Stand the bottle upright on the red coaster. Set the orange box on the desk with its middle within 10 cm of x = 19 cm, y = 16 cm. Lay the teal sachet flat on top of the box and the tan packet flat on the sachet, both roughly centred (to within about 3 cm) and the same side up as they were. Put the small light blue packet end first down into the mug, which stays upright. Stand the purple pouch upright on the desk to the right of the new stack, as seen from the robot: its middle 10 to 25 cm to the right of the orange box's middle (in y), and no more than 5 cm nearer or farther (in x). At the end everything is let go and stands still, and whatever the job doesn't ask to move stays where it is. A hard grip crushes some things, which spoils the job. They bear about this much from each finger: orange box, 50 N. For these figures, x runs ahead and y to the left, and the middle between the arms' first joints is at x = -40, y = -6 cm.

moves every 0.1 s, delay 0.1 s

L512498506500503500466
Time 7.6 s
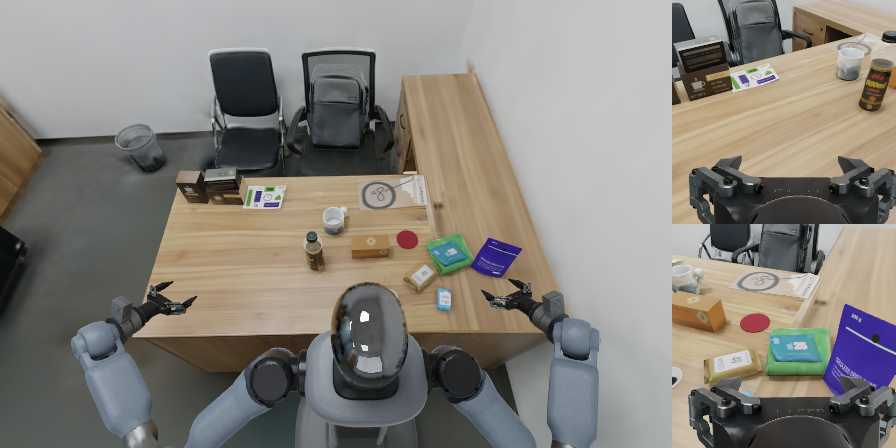C558 R624776360471561574593501536104e619744220 L371773359541558570587499450100e390746234

L524497513501507500466
L540495522501511499475e488483509
L547494526501513499493e484479512
L555497527500515500500
L557496528500515499500
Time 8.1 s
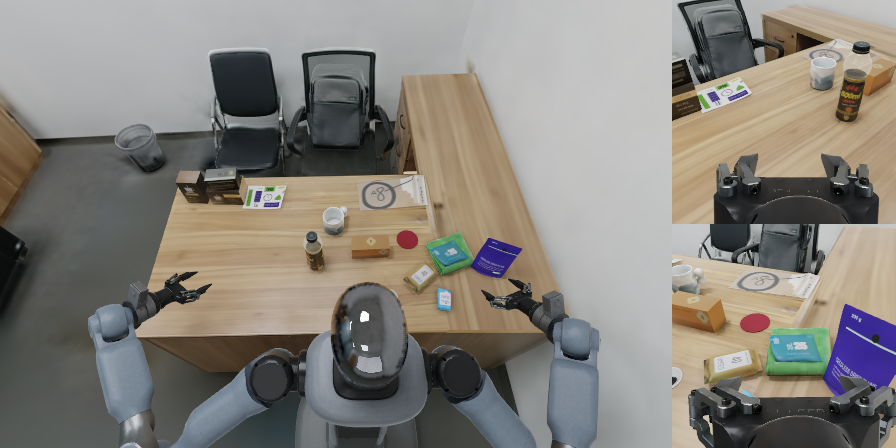C558 R624776360471561574593501536104e619744220 L390771369554557562576499435071e385741240

L559494530501516499500
L558494531501516499500e478482536
L557495530501516498500e479478540
L557497529500516498500
L556498529500515499500
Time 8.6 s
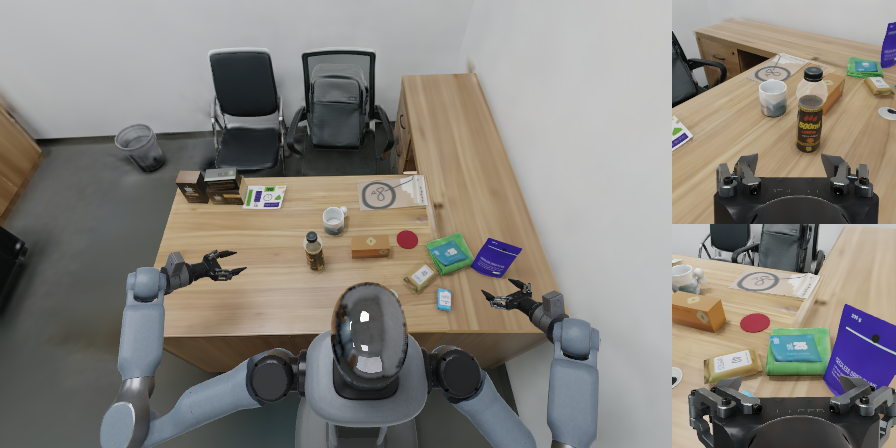C558 R624776360471561574593501536104e619744220 L421768383571554545554498416071e376733259

L555496530500515499500
L555496530501516499500
L554496531501515499500
L549499528499514499500
L544500526499513499500
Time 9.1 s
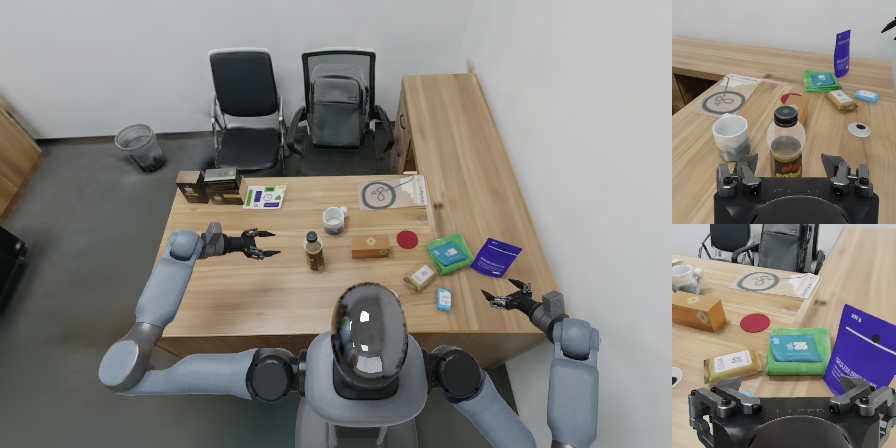C558 R624776360471561574593501536104e619744220 L451765397582551524529498404071e372721287

L533501521500509499500
L525501516500507499500
L511501509499503500500
L502501503
L498501501
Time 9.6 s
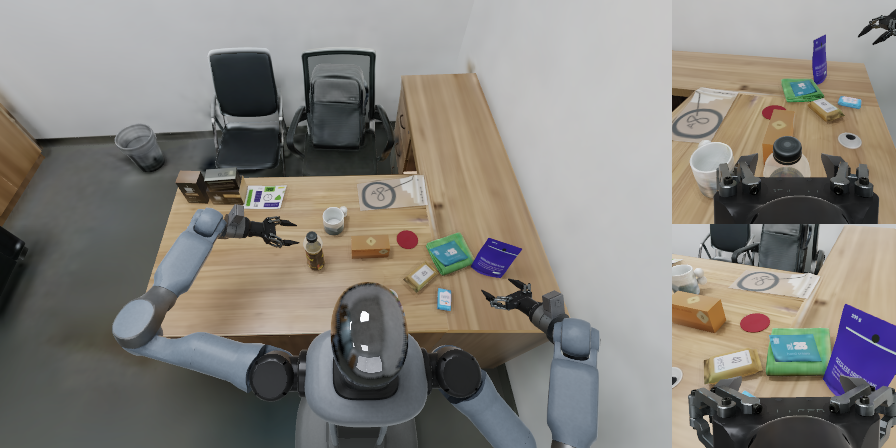C558 R624776360471561574593501536104e619744220 L462764403585551514518498402071e375715305

hold
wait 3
L509507501
L518513503
L527518503
L529519504
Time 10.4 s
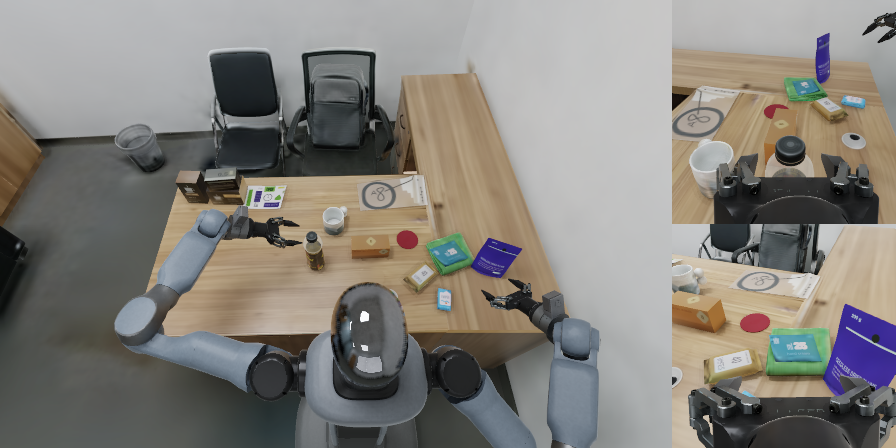C558 R624776360471561574593501536104e619744220 L468770405585551515519498402071e376715308

L525516502
L519512501
L510506501500501499460
L504503500500501499460
L500501500500500500469
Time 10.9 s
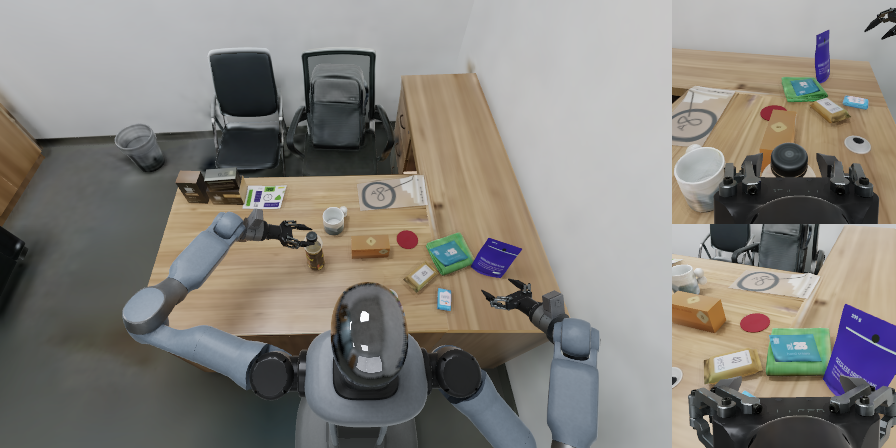C558 R624776360471561574593501536104e619744220 L475774406585550514518498402041e377715312

L501500500500500500488
L501500500500500500490
L501500500500500500490
L501500500500500500490
L501489500
L500478500
L500466500
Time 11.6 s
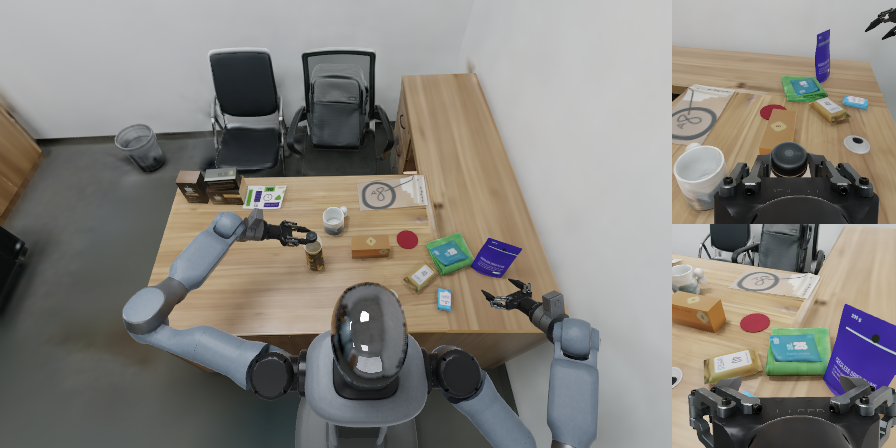C558 R624776360471561574593501536104e619744220 L475771405585551514518496402040e377714312

L501462501
L501475501
L501490501
hold
hold
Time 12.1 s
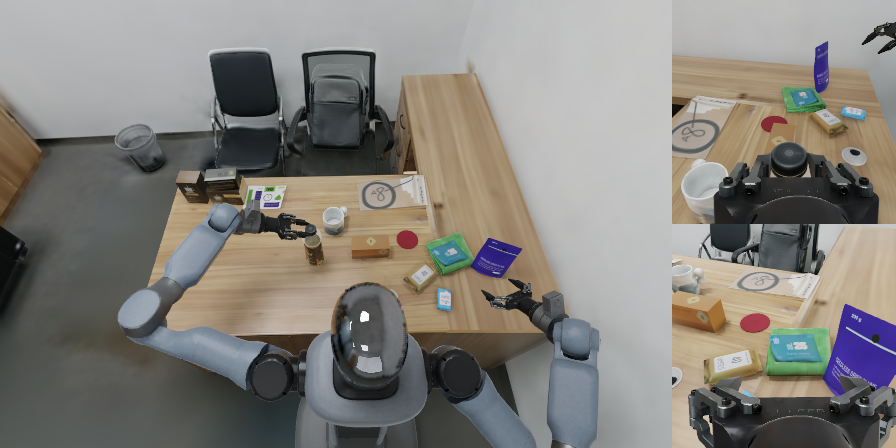C558 R624776360471561574593501536104e619744220 L475762406585550514518497402040e377712312

L500498500
L500498500
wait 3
L507488503
L514477505501499500490
L532472512501497500490
L545474516501496500490
L557478517501498501490
L559480520500497501490
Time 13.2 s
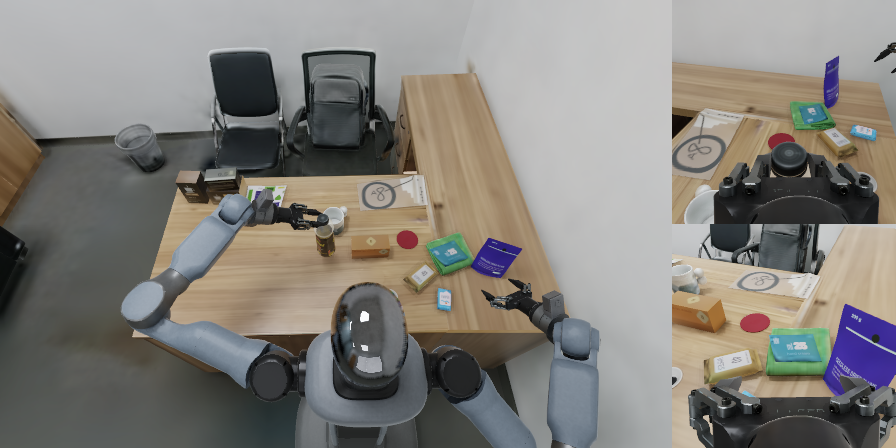C558 R624776360471561574593501536104e619744220 L492750412584550519524498403040e382708320

L562484520500497500490
L562487520501496500490
L562493519500496501490
L563494518500497501490
L563497519500496500490
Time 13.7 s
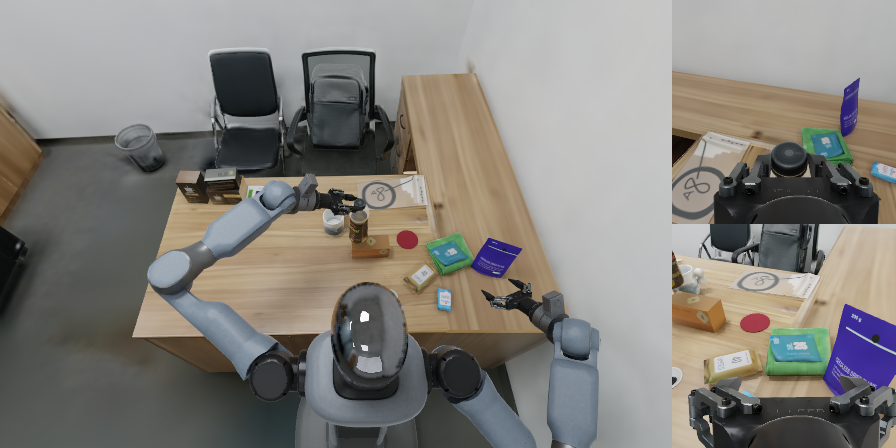C558 R624776360471561574593501536104e619744220 L524743422583550525530498405040e396702339

L562499520500495500490
L563505518500496500490e546488536
L563506517500496500490e550488533
L557518518500495501490
L555526517500495500490
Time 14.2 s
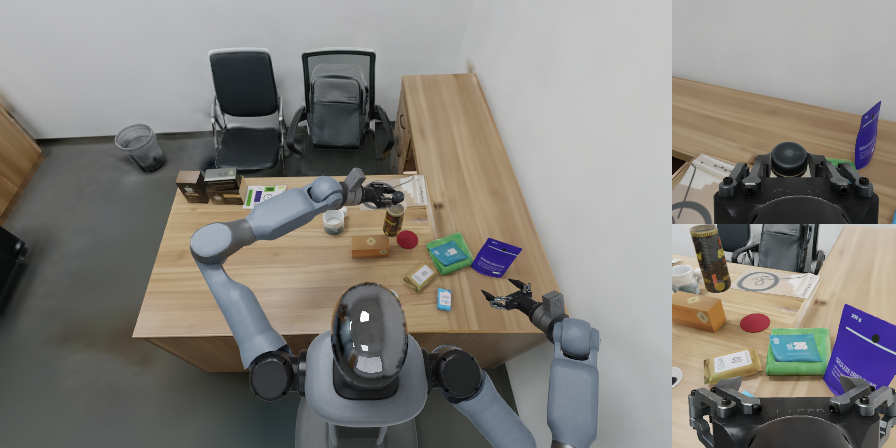C558 R624776360471561574593501536104e619744220 L557745430581550532538498408040e418700356

L543545513499496500490
L533553510500497500490
L516552508
L509546503
L502530504
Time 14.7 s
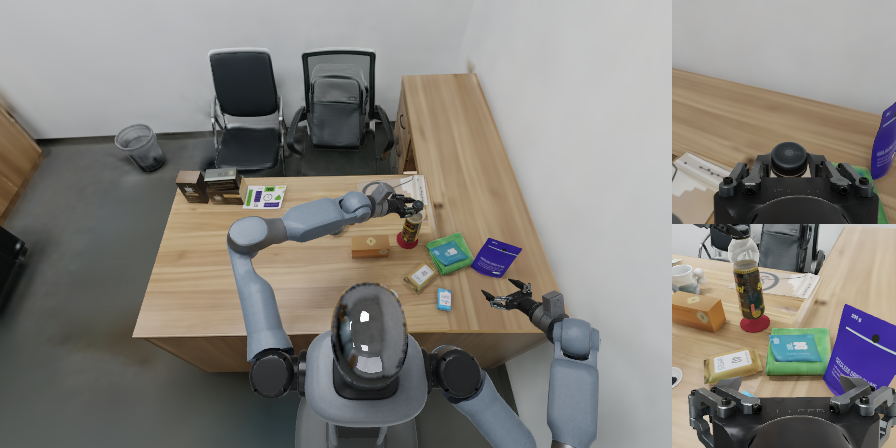C558 R624776360471561574593501536104e619744220 L572767434579550535542498409040e433708365

L501522502
L500510502500499500525
L500505501500499501525
L500502500500500501519
L500502499500500500506
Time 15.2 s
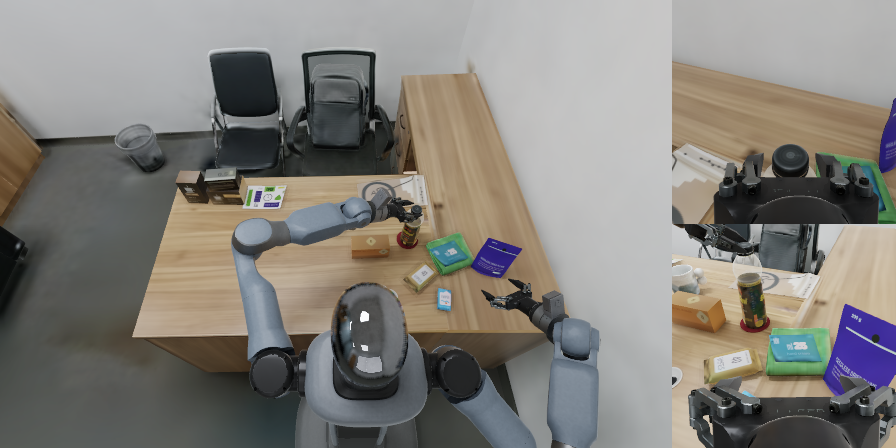C558 R624776360471561574593501536104e619744220 L573772434579550536543498410063e434712366

hold
hold
hold
hold
hold
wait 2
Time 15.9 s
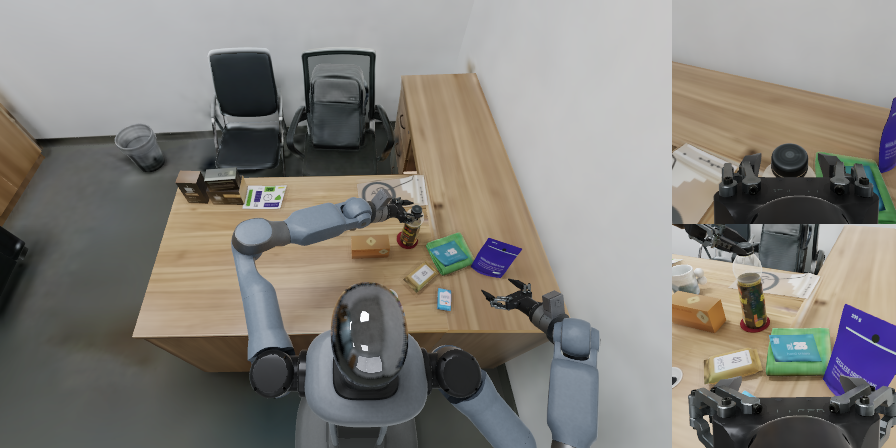C558 R624776360471561574593501536104e619744220 L573772434579550536543498410064e432711365

hold
L490491495
L479483490
L463489486499504505500
L453503480496509509500
L446522483495512512530
L447534486495513513530
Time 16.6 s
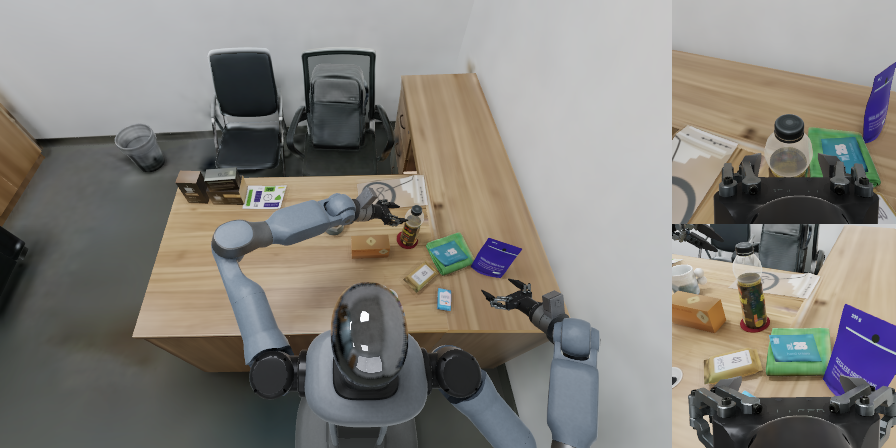C558 R624776360471561574593501536104e619744220 L553774426576560524532498405072e422705360

L446539489496512514522
L444538491497512514506
L448534491498511513500
L451532493498510513500
L462523494499508510500
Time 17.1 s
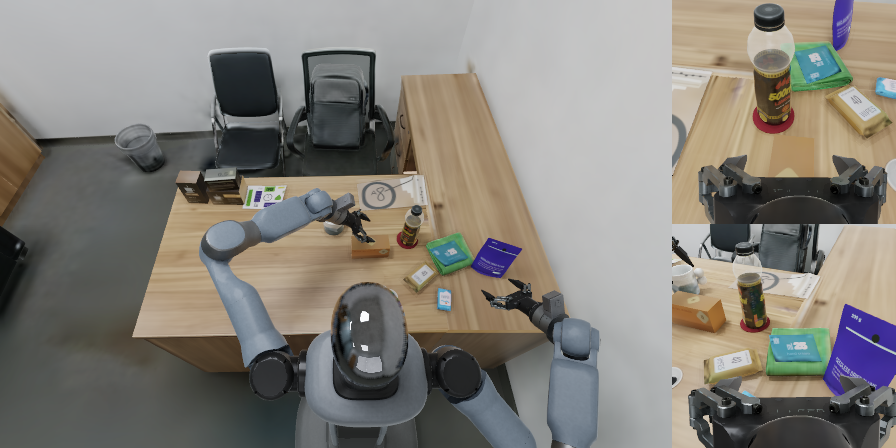C558 R624776360471561574593501536104e619744220 L526794419562579504510497401094e418702357

L471517497500506507500
L485507498500504503500
L495501502
L500498502
L500498501
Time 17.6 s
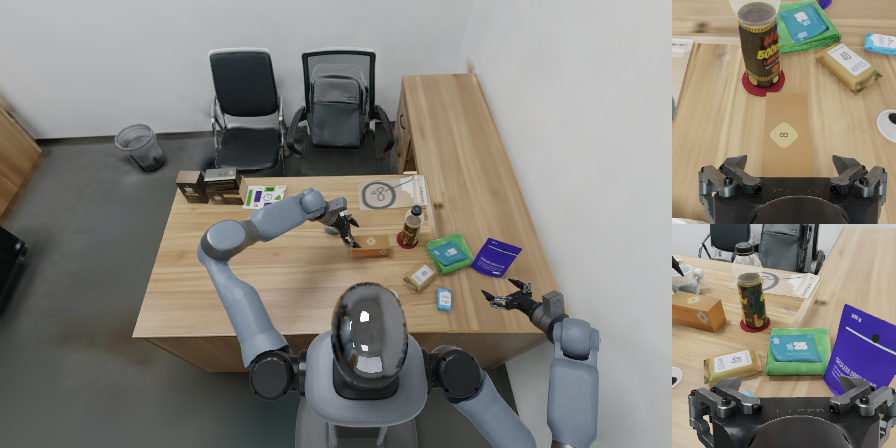C558 R624776360471561574593501536104e619744220 L518799418557582501505498400094e418701357

hold
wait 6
L508512501
L515525502
L519534500
L517533501
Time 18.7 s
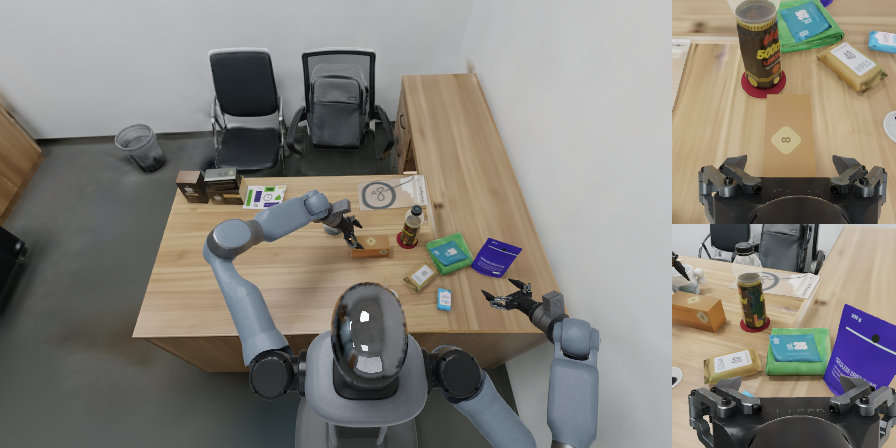C558 R624776360471561574593501536104e619744220 L524808419557582501504498400094e422705360

L515527501
L512523501
L510519501
L507514501
L503507500499499500461
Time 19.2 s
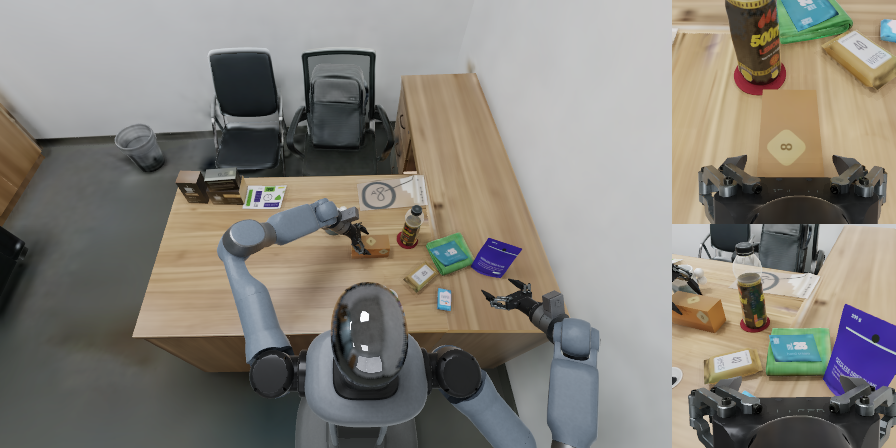C558 R624776360471561574593501536104e619744220 L530817419557582501504498400094e427710363

L501503501500499500461
L500502500500500500471
L500502499500500500490
L500502499499500500493
L500502499499500500494
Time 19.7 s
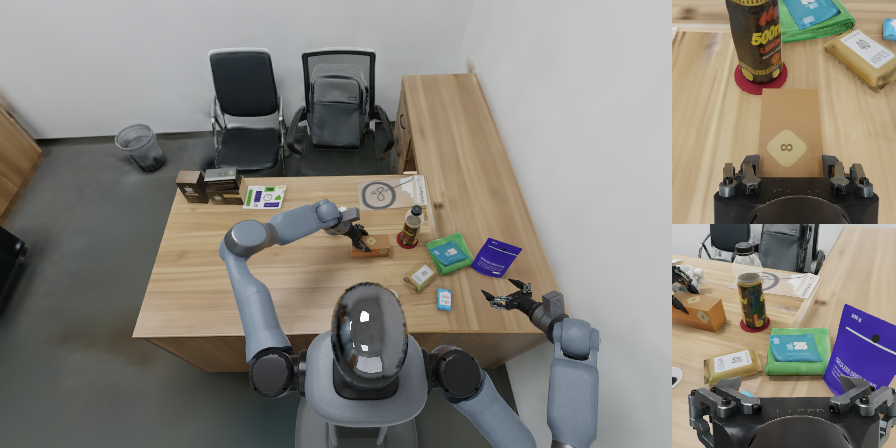C558 R624776360471561574593501536104e619744220 L530817420557582501504498400061e428711363

L500502499500500500494
L500496498500500500504
L500491498
L500484499
L501479502
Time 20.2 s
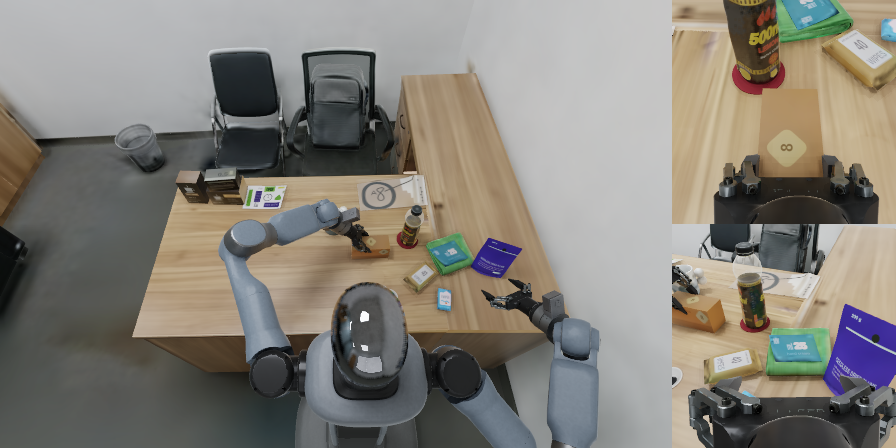C558 R624776360471561574593501536104e619744220 L529815419556583500505497400061e427710363

L501484503
L501492502
L500496501
L500497501
L500497501
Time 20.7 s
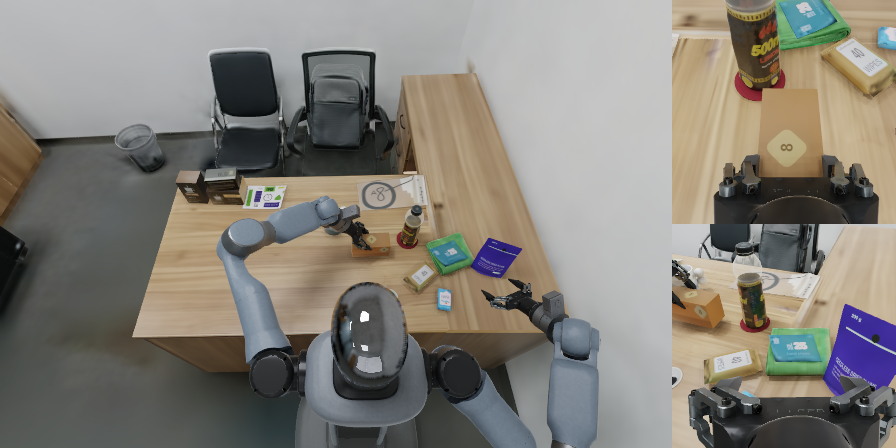C558 R624776360471561574593501536104e619744220 L530812419557582501504498400061e427708363

L500498501
hold
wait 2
L490495500
L479492499
L463495498500498501500
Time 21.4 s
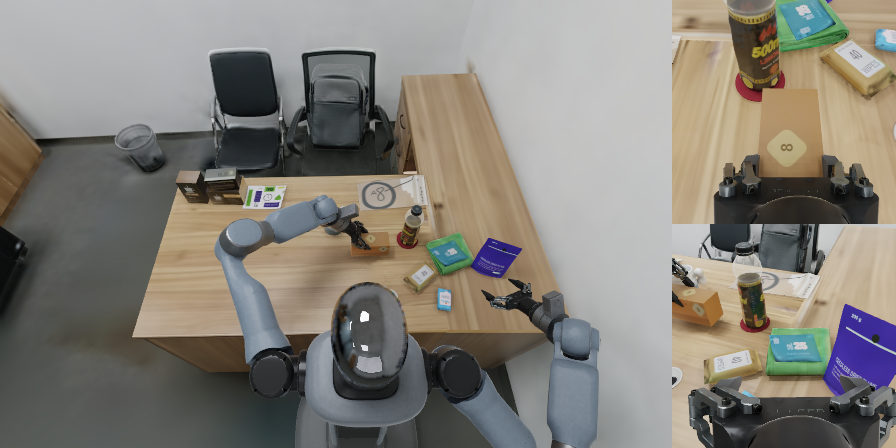C558 R624776360471561574593501536104e619744220 L526809420557582501505498400061e423707360

L454500494
L445503492500498500500
L441503493
L439503492499498500500
L440502492e466504472
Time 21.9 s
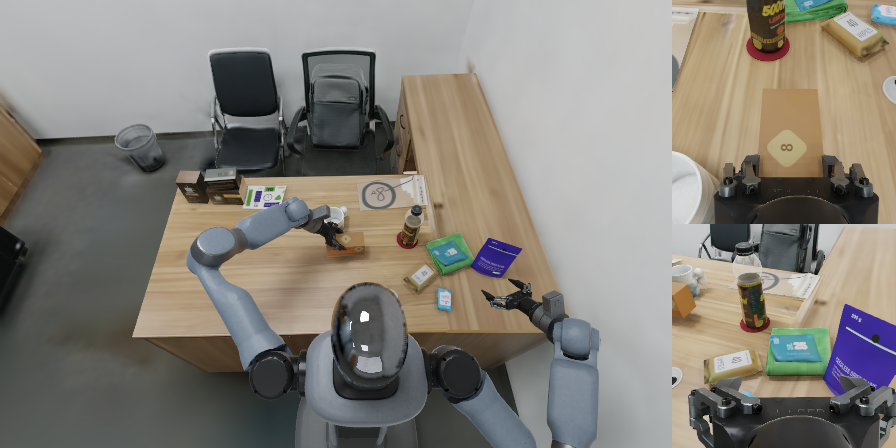C558 R624776360471561574593501536104e619744220 L498809417557582503508498400061e407705350

L442503493500498501500e469506472
L446505493
L460512492500499500500
L469517496
L484518497
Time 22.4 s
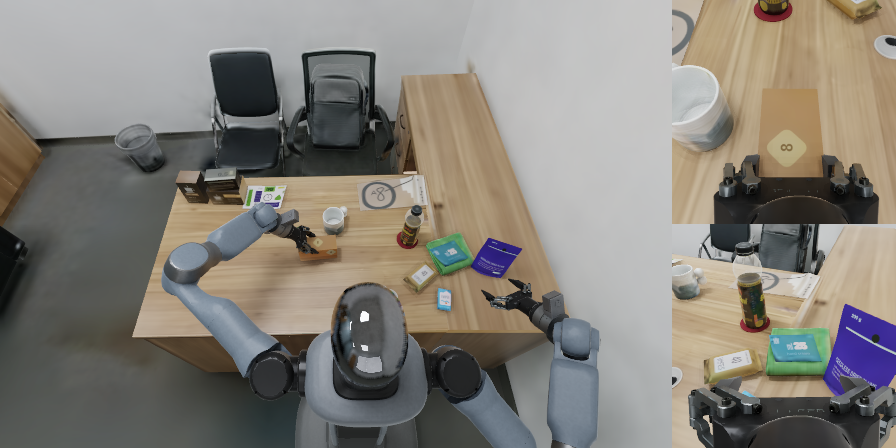C558 R624776360471561574593501536104e619744220 L474812415557582505510499401061e395707340

L491518498
L498510499499499500525
L498505500499499500525
L499503500500500500519
L499503499500500501506
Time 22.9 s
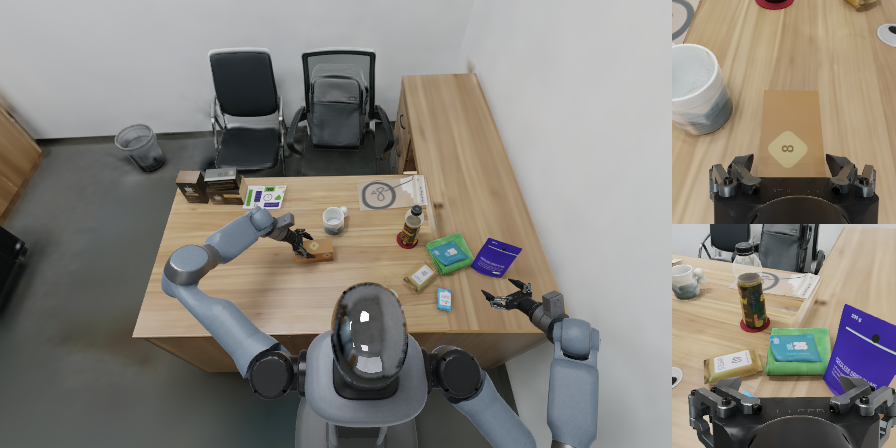C558 R624776360471561574593501536104e619744220 L472816415557582505511498401085e394709340

L500504498
L500504498
L500502499
L499502499
L500502499
hold
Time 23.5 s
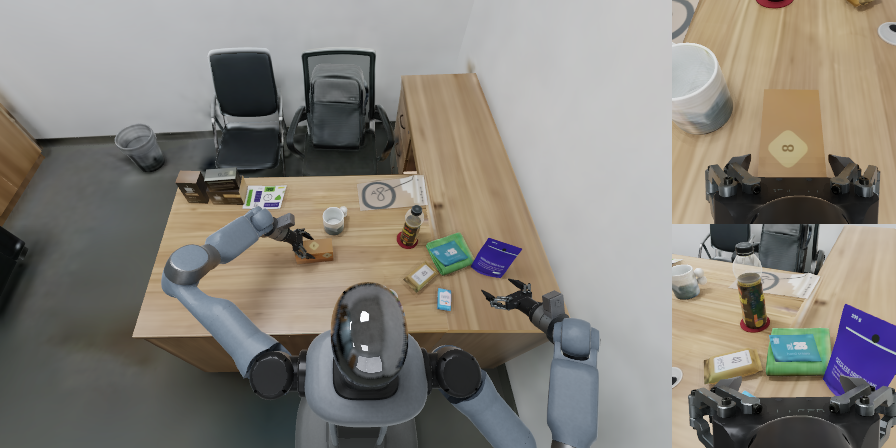C558 R624776360471561574593501536104e618745220 L472817415557582505511498401086e394709340

hold
hold
hold
R493513501503503502469 L494487499
R486525502507506503469 L489473498
R473540500509511504477e460513474 L477457497501497497500
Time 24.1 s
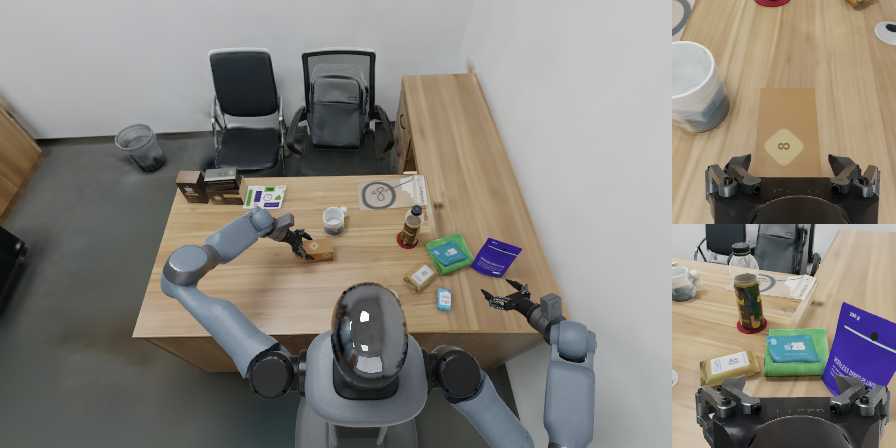C558 R622781361474557578595501531078e612747217 L470813414556583504511497401086e391708335

R466546499510514504494e450513472 L470450494502494494500
R455552489506516504500 L458451490503489491500
R452550487505519502500 L454453486503486490500
R449540485503519502500 L449457488503485490500
R451533483500519502500e452489483 L451456492504486489500
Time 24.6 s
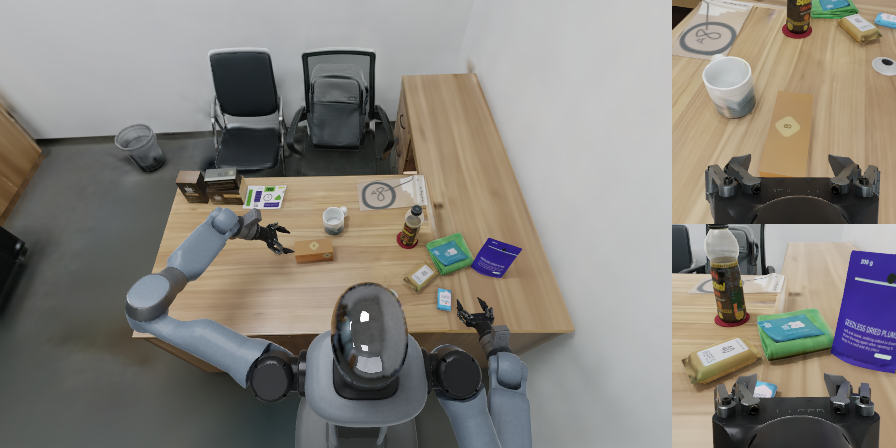C558 R605807356501548588600500499073e585753206 L448789410565573519530498405086e379708312

R462523484498515501500e476482488 L449455498505486490500
R467518484496512502500 L448454501505485491500
R483508492498507501500 L451455505505486493500
R492501498e521490500 L453459505505488493500
Re536487502 L463466505504491495500
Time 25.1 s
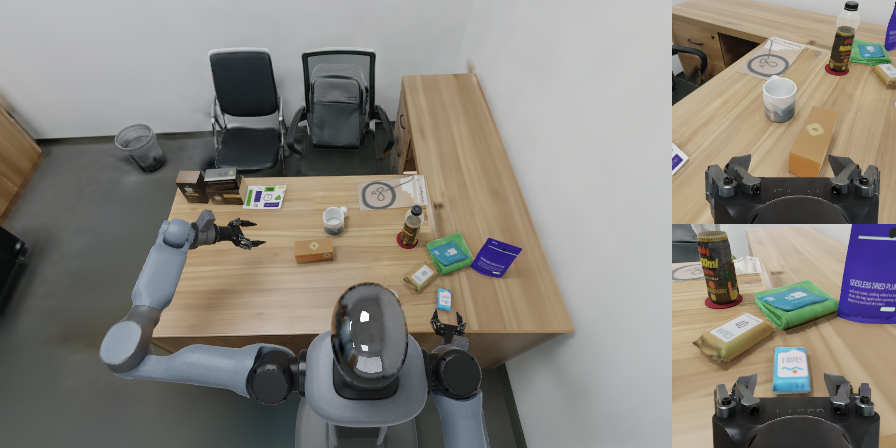C558 R594814352518550585598500480073e573750202 L423769410569561540552497414086e372716291

R497501499 L470474505503492496500
L486485503502496498500
Re509496501 L494493501
Re512496502 L499497500
L499497500
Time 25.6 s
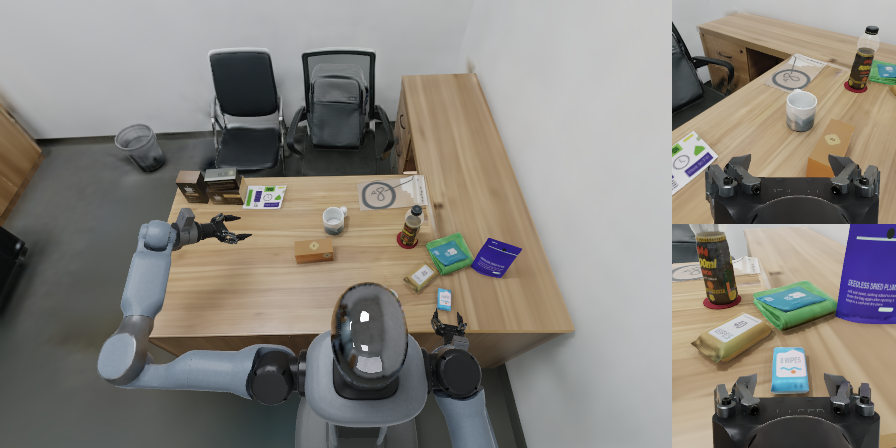C558 R593814351517551585598500481073e580747202 L416763412567558546558497418086e372719286

L500497500
L500497500
hold
hold
hold
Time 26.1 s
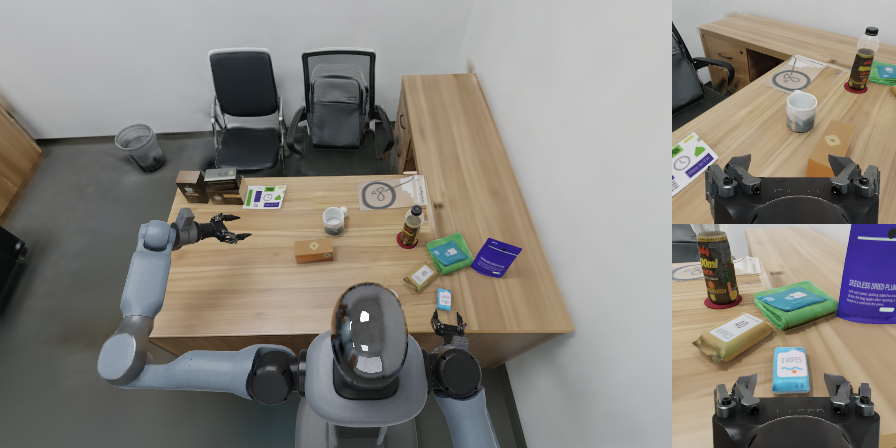C558 R593814351517551585598500481073e583748203 L416762412567558546558498418086e372719286

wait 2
R502508506
R504516512
R505523516500499500500e529523517
R505525517e532522520
R502516510
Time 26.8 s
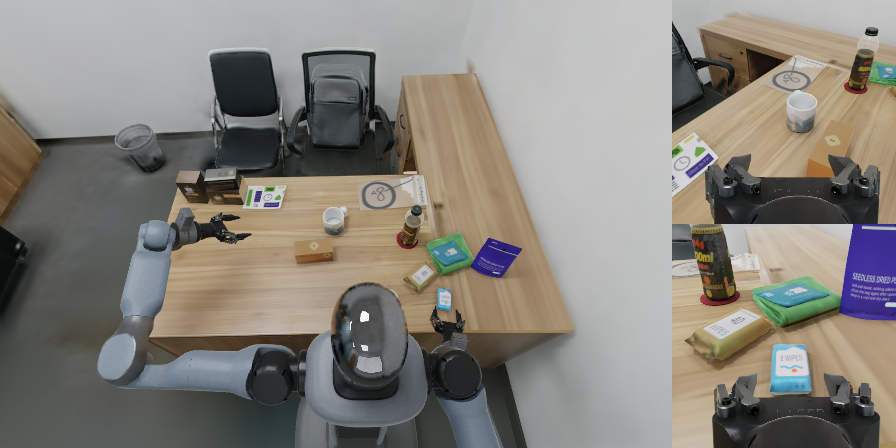C558 R594821357516550585598500482073e588754207 L416762412568558546558498418086e372719286

R502511507
R502511508
R502509506500500500465e509508508
R501505502500500500465e508502504
R501501501500500500475
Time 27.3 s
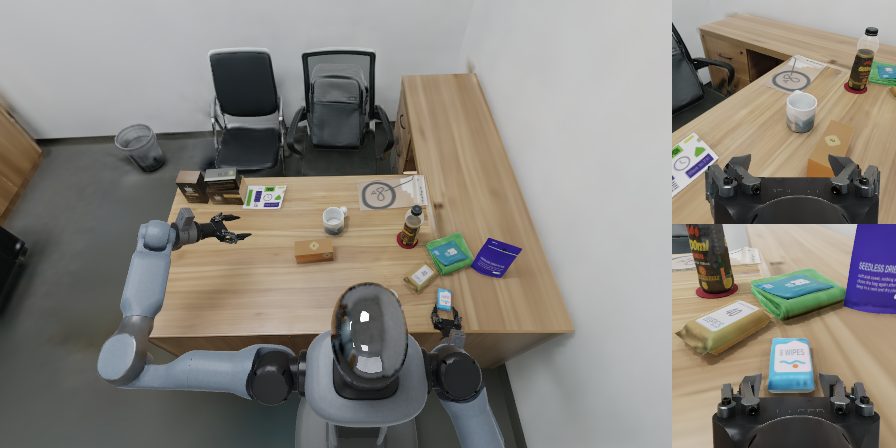C558 R595825360516550585598501482046e593758210 L416762412568558546558498418086e372719286

R501501500499500500492
R501501500499500500494
R501501500500500500494
R501501500500500500494
R501494500500500500504
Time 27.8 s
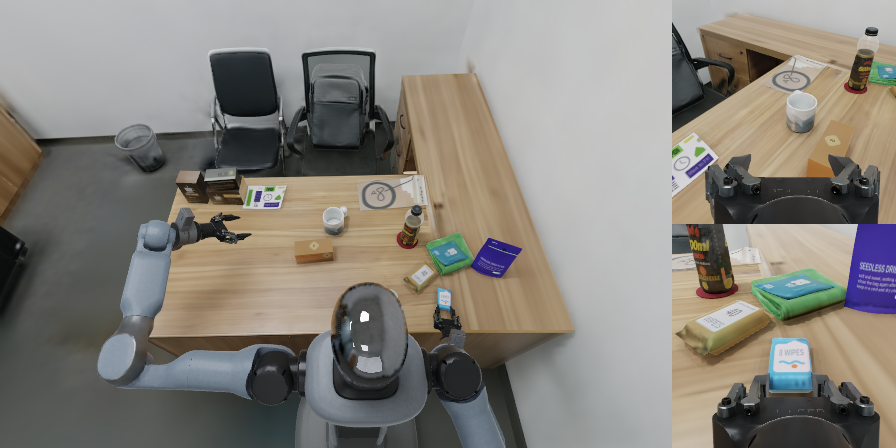C558 R595825360515550585598501482044e594758210 L416762412568558546558498418086e372719286

R501486500
R499477500
R499473501
R499482501
R499492501
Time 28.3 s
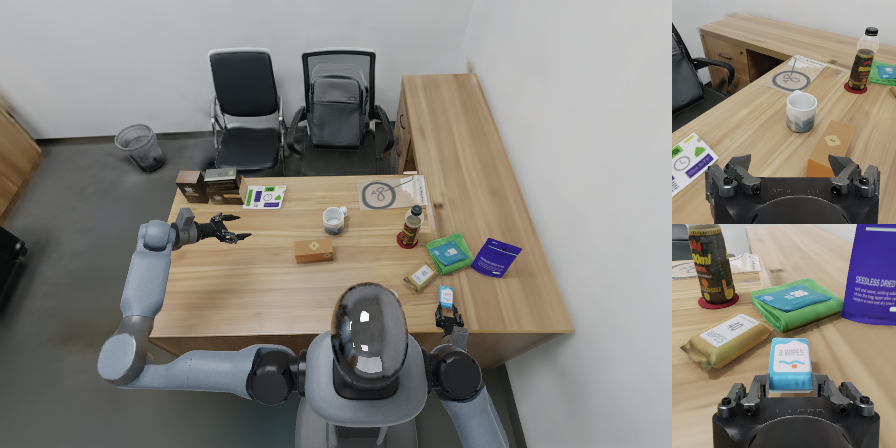C558 R595817360515551585598501482044e595754210 L416762412568558546558498418086e372719286

hold
hold
R497490502498493500500
R495483504496486500500
R489474512494477499500
R483473518492472499500
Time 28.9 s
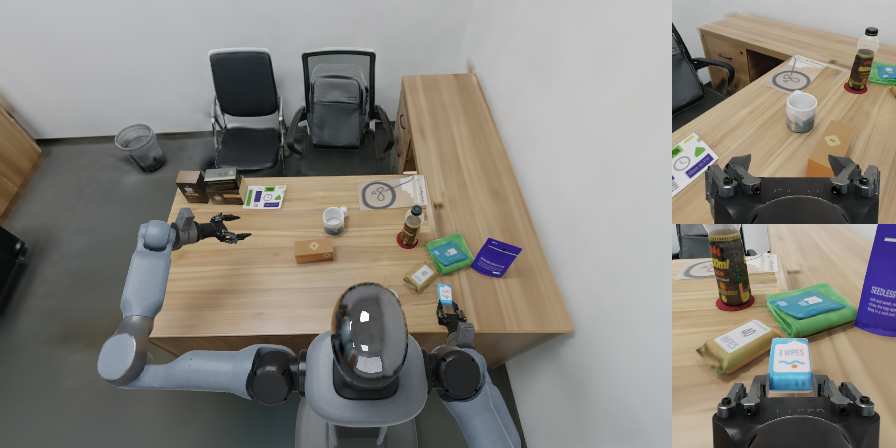C558 R592813361498557582600502501044e606749215 L416762412568558546558498418086e372719286

R479471525493468496500
R477476528492466495500
R477479531492466494500e576469584
R478480533493467493500e567459596
R476485530492466491500
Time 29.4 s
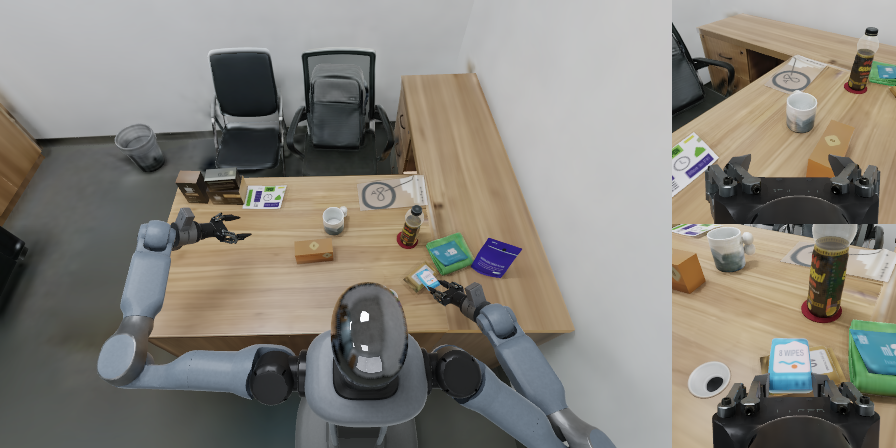C558 R577800374457570558581501559044e638736247 L416762412568558546558498418086e372719286

R477486531492467491500
R477485534494467490500
R477485536495467489500
R475486536497467488500
R475486537498468487500
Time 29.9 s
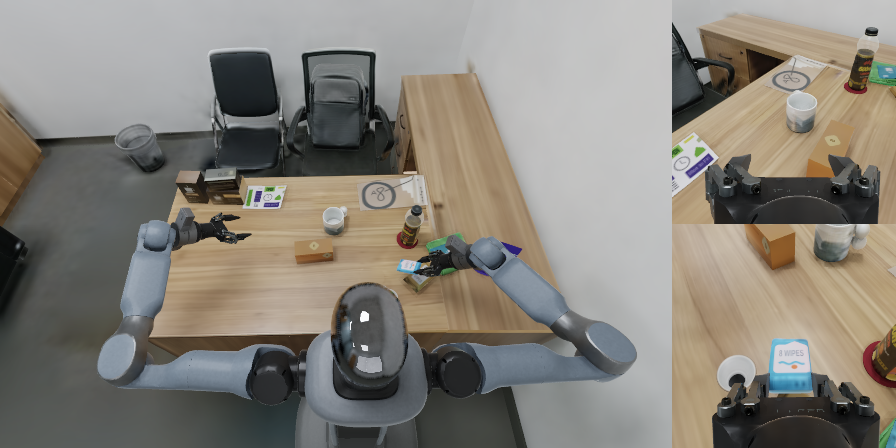C558 R563794388448584516530501595044e647715299 L416762412568558546558498418086e372719286

R473487535499468487500
R472486536501468487500
R471488535503468487500
R469489535504468487500
R468491534505468487500
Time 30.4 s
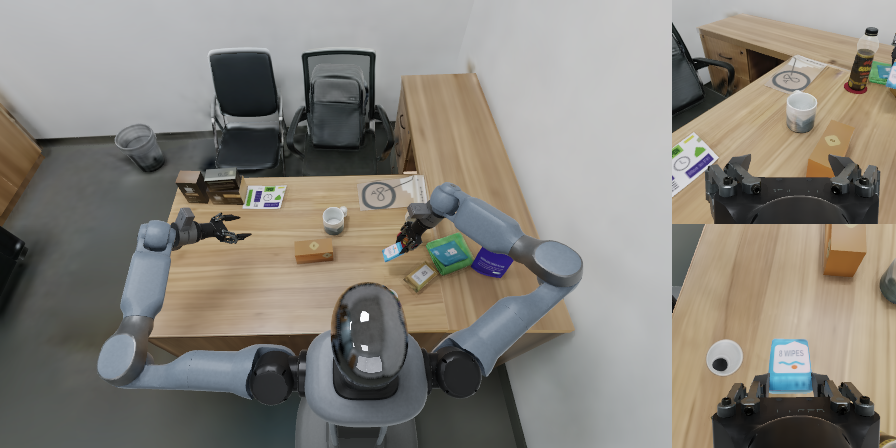C558 R549788403469594490469500595044e624698340 L416762412568558546558498418086e372719286

R467491534507468487500
R466491533509468488500
R464491532510468489500
R464492531512468490500e440481517
R463493530513468492500e445481511
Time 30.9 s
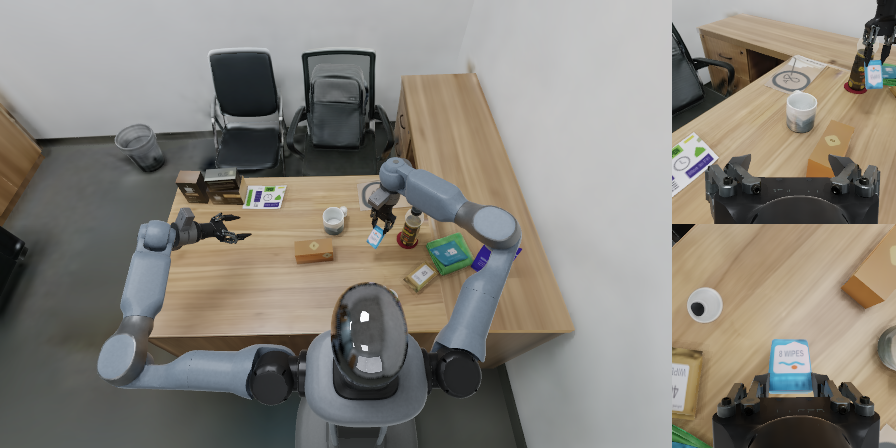C558 R531785420495600495420499560044e595690359 L416762412568558546558498418086e372719286

R465492531515469493500
R464493531515469494500
R462494528515468496500
R460494528516468498500
R460495527517469500500
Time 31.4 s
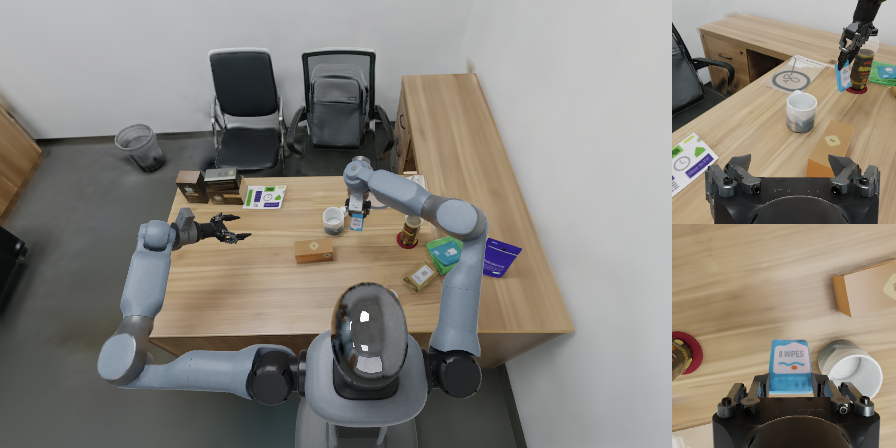C558 R512782437500597524400499505044e577687363 L416762412568558546558498418086e372719286

R458497524516469502500e503514506
R459501522514472503500e505521508
R460506522512475505500
R469510518507485503500
R479514514502495502500
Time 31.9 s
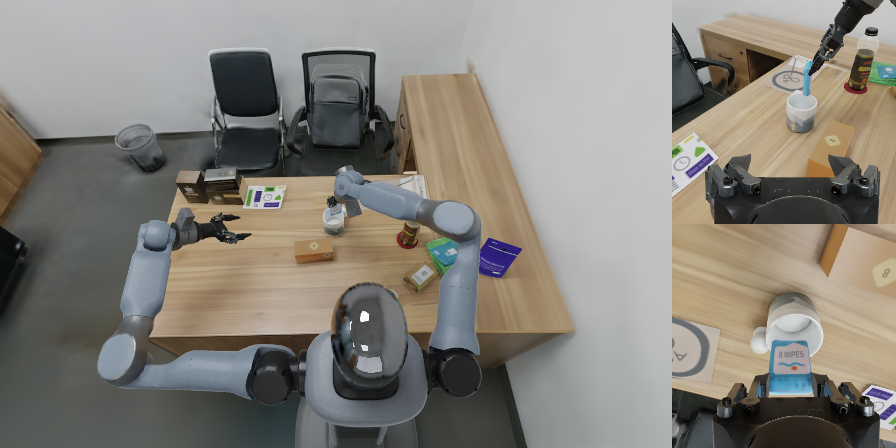C558 R493783450481588543408499460043e576692366 L416762412568558546558498418086e372719286

R488508509
R498503504
R501499502
hold
hold
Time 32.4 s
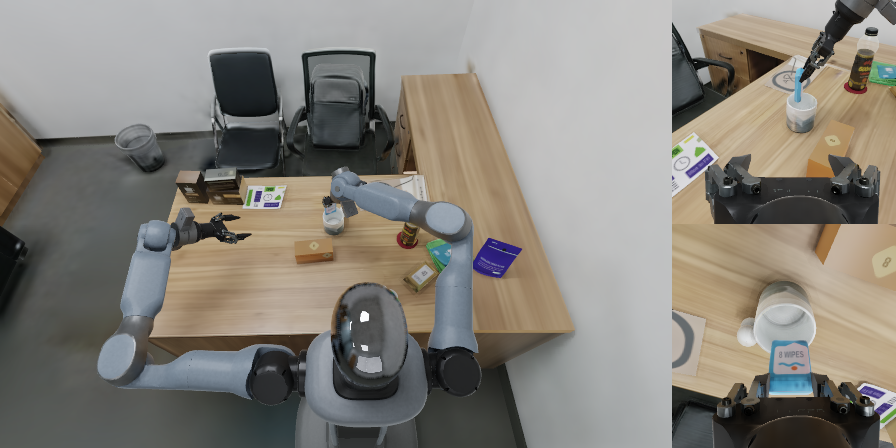C558 R489785453479587544409499459043e573697368 L416762412568558546558498418086e372719286

R503510501
R506520500
R506532499
R503538498
R501540497
R500539498
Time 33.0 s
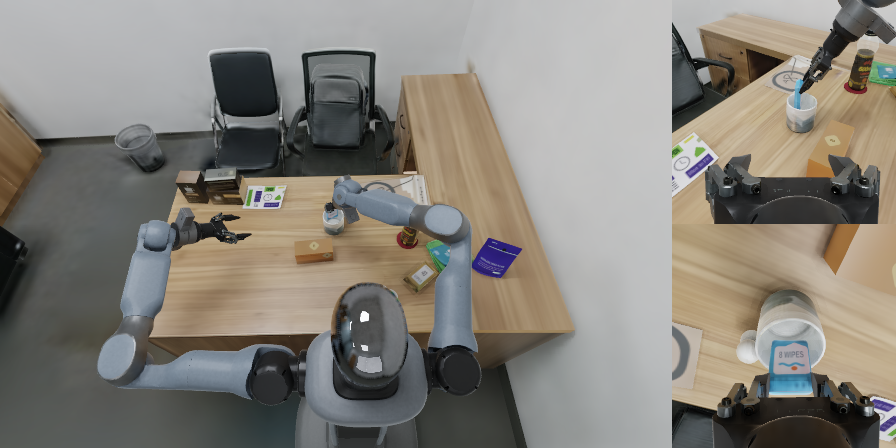C558 R491801453479587544409499459043e573703369 L416762412568558546558498418086e372719286

R501531499
R501525500
R500513501500500499514
R500505500500500499512
R500500500500500500508
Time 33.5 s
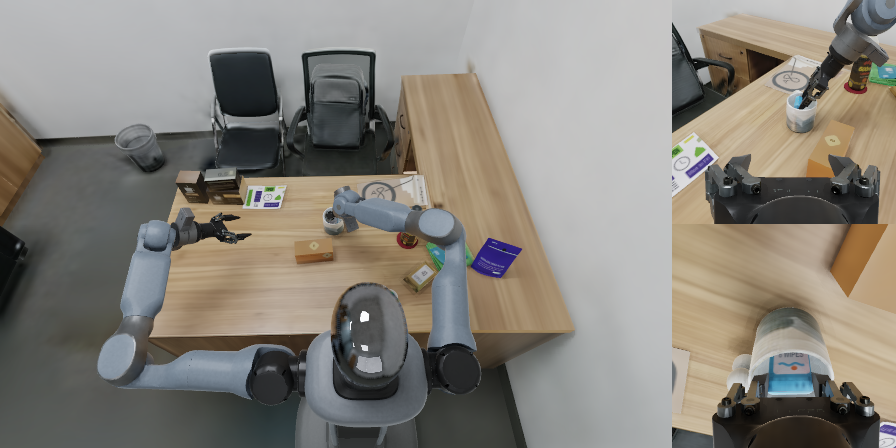C558 R491809452479588543409499459053e571708370 L416762412568558546558498418086e372719286

hold
hold
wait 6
R501486498
R503472496499502500500
R518471485498509500500
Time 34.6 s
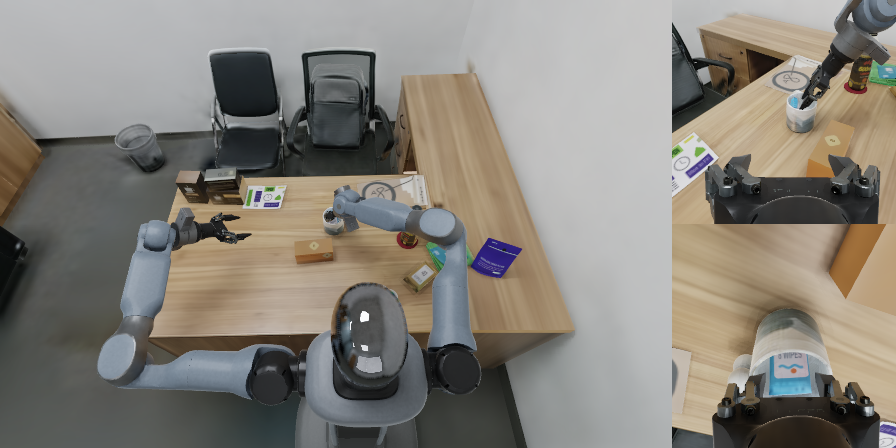C558 R492804451480588543408499460054e575705369 L416762412568558546558498418086e372719286

R533479472497514500500
R544493460495517499540
R547498455494519500540
R549503453493519500539
R550504454492519500520
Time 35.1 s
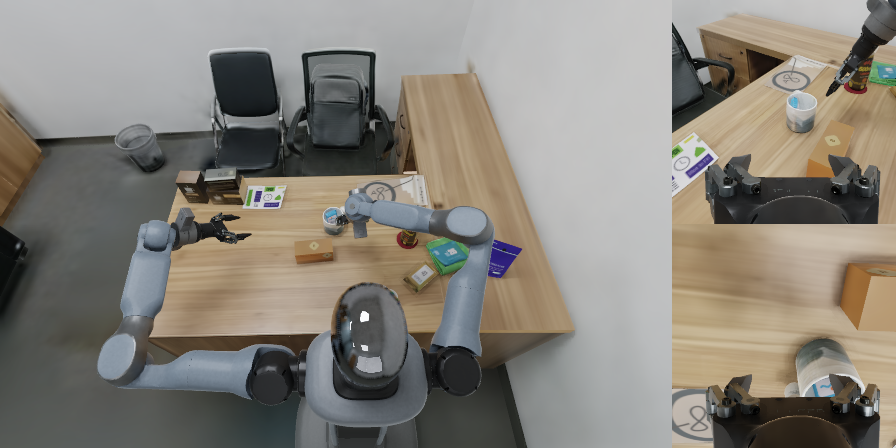C558 R514799433494592539400496493095e591698363 L416762412568558546558498418086e372719286

R550505455491520501509e540500485
R551505456491521501500e541502483
R552505458490521502500
R552505461490520503500
R558505468489521503500
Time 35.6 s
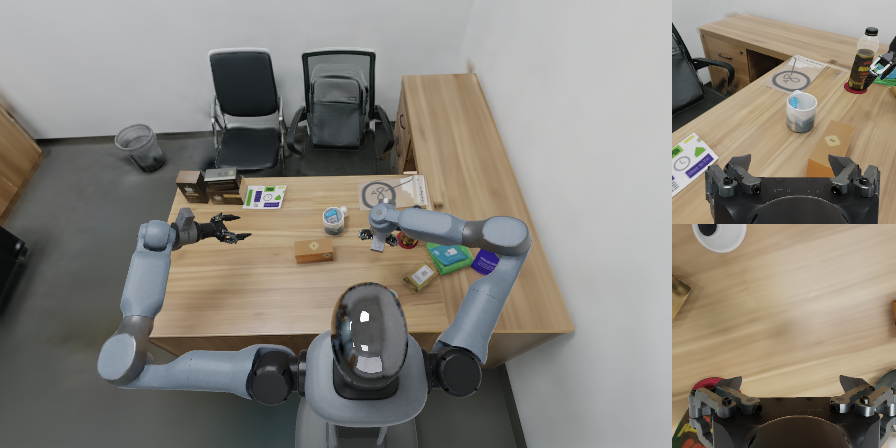C558 R541802411502597523406495532103e611698353 L416762412568558546558498418086e372719286

R560506471489521504500
R563506481489521505500
R565506486488521506500
R567505498489522507500
R568506506489523508500
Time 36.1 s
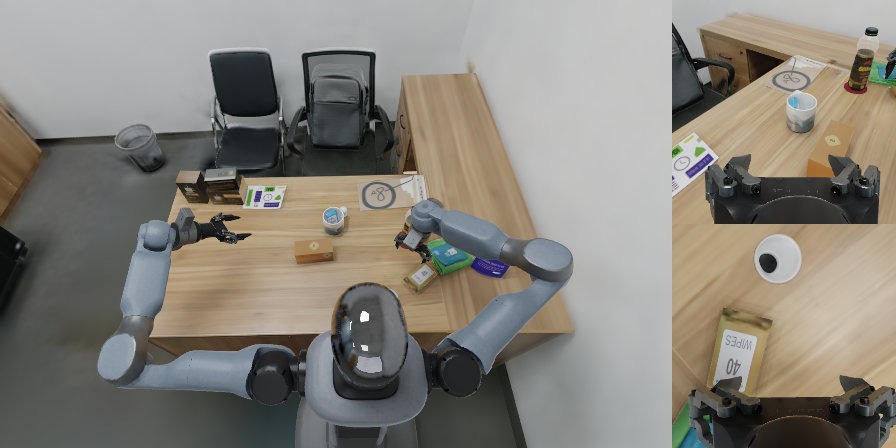C558 R571805400496600502425496566103e630703338 L416762412568558546558498418086e372719286

R567507514488523510500
R568508519488523511500e506507493
R564506526490522511500e498505504
R561505528491520510500
R546504526494515508500
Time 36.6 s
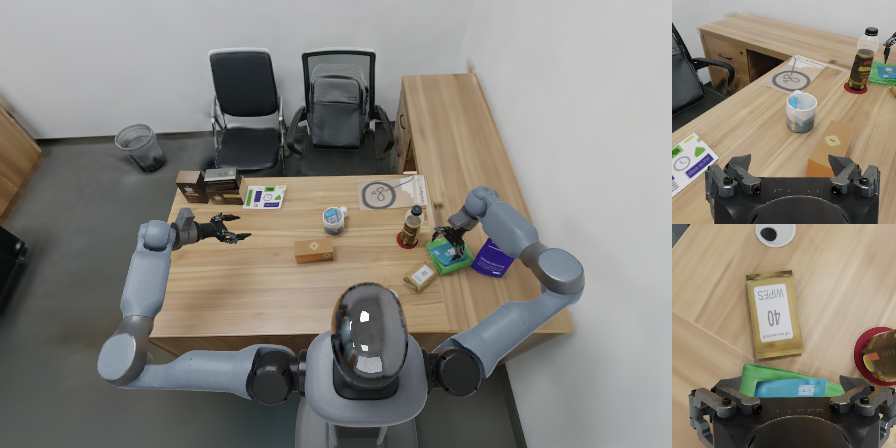C558 R603807408470595487456499590103e634708334 L416762412568558546558498418086e372719286

R537505521495512506500
R518502513498506503500
R509502506e496499505
hold
hold
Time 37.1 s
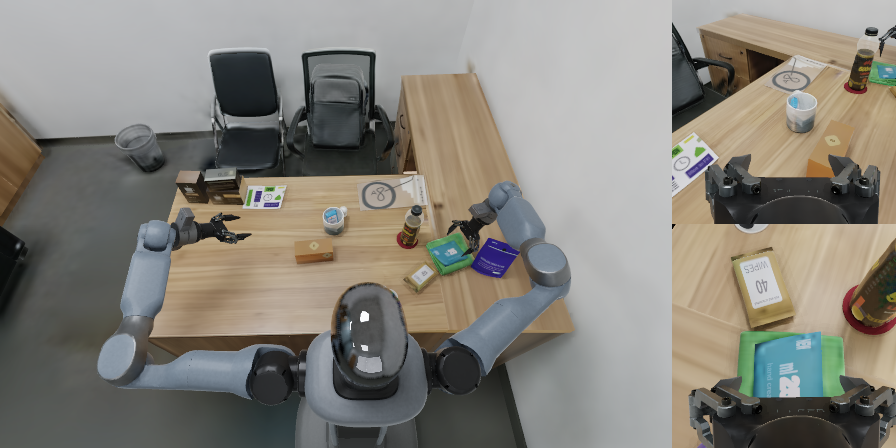C558 R610808412466593487464500593103e632711338 L416762412568558546558498418086e372719286

hold
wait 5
R498510499
R496520498
R495529494499501500500
R494531493
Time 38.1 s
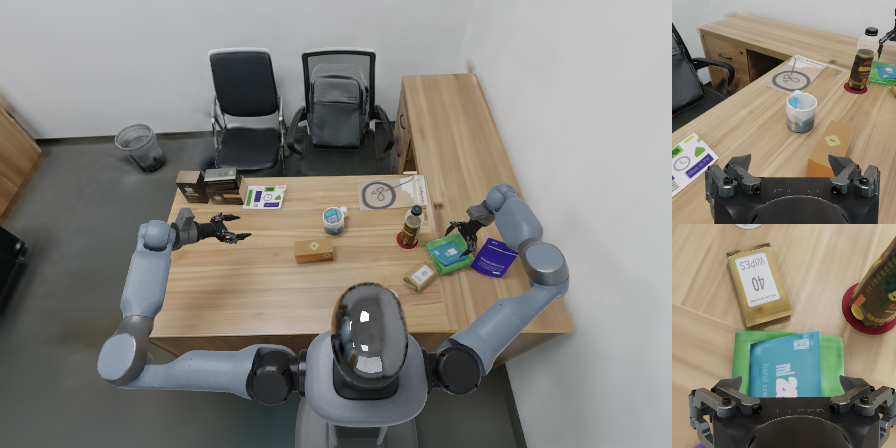C558 R608814412465593488464498593103e631712339 L416762412568558546558498418086e372719286

R496526494
R496521495e495503507
R499511497499500499480e496500505
R502504498499500499480
R501500501500500500485
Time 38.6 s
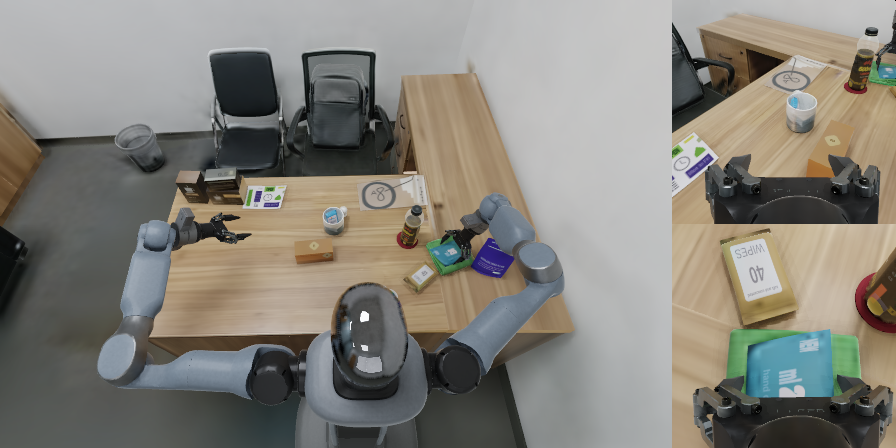C558 R606822410466593487464500593093e630714340 L416762412568558546558498418086e372719286

R501500500500500500491
R501501500500500500491
R501501500500500500491
R501492499
R501483500
R500474501
R499471501
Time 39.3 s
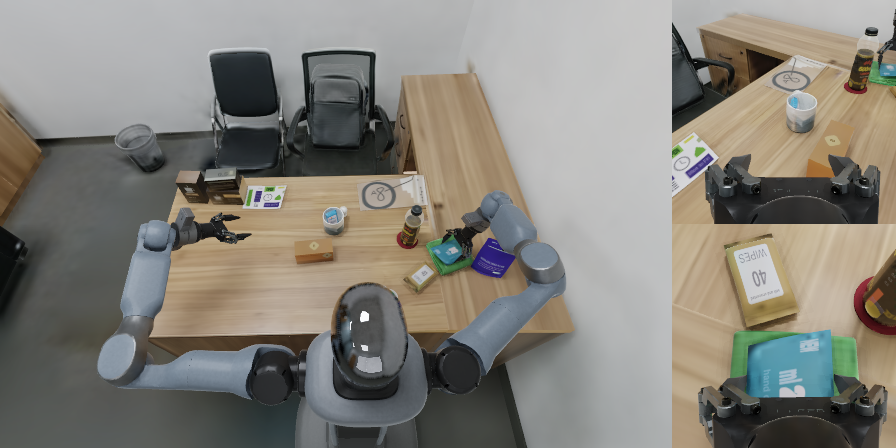C558 R607817410466593487464500593093e631713339 L416762412568558546558498418086e372719286

R499482501
R499493501
hold
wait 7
R490496496500501500490
R480491492500502500490
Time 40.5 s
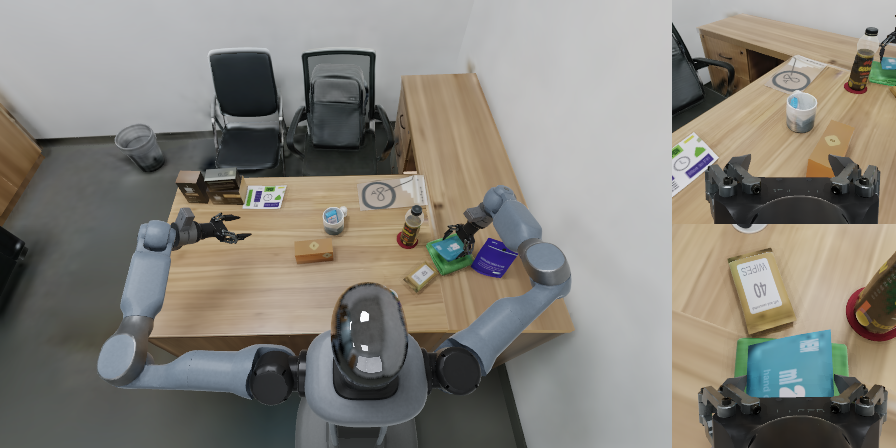C558 R606812410466593487465500594093e632709337 L416762412568558546558498418086e372719286

R463489486500502500490
R452490482
R441491477500501501490e502484492
R438492475500502501490e501485494
R437493475499502500490
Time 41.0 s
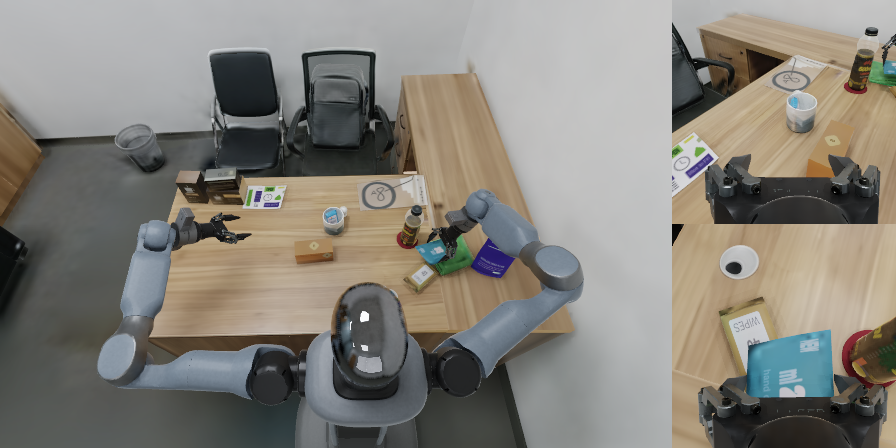C558 R582807402465593490471500596093e633704334 L416762412568558546558498418086e372719286

R436494478500502500490
R433494486501502500490
R432494490500502501490
R432495495500501501490
R434498498500502500490
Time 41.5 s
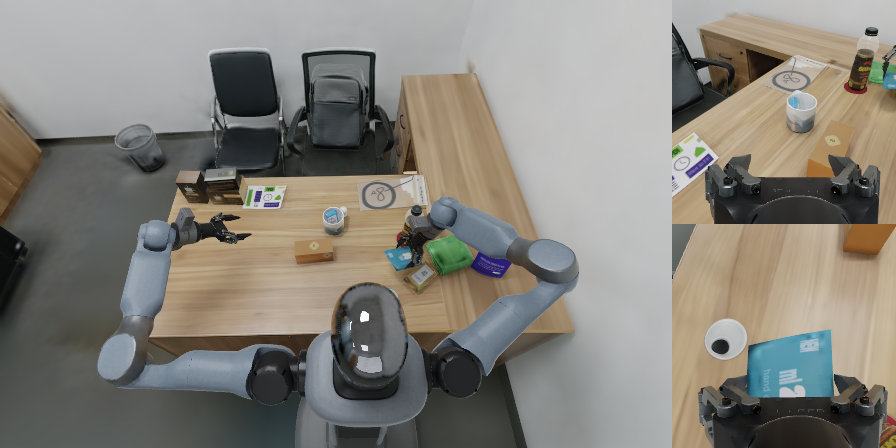C558 R549804397464593492477500597093e627700340 L416762412568558546558498418086e372719286

R434499502500502500490
R435499505500502500490
R436499510500503500490e462506531
R436499513500504500490e458507530
R436500516500504500490
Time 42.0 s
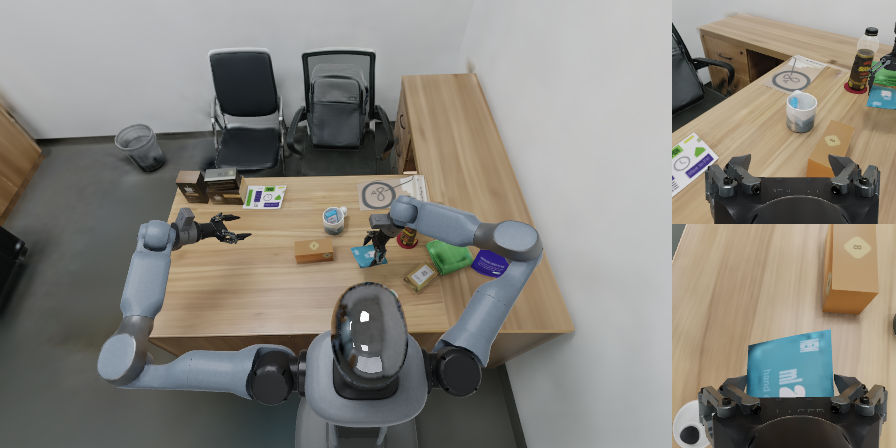C558 R513803402464593493484501599093e606701356 L416762412568558546558498418086e372719286

R437500517501503500490
R437501519501504500490
R436502518500504501490
R438504518500504501490e442504516
R441506519501504500490e441504512
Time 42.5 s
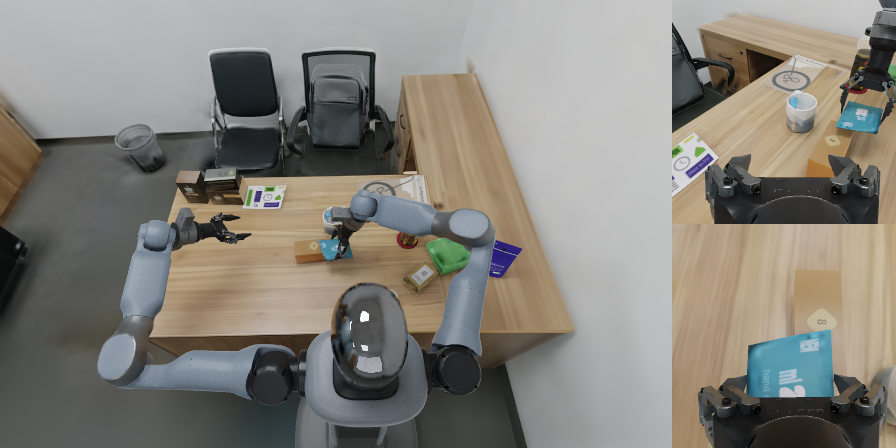C558 R484804409463593495490502599093e585704367 L416762412568558546558498418086e372719286

R455510518502503499490
R463512514
R478513509
R487512505
R495507503500501501514
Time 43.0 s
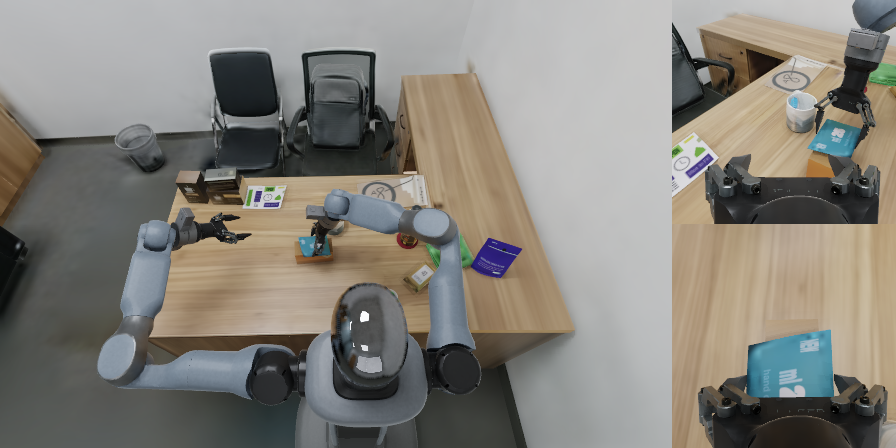C558 R468809414464593497493500600093e567708371 L416762412568558546558498418086e372719286

R498504501500500500512
R499501500500500500509e496497500
hold
hold
R498500500
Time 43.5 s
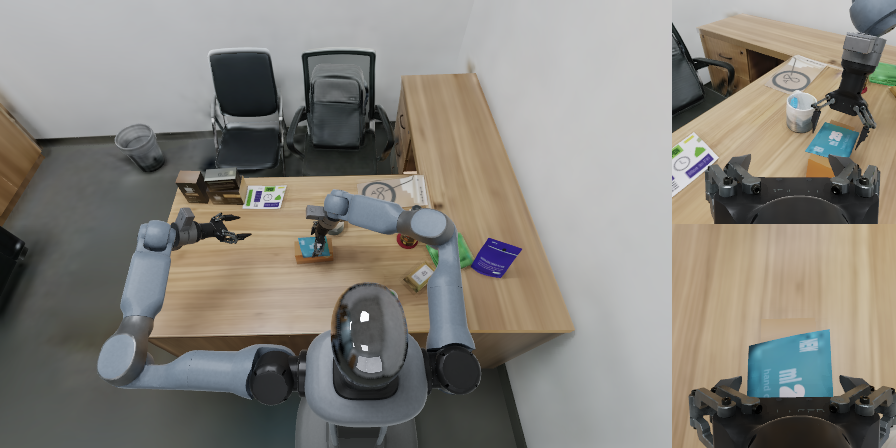C558 R468810415464593497493500600103e566708371 L416762412568558546558498418086e372719286

R497500500
hold
hold
hold
hold
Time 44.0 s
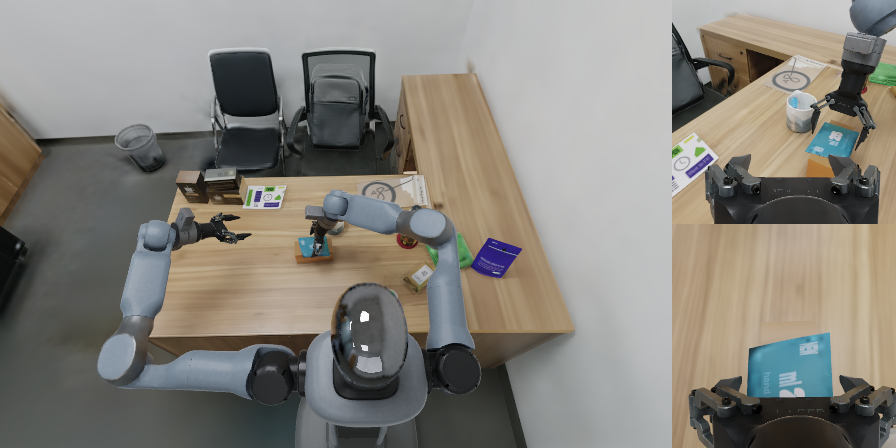C558 R467809415464593497493500600103e568707370 L416762412568558546558498418086e372719286

R511492498500499500500
R521483496
R541482493500496501500
R553487487500492502500
R564496483500491501489
R565499481500490502489
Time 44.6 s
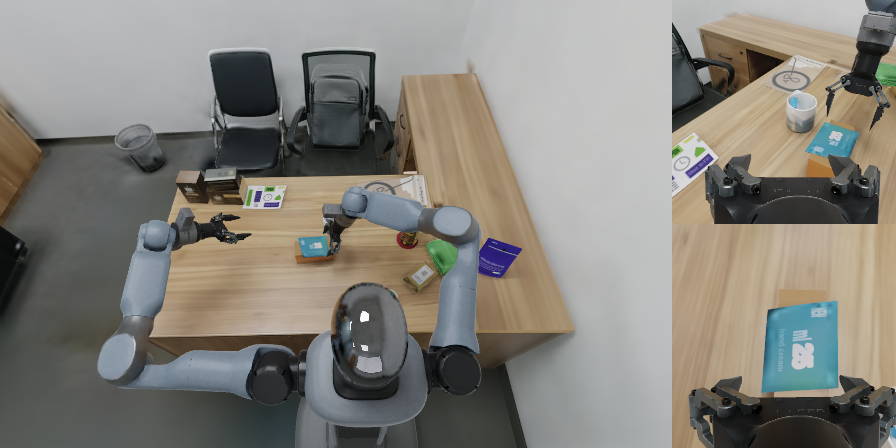C558 R488803411462592495484499599101e585701366 L416762412568558546558498418086e372719286

R566502481499490502492
R567503483499491501500
R566503485499490502500
R566503486499490502500
R568504488499491502500
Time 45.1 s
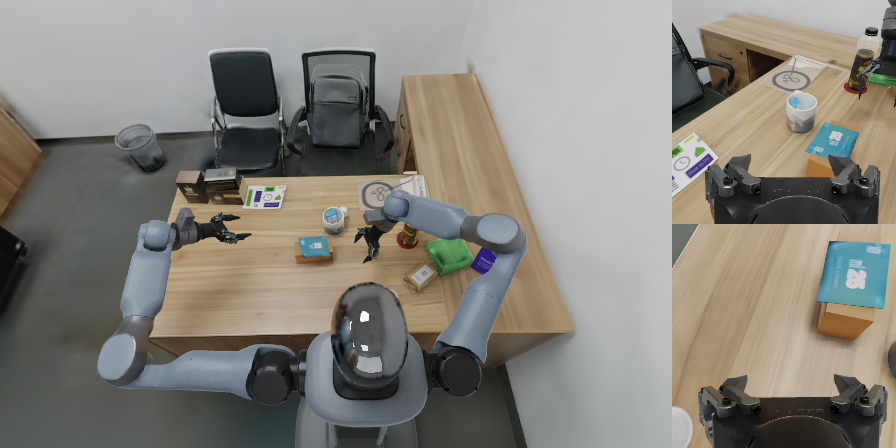C558 R523805403460591487466498594093e609699355 L416762412568558546558498418086e372719286

R567502489499491502500
R568502491498491502500
R567502494498491502500
R569503496499491501500
R569504496499491501500
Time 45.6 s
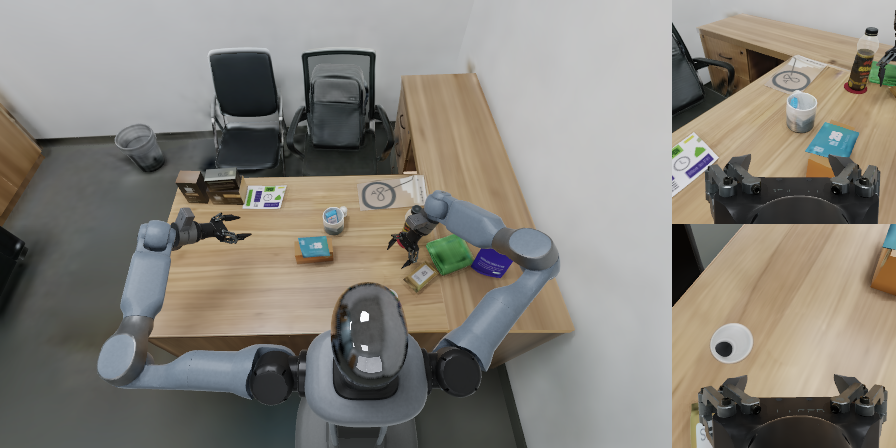C558 R560806396460588476447499585093e624702344 L416762412568558546558498418086e372719286

R565504496498491501500
R560504497498492501500
R548503498499495501500
R538503499499498500500
R519502499
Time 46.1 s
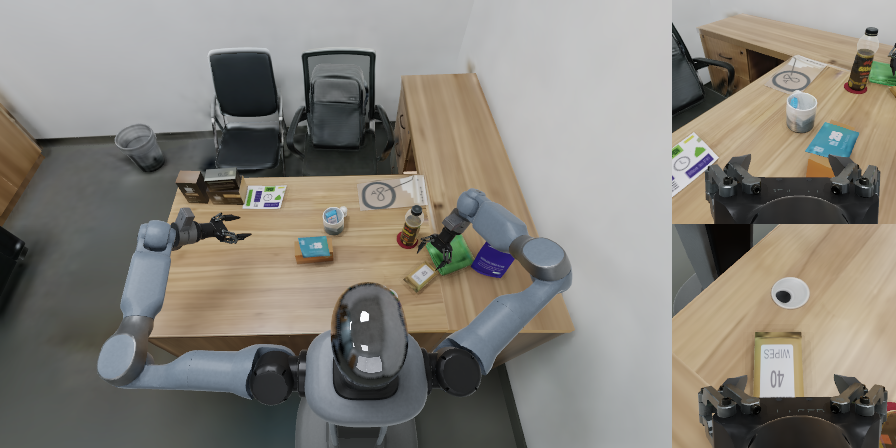C558 R583808394461587469437500578093e630705339 L416762412568558546558498418086e372719286

R507501500
hold
hold
R497512495
R493524491
R489532486
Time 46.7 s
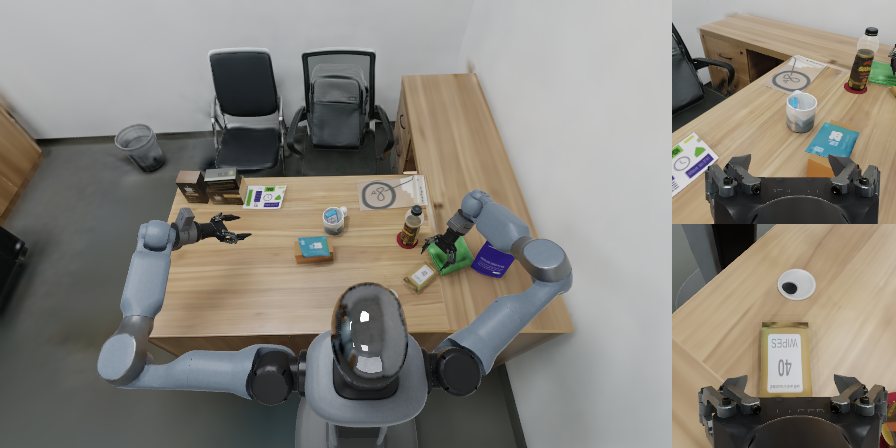C558 R584812393461587470438499578093e630707339 L416762412568558546558498418086e372719286

R488533486
R491524489
R492519491
R492518493
R495512493500499500462
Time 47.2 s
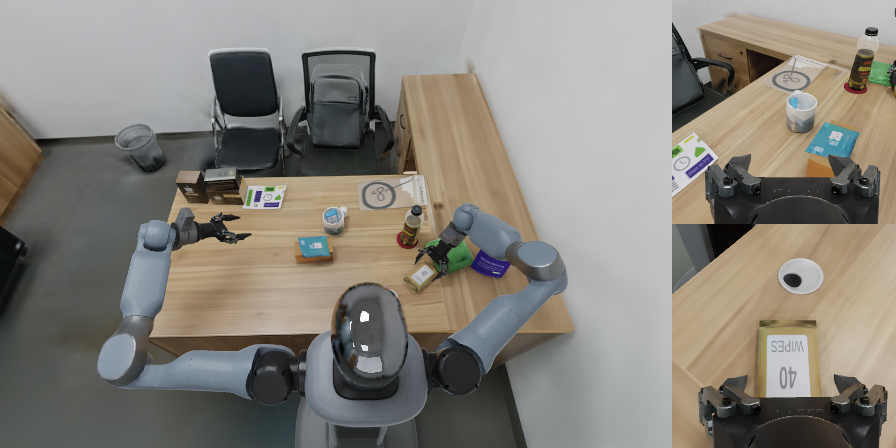C558 R579824389461587470438500578093e630710340 L416762412568558546558498418086e372719286

R498504496499499500462
R499500500500500500472
R500501500500500500486
R500501500500500500488
R500500500500500500489
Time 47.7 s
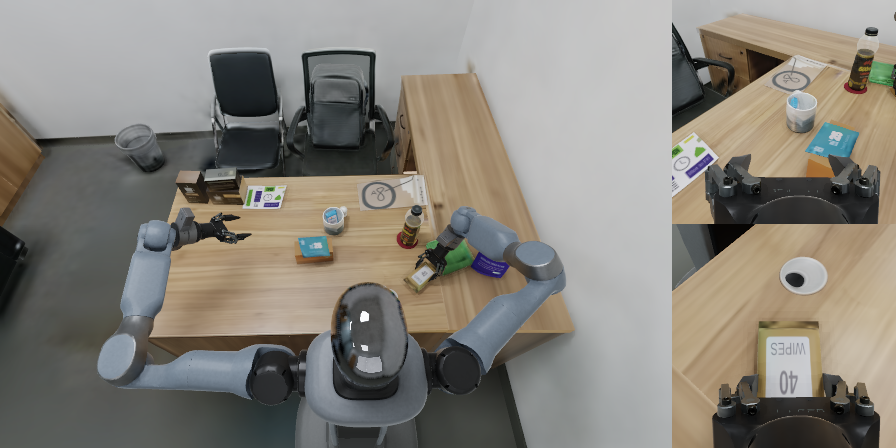C558 R579825388462587469437500578066e630710340 L416762412568558546558498418086e372719286

R500500500500500500489
R500492500
R500483500
R499474501
R499471502
R498481502
R499492502
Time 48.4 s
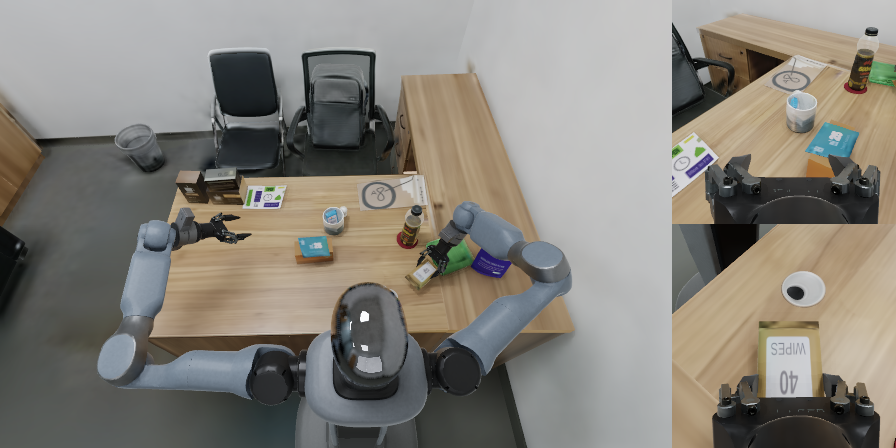C558 R579816388462587469437500578066e631708338 L416762412568558546558498418086e372719286

R499498499
R500498500
R500498500
R500498501
hold
hold
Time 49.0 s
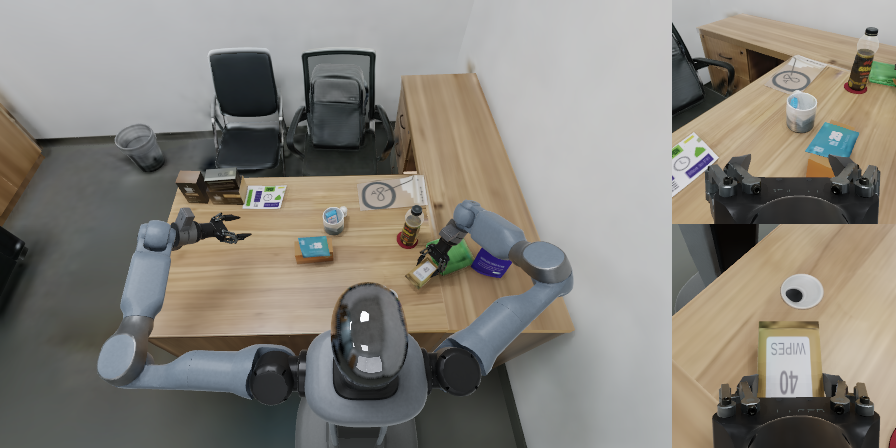C558 R579816388462587469437500578066e630706339 L416762412568558546558498418086e372719286

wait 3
R488493503500502500490
R476487505500505500490
R457483510501506500490
R446483512500507500490
R436482513500508500490
R435484515501509500490
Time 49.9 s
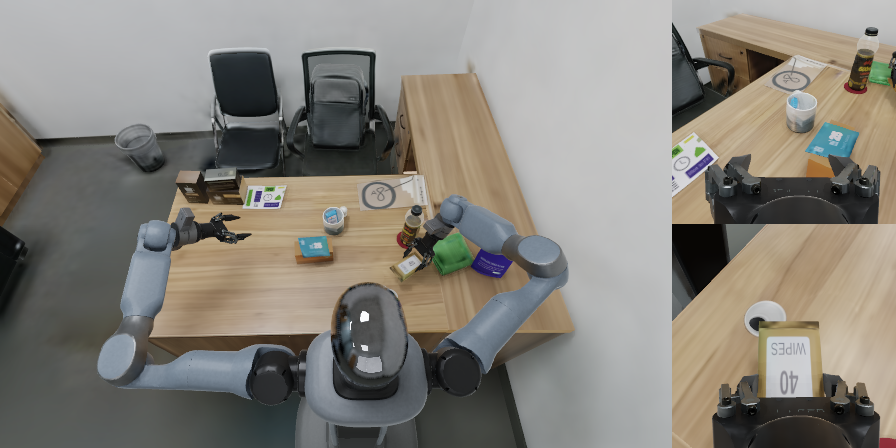C558 R558808394458587474449501586066e625703343 L416762412568558546558498418086e372719286

R433485514501509501490
R433486514500509500490
R433488514500509500490
R432489515501509500490
R433492514500510500490
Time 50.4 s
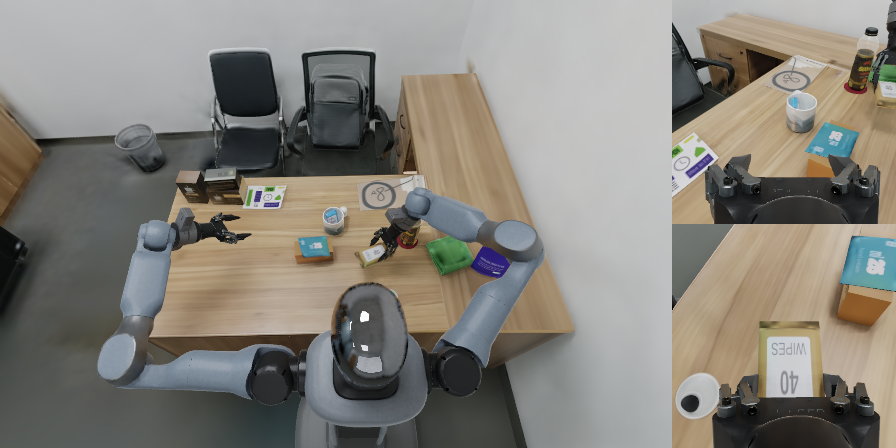C558 R523801403454587483466500594066e611700354 L416762412568558546558498418086e372719286

R433493514500510500490
R433496515500510500490
R433497515500510500490e461512520
R434500514501509500490e460515519
R434502514501509501490
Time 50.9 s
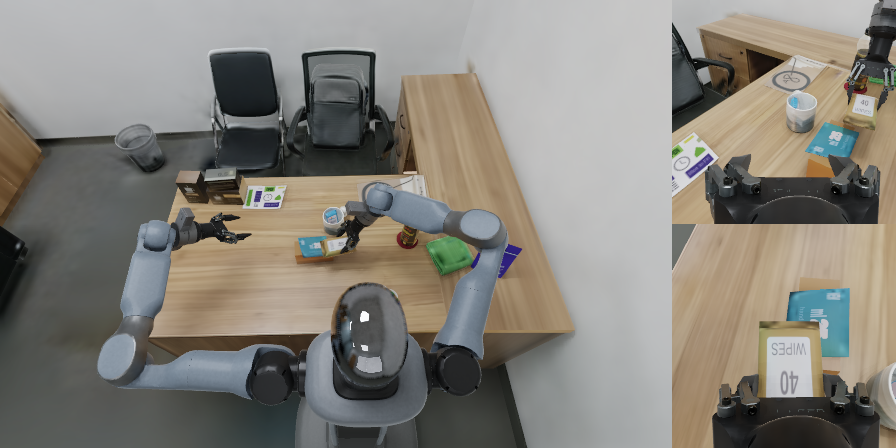C558 R486798411452587493485500599066e590703365 L416762412568558546558498418086e372719286

R445508512500508501490
R457513511500506501490
R477516508500503500490
R488515504
R496509503500501500522
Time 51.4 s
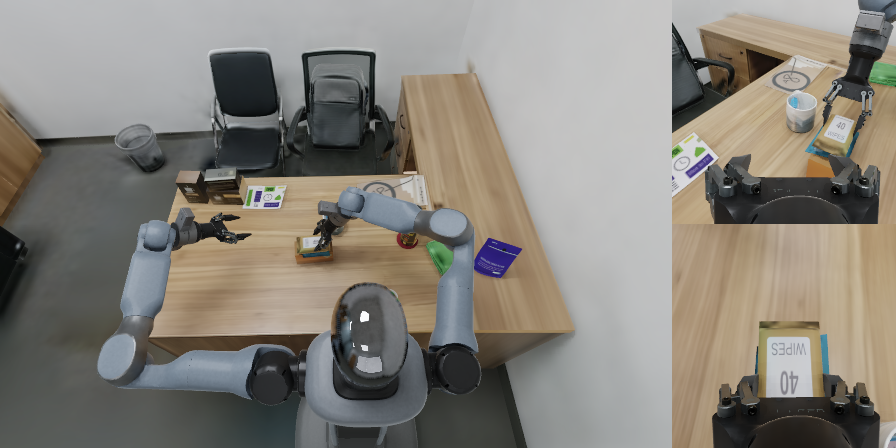C558 R470803414451587496492500600066e578708370 L416762412568558546558498418086e372719286

R499504502500500500522
R500502501500500500517
R499502501500500500505
R499502500
R500502500
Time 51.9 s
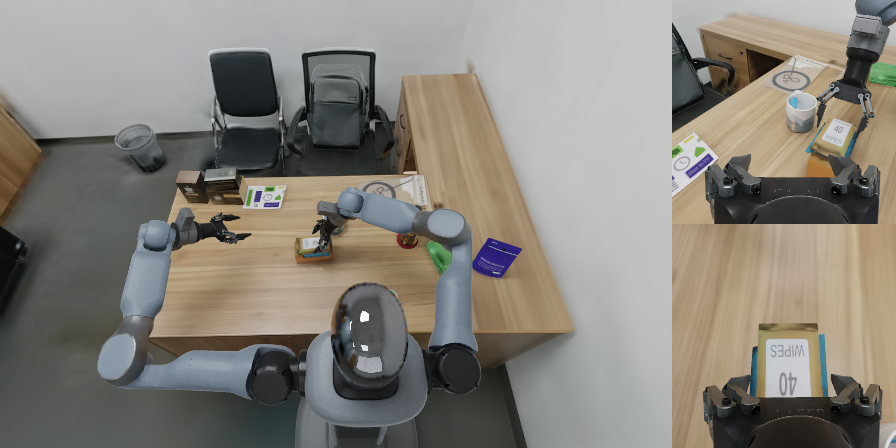C558 R470804415451587496492500600087e578708369 L416762412568558546558498418086e372719286

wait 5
R507488500
R514475501500501499500
R531465501501503496500
R542462498502504495500
R554467496501505494460
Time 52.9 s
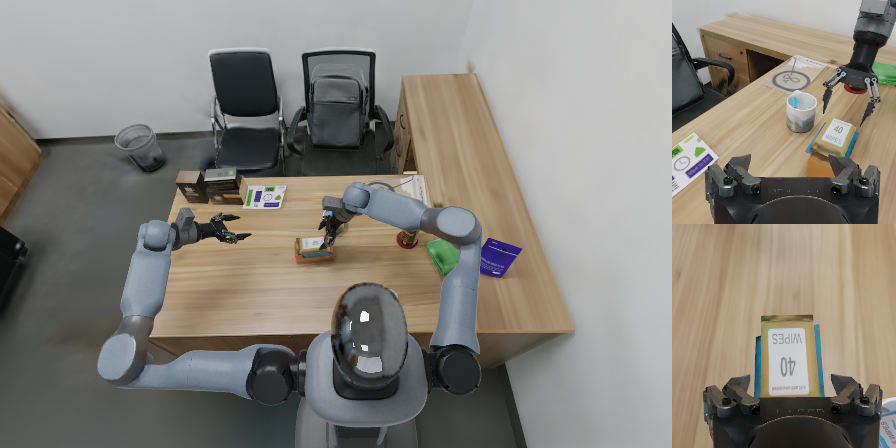C558 R481793415455589499496499600087e585700366 L416762412568558546558498418086e372719286

R561473494501505492460e532457476
R564479493501506492470e530457473
R565481495501506493489
R567486494500506494500
R567487493500505494500e529473469
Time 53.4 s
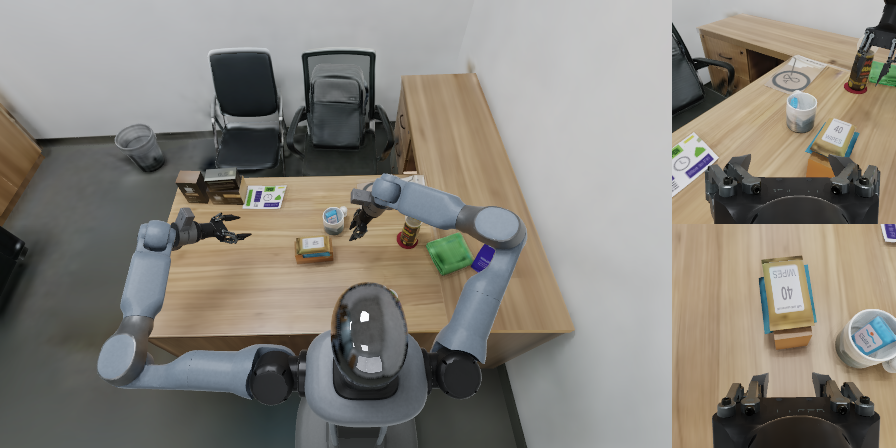C558 R514783413466594504507499600047e602684353 L416762412568558546558498418086e372719286

R566488493500505495500e525472467
R566488494500506495500
R567491493499506496500
R566491493499506497500
R566491494500506498500e524488466
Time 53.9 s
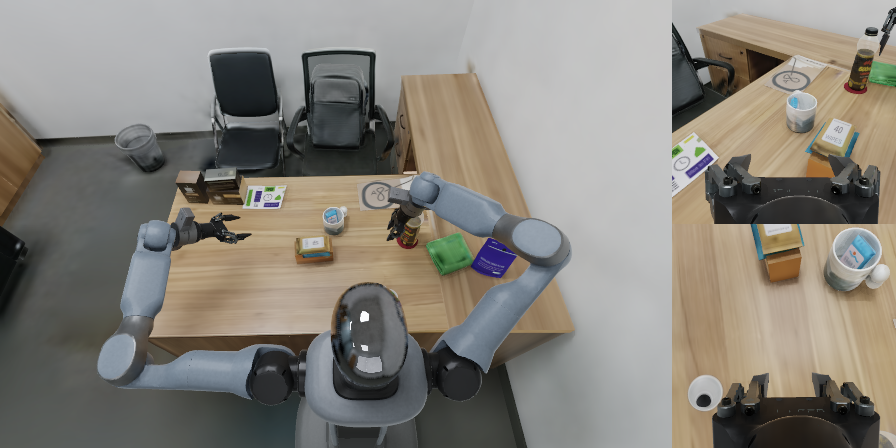C558 R549779409475597506517499599047e616676336 L416762412568558546558498418086e372719286

R565491494500505499500e521489466
R566491493499505499500
R566493494499506499500
R566492495500506500500
R566492495500506501500
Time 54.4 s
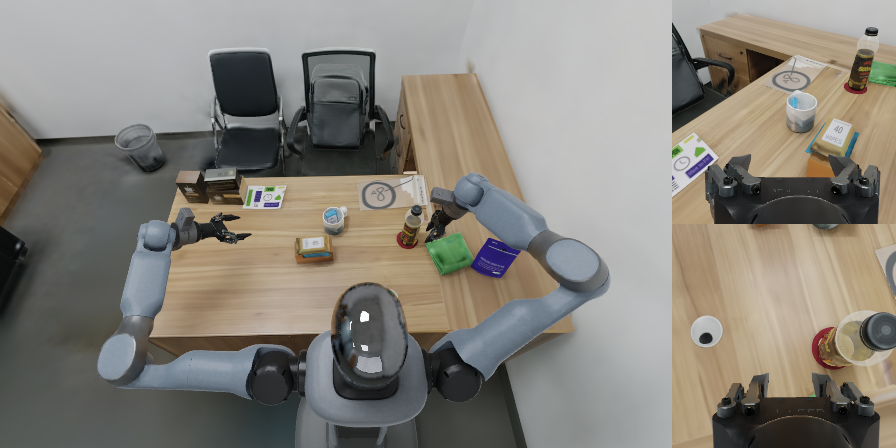C558 R582776405478597506525500597047e628676320 L416762412568558546558498418086e372719286

R567492496500506502500
R566492497501505503500
R567493497501506503500
R568493496500506504500
R568493496501506504500
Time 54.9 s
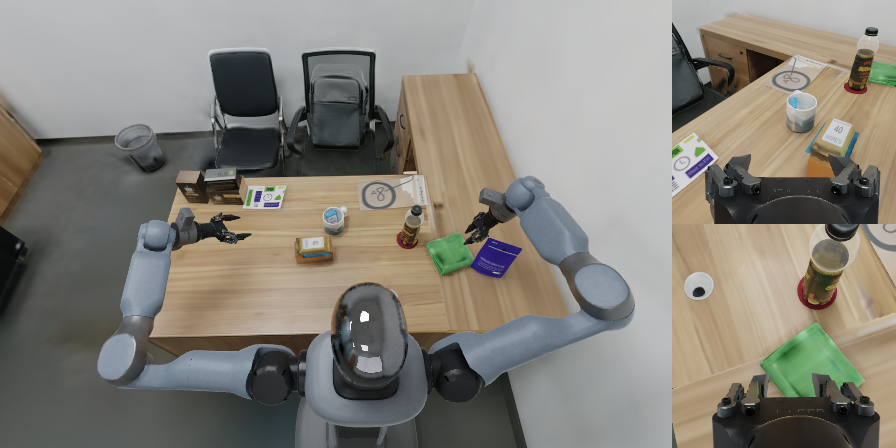C558 R619773400473596508534502594047e638683308 L416762412568558546558498418086e372719286

R569494497501506504500
R564494496501505505500
R561495497501505505500
R549498497501505504500
R538498499501504503500e498501508
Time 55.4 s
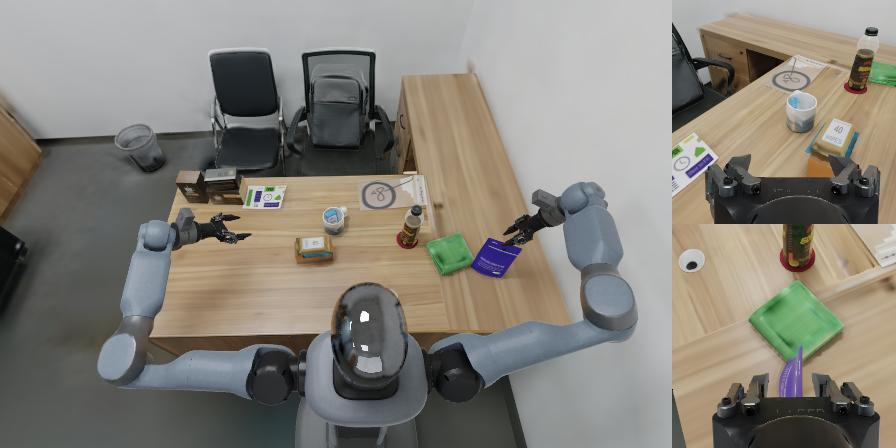C558 R646771398467594511540503592047e642689306 L416762412568558546558498418086e372719286

R518497500e497497506
R509499499
hold
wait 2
R497511500
R494522500
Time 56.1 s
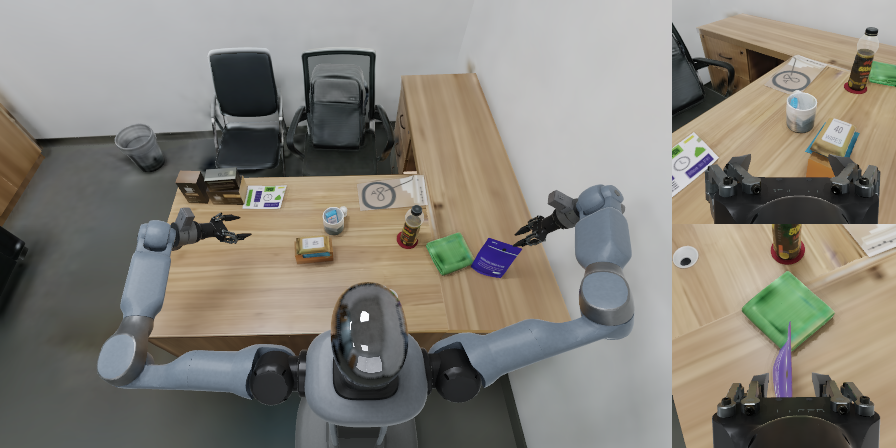C558 R651772398466593513541502591047e641690308 L416762412568558546558498418086e372719286

R491533500
R490537500
R492523500
R493515500e497497505
R494514503e496496506
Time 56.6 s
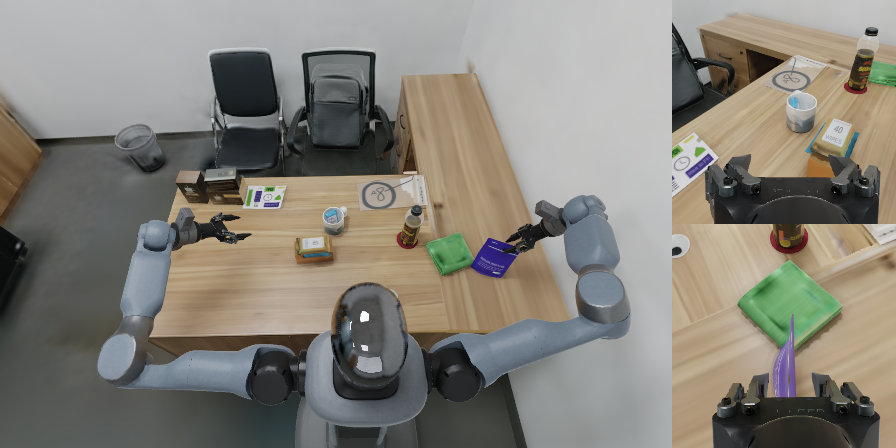C558 R647784399465593513541502591047e642692309 L416762412568558546558498418086e372719286

R497513498499499500460
R498505498500499500460
R499500500500500500465
R499499500500500500485
hold
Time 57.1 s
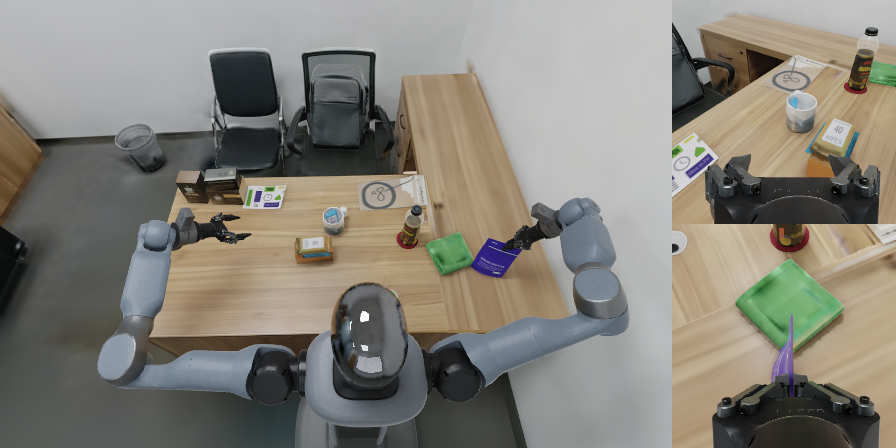C558 R646788398466593512540503591002e641691310 L416762412568558546558498418086e372719286

hold
hold
hold
R499488501
R499477501
R500468503
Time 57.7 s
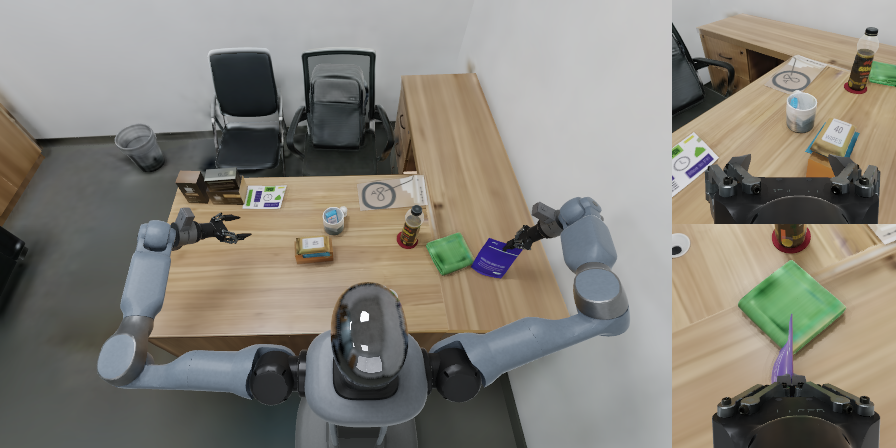C558 R646784398465593511540504591001e641690310 L416762412568558546558498418086e372719286

R502466502
R502479502
R502492502e497493500
hold
R502499501
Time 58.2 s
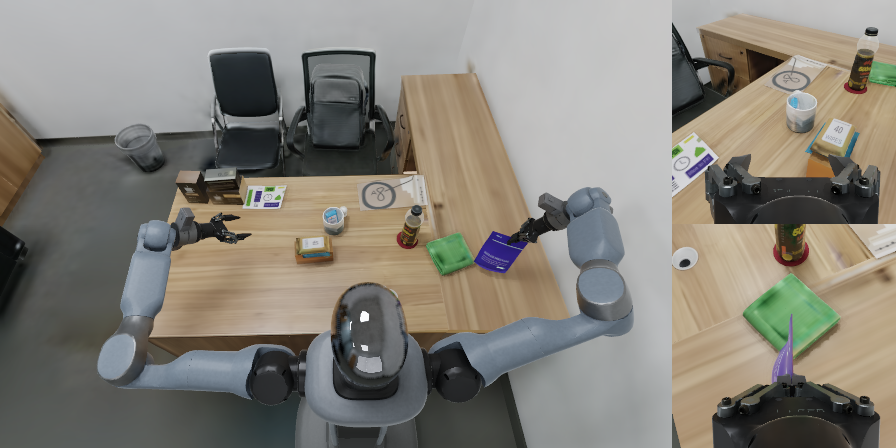C558 R646775398465593511541504591001e640687309 L416762412568558546558498418086e372719286

R501499502
R501499502
hold
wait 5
R488496501
R477491502
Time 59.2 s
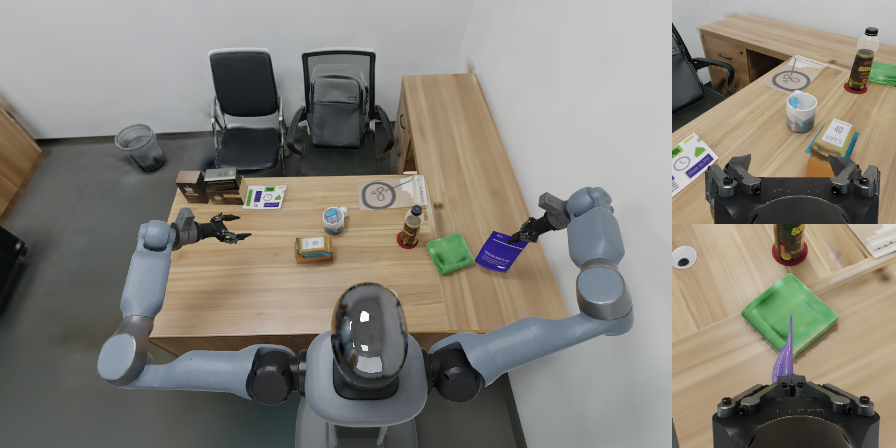C558 R644774399466593513541503591001e639685309 L416762412568558546558498418086e372719286

R458492504
R447497505
R436501503
R432501504
R430502504
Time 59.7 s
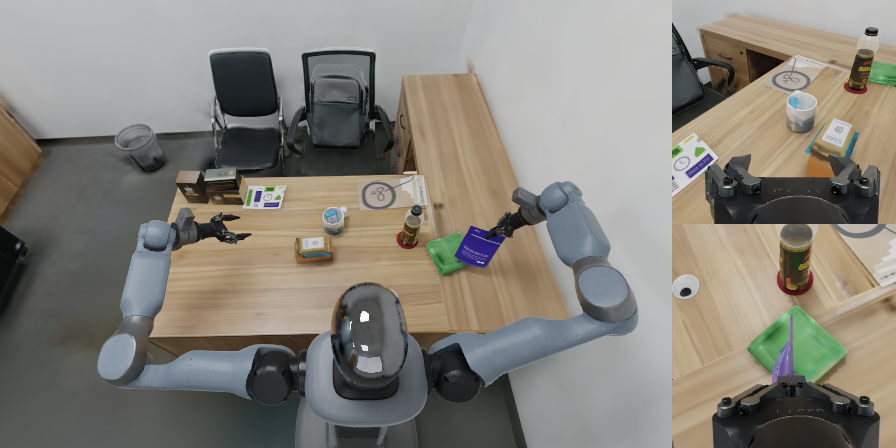C558 R620772403466593513542502591001e636680309 L416762412568558546558498418086e372719286

R431503503
R432506503
R432507503499499500500
R432507503
R432507503
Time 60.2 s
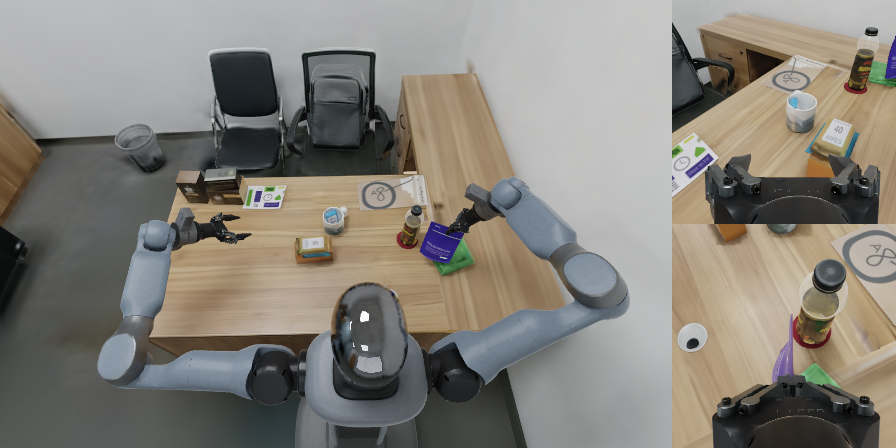C558 R586773409466593514542502591001e629675316 L416762412568558546558498418086e372719286

R433508503
R434508504
R435508504
R435508505
R435509506499500500500e458488531
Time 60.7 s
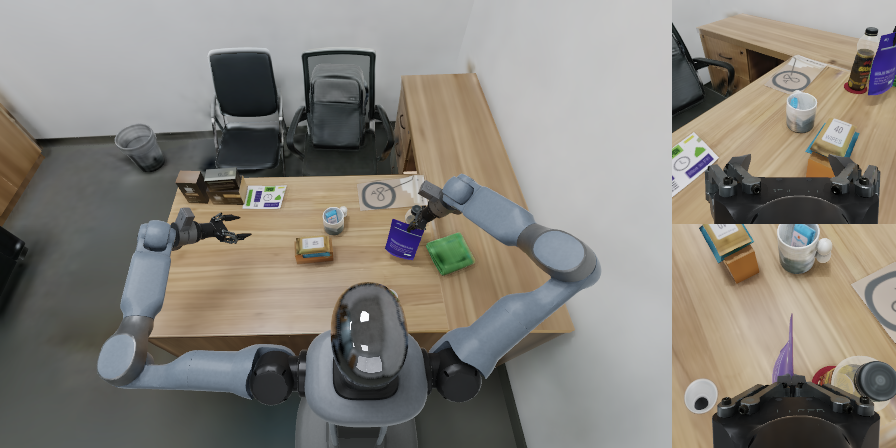C558 R552776414466593514542502591001e616671331 L416762412568558546558498418086e372719286

R435510507e452488531
R441512508
R444514508
R454517506
R464518505e461499518
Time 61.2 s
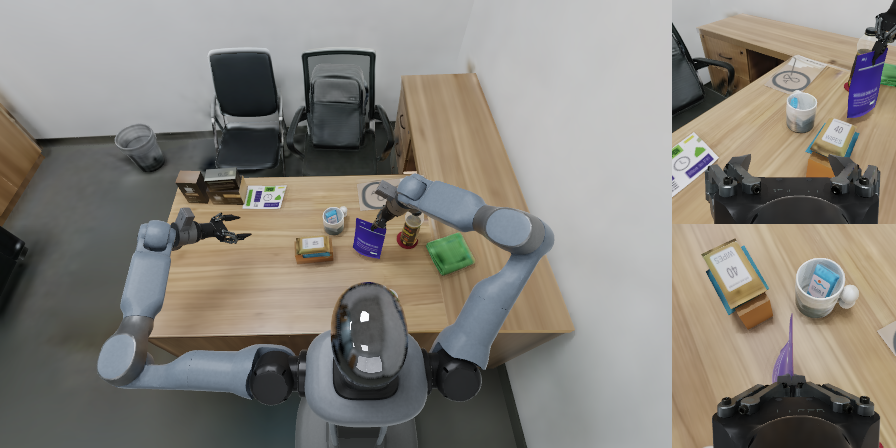C558 R519783418465593513542503591001e596669345 L416762412568558546558498418086e372719286

R482517504e468496510
R493515503
R502509503500501499540
R501504500499500500540
R501501500500500500531
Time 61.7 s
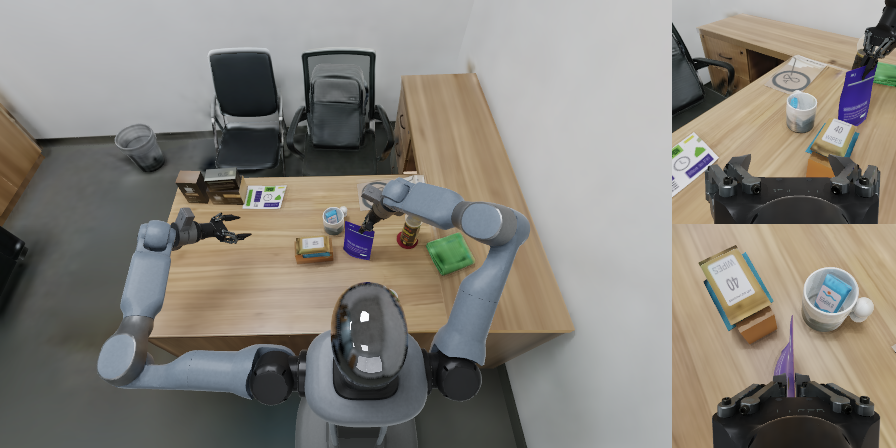C558 R516787419465593513542503591029e588669350 L416762412568558546558498418086e372719286

R502502500500500500512
R502502498
R502502497
R502502498
R501502499
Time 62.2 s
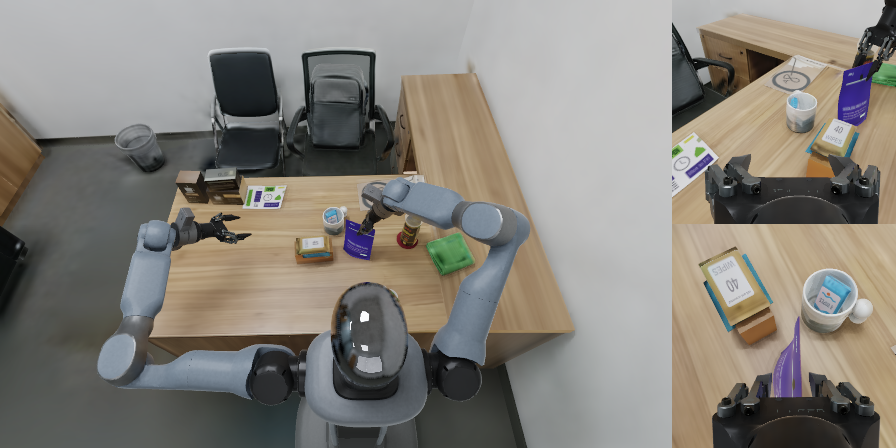C558 R516787419465593513541503591040e589668349 L416762412568558546558498418086e372719286

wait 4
R504487499
R507474499
R518461501
R527457501500498500500e505476475
R538467496e509477472
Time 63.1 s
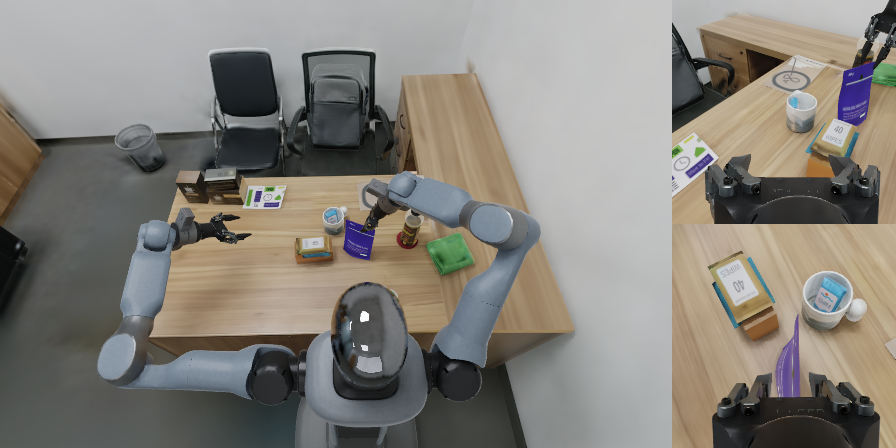C558 R524773417465593510540505592040e593663341 L416762412568558546558498418086e372719286

R544478494
R536486485501502500500
R523487482501503500500
R509491488e499487484
R503497496e493492494
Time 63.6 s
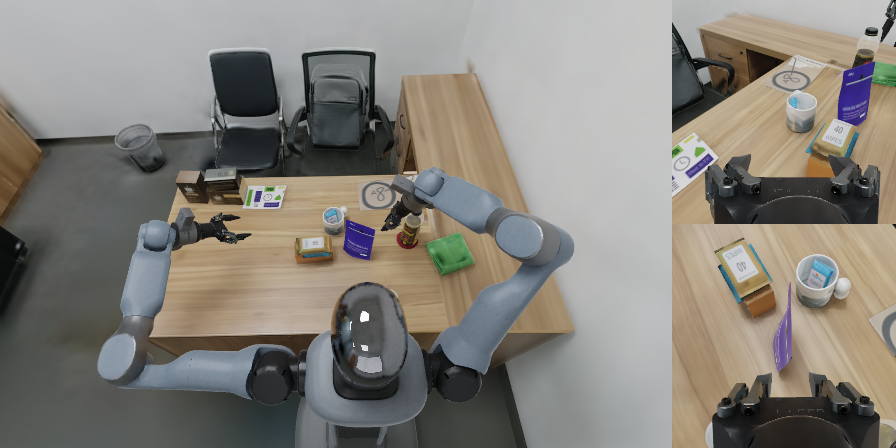C558 R537767412465593513542503591040e599657332 L416762412568558546558498418086e372719286

hold
hold
R499498501
R499498501
hold
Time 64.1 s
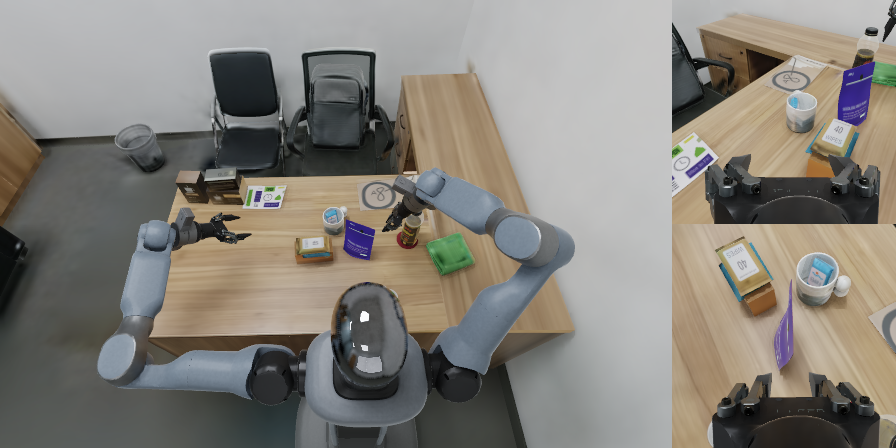C558 R537768411466593513542503591040e597656330 L416762412568558546558498418086e372719286

hold
hold
hold
hold
hold
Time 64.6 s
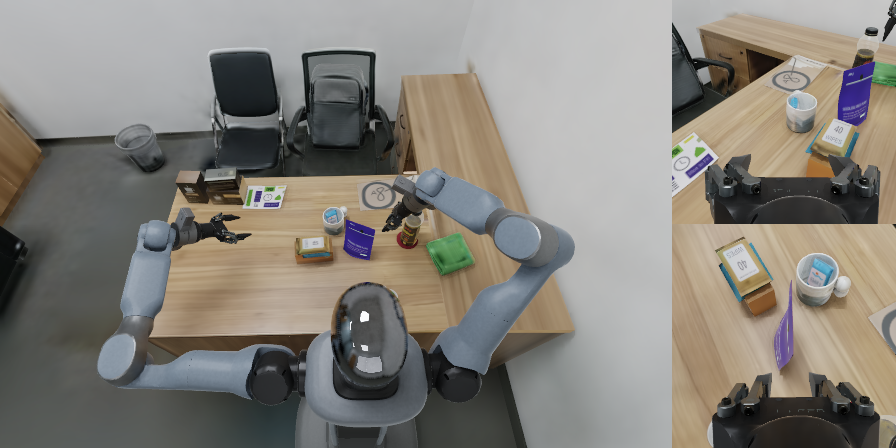C558 R537767411466593513542503591040e597656330 L416762412568558546558498418086e372719286

hold
hold
hold
hold
hold
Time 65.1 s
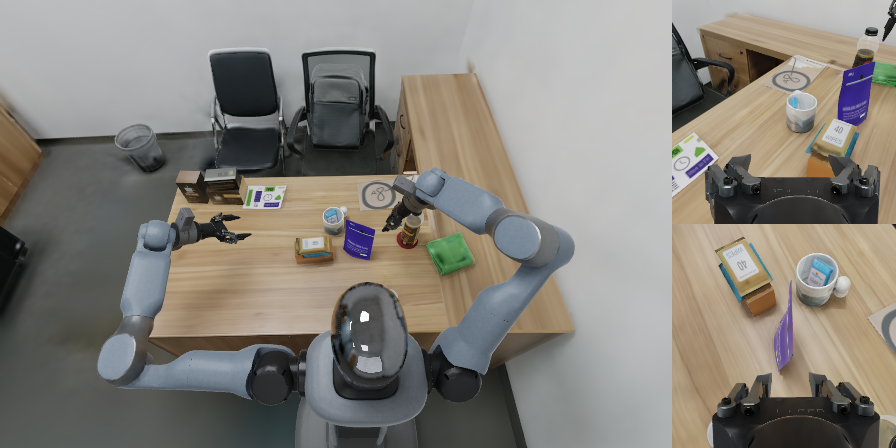C558 R537767412466593513542503591040e597656330 L416762412568558546558498418086e372719286

done
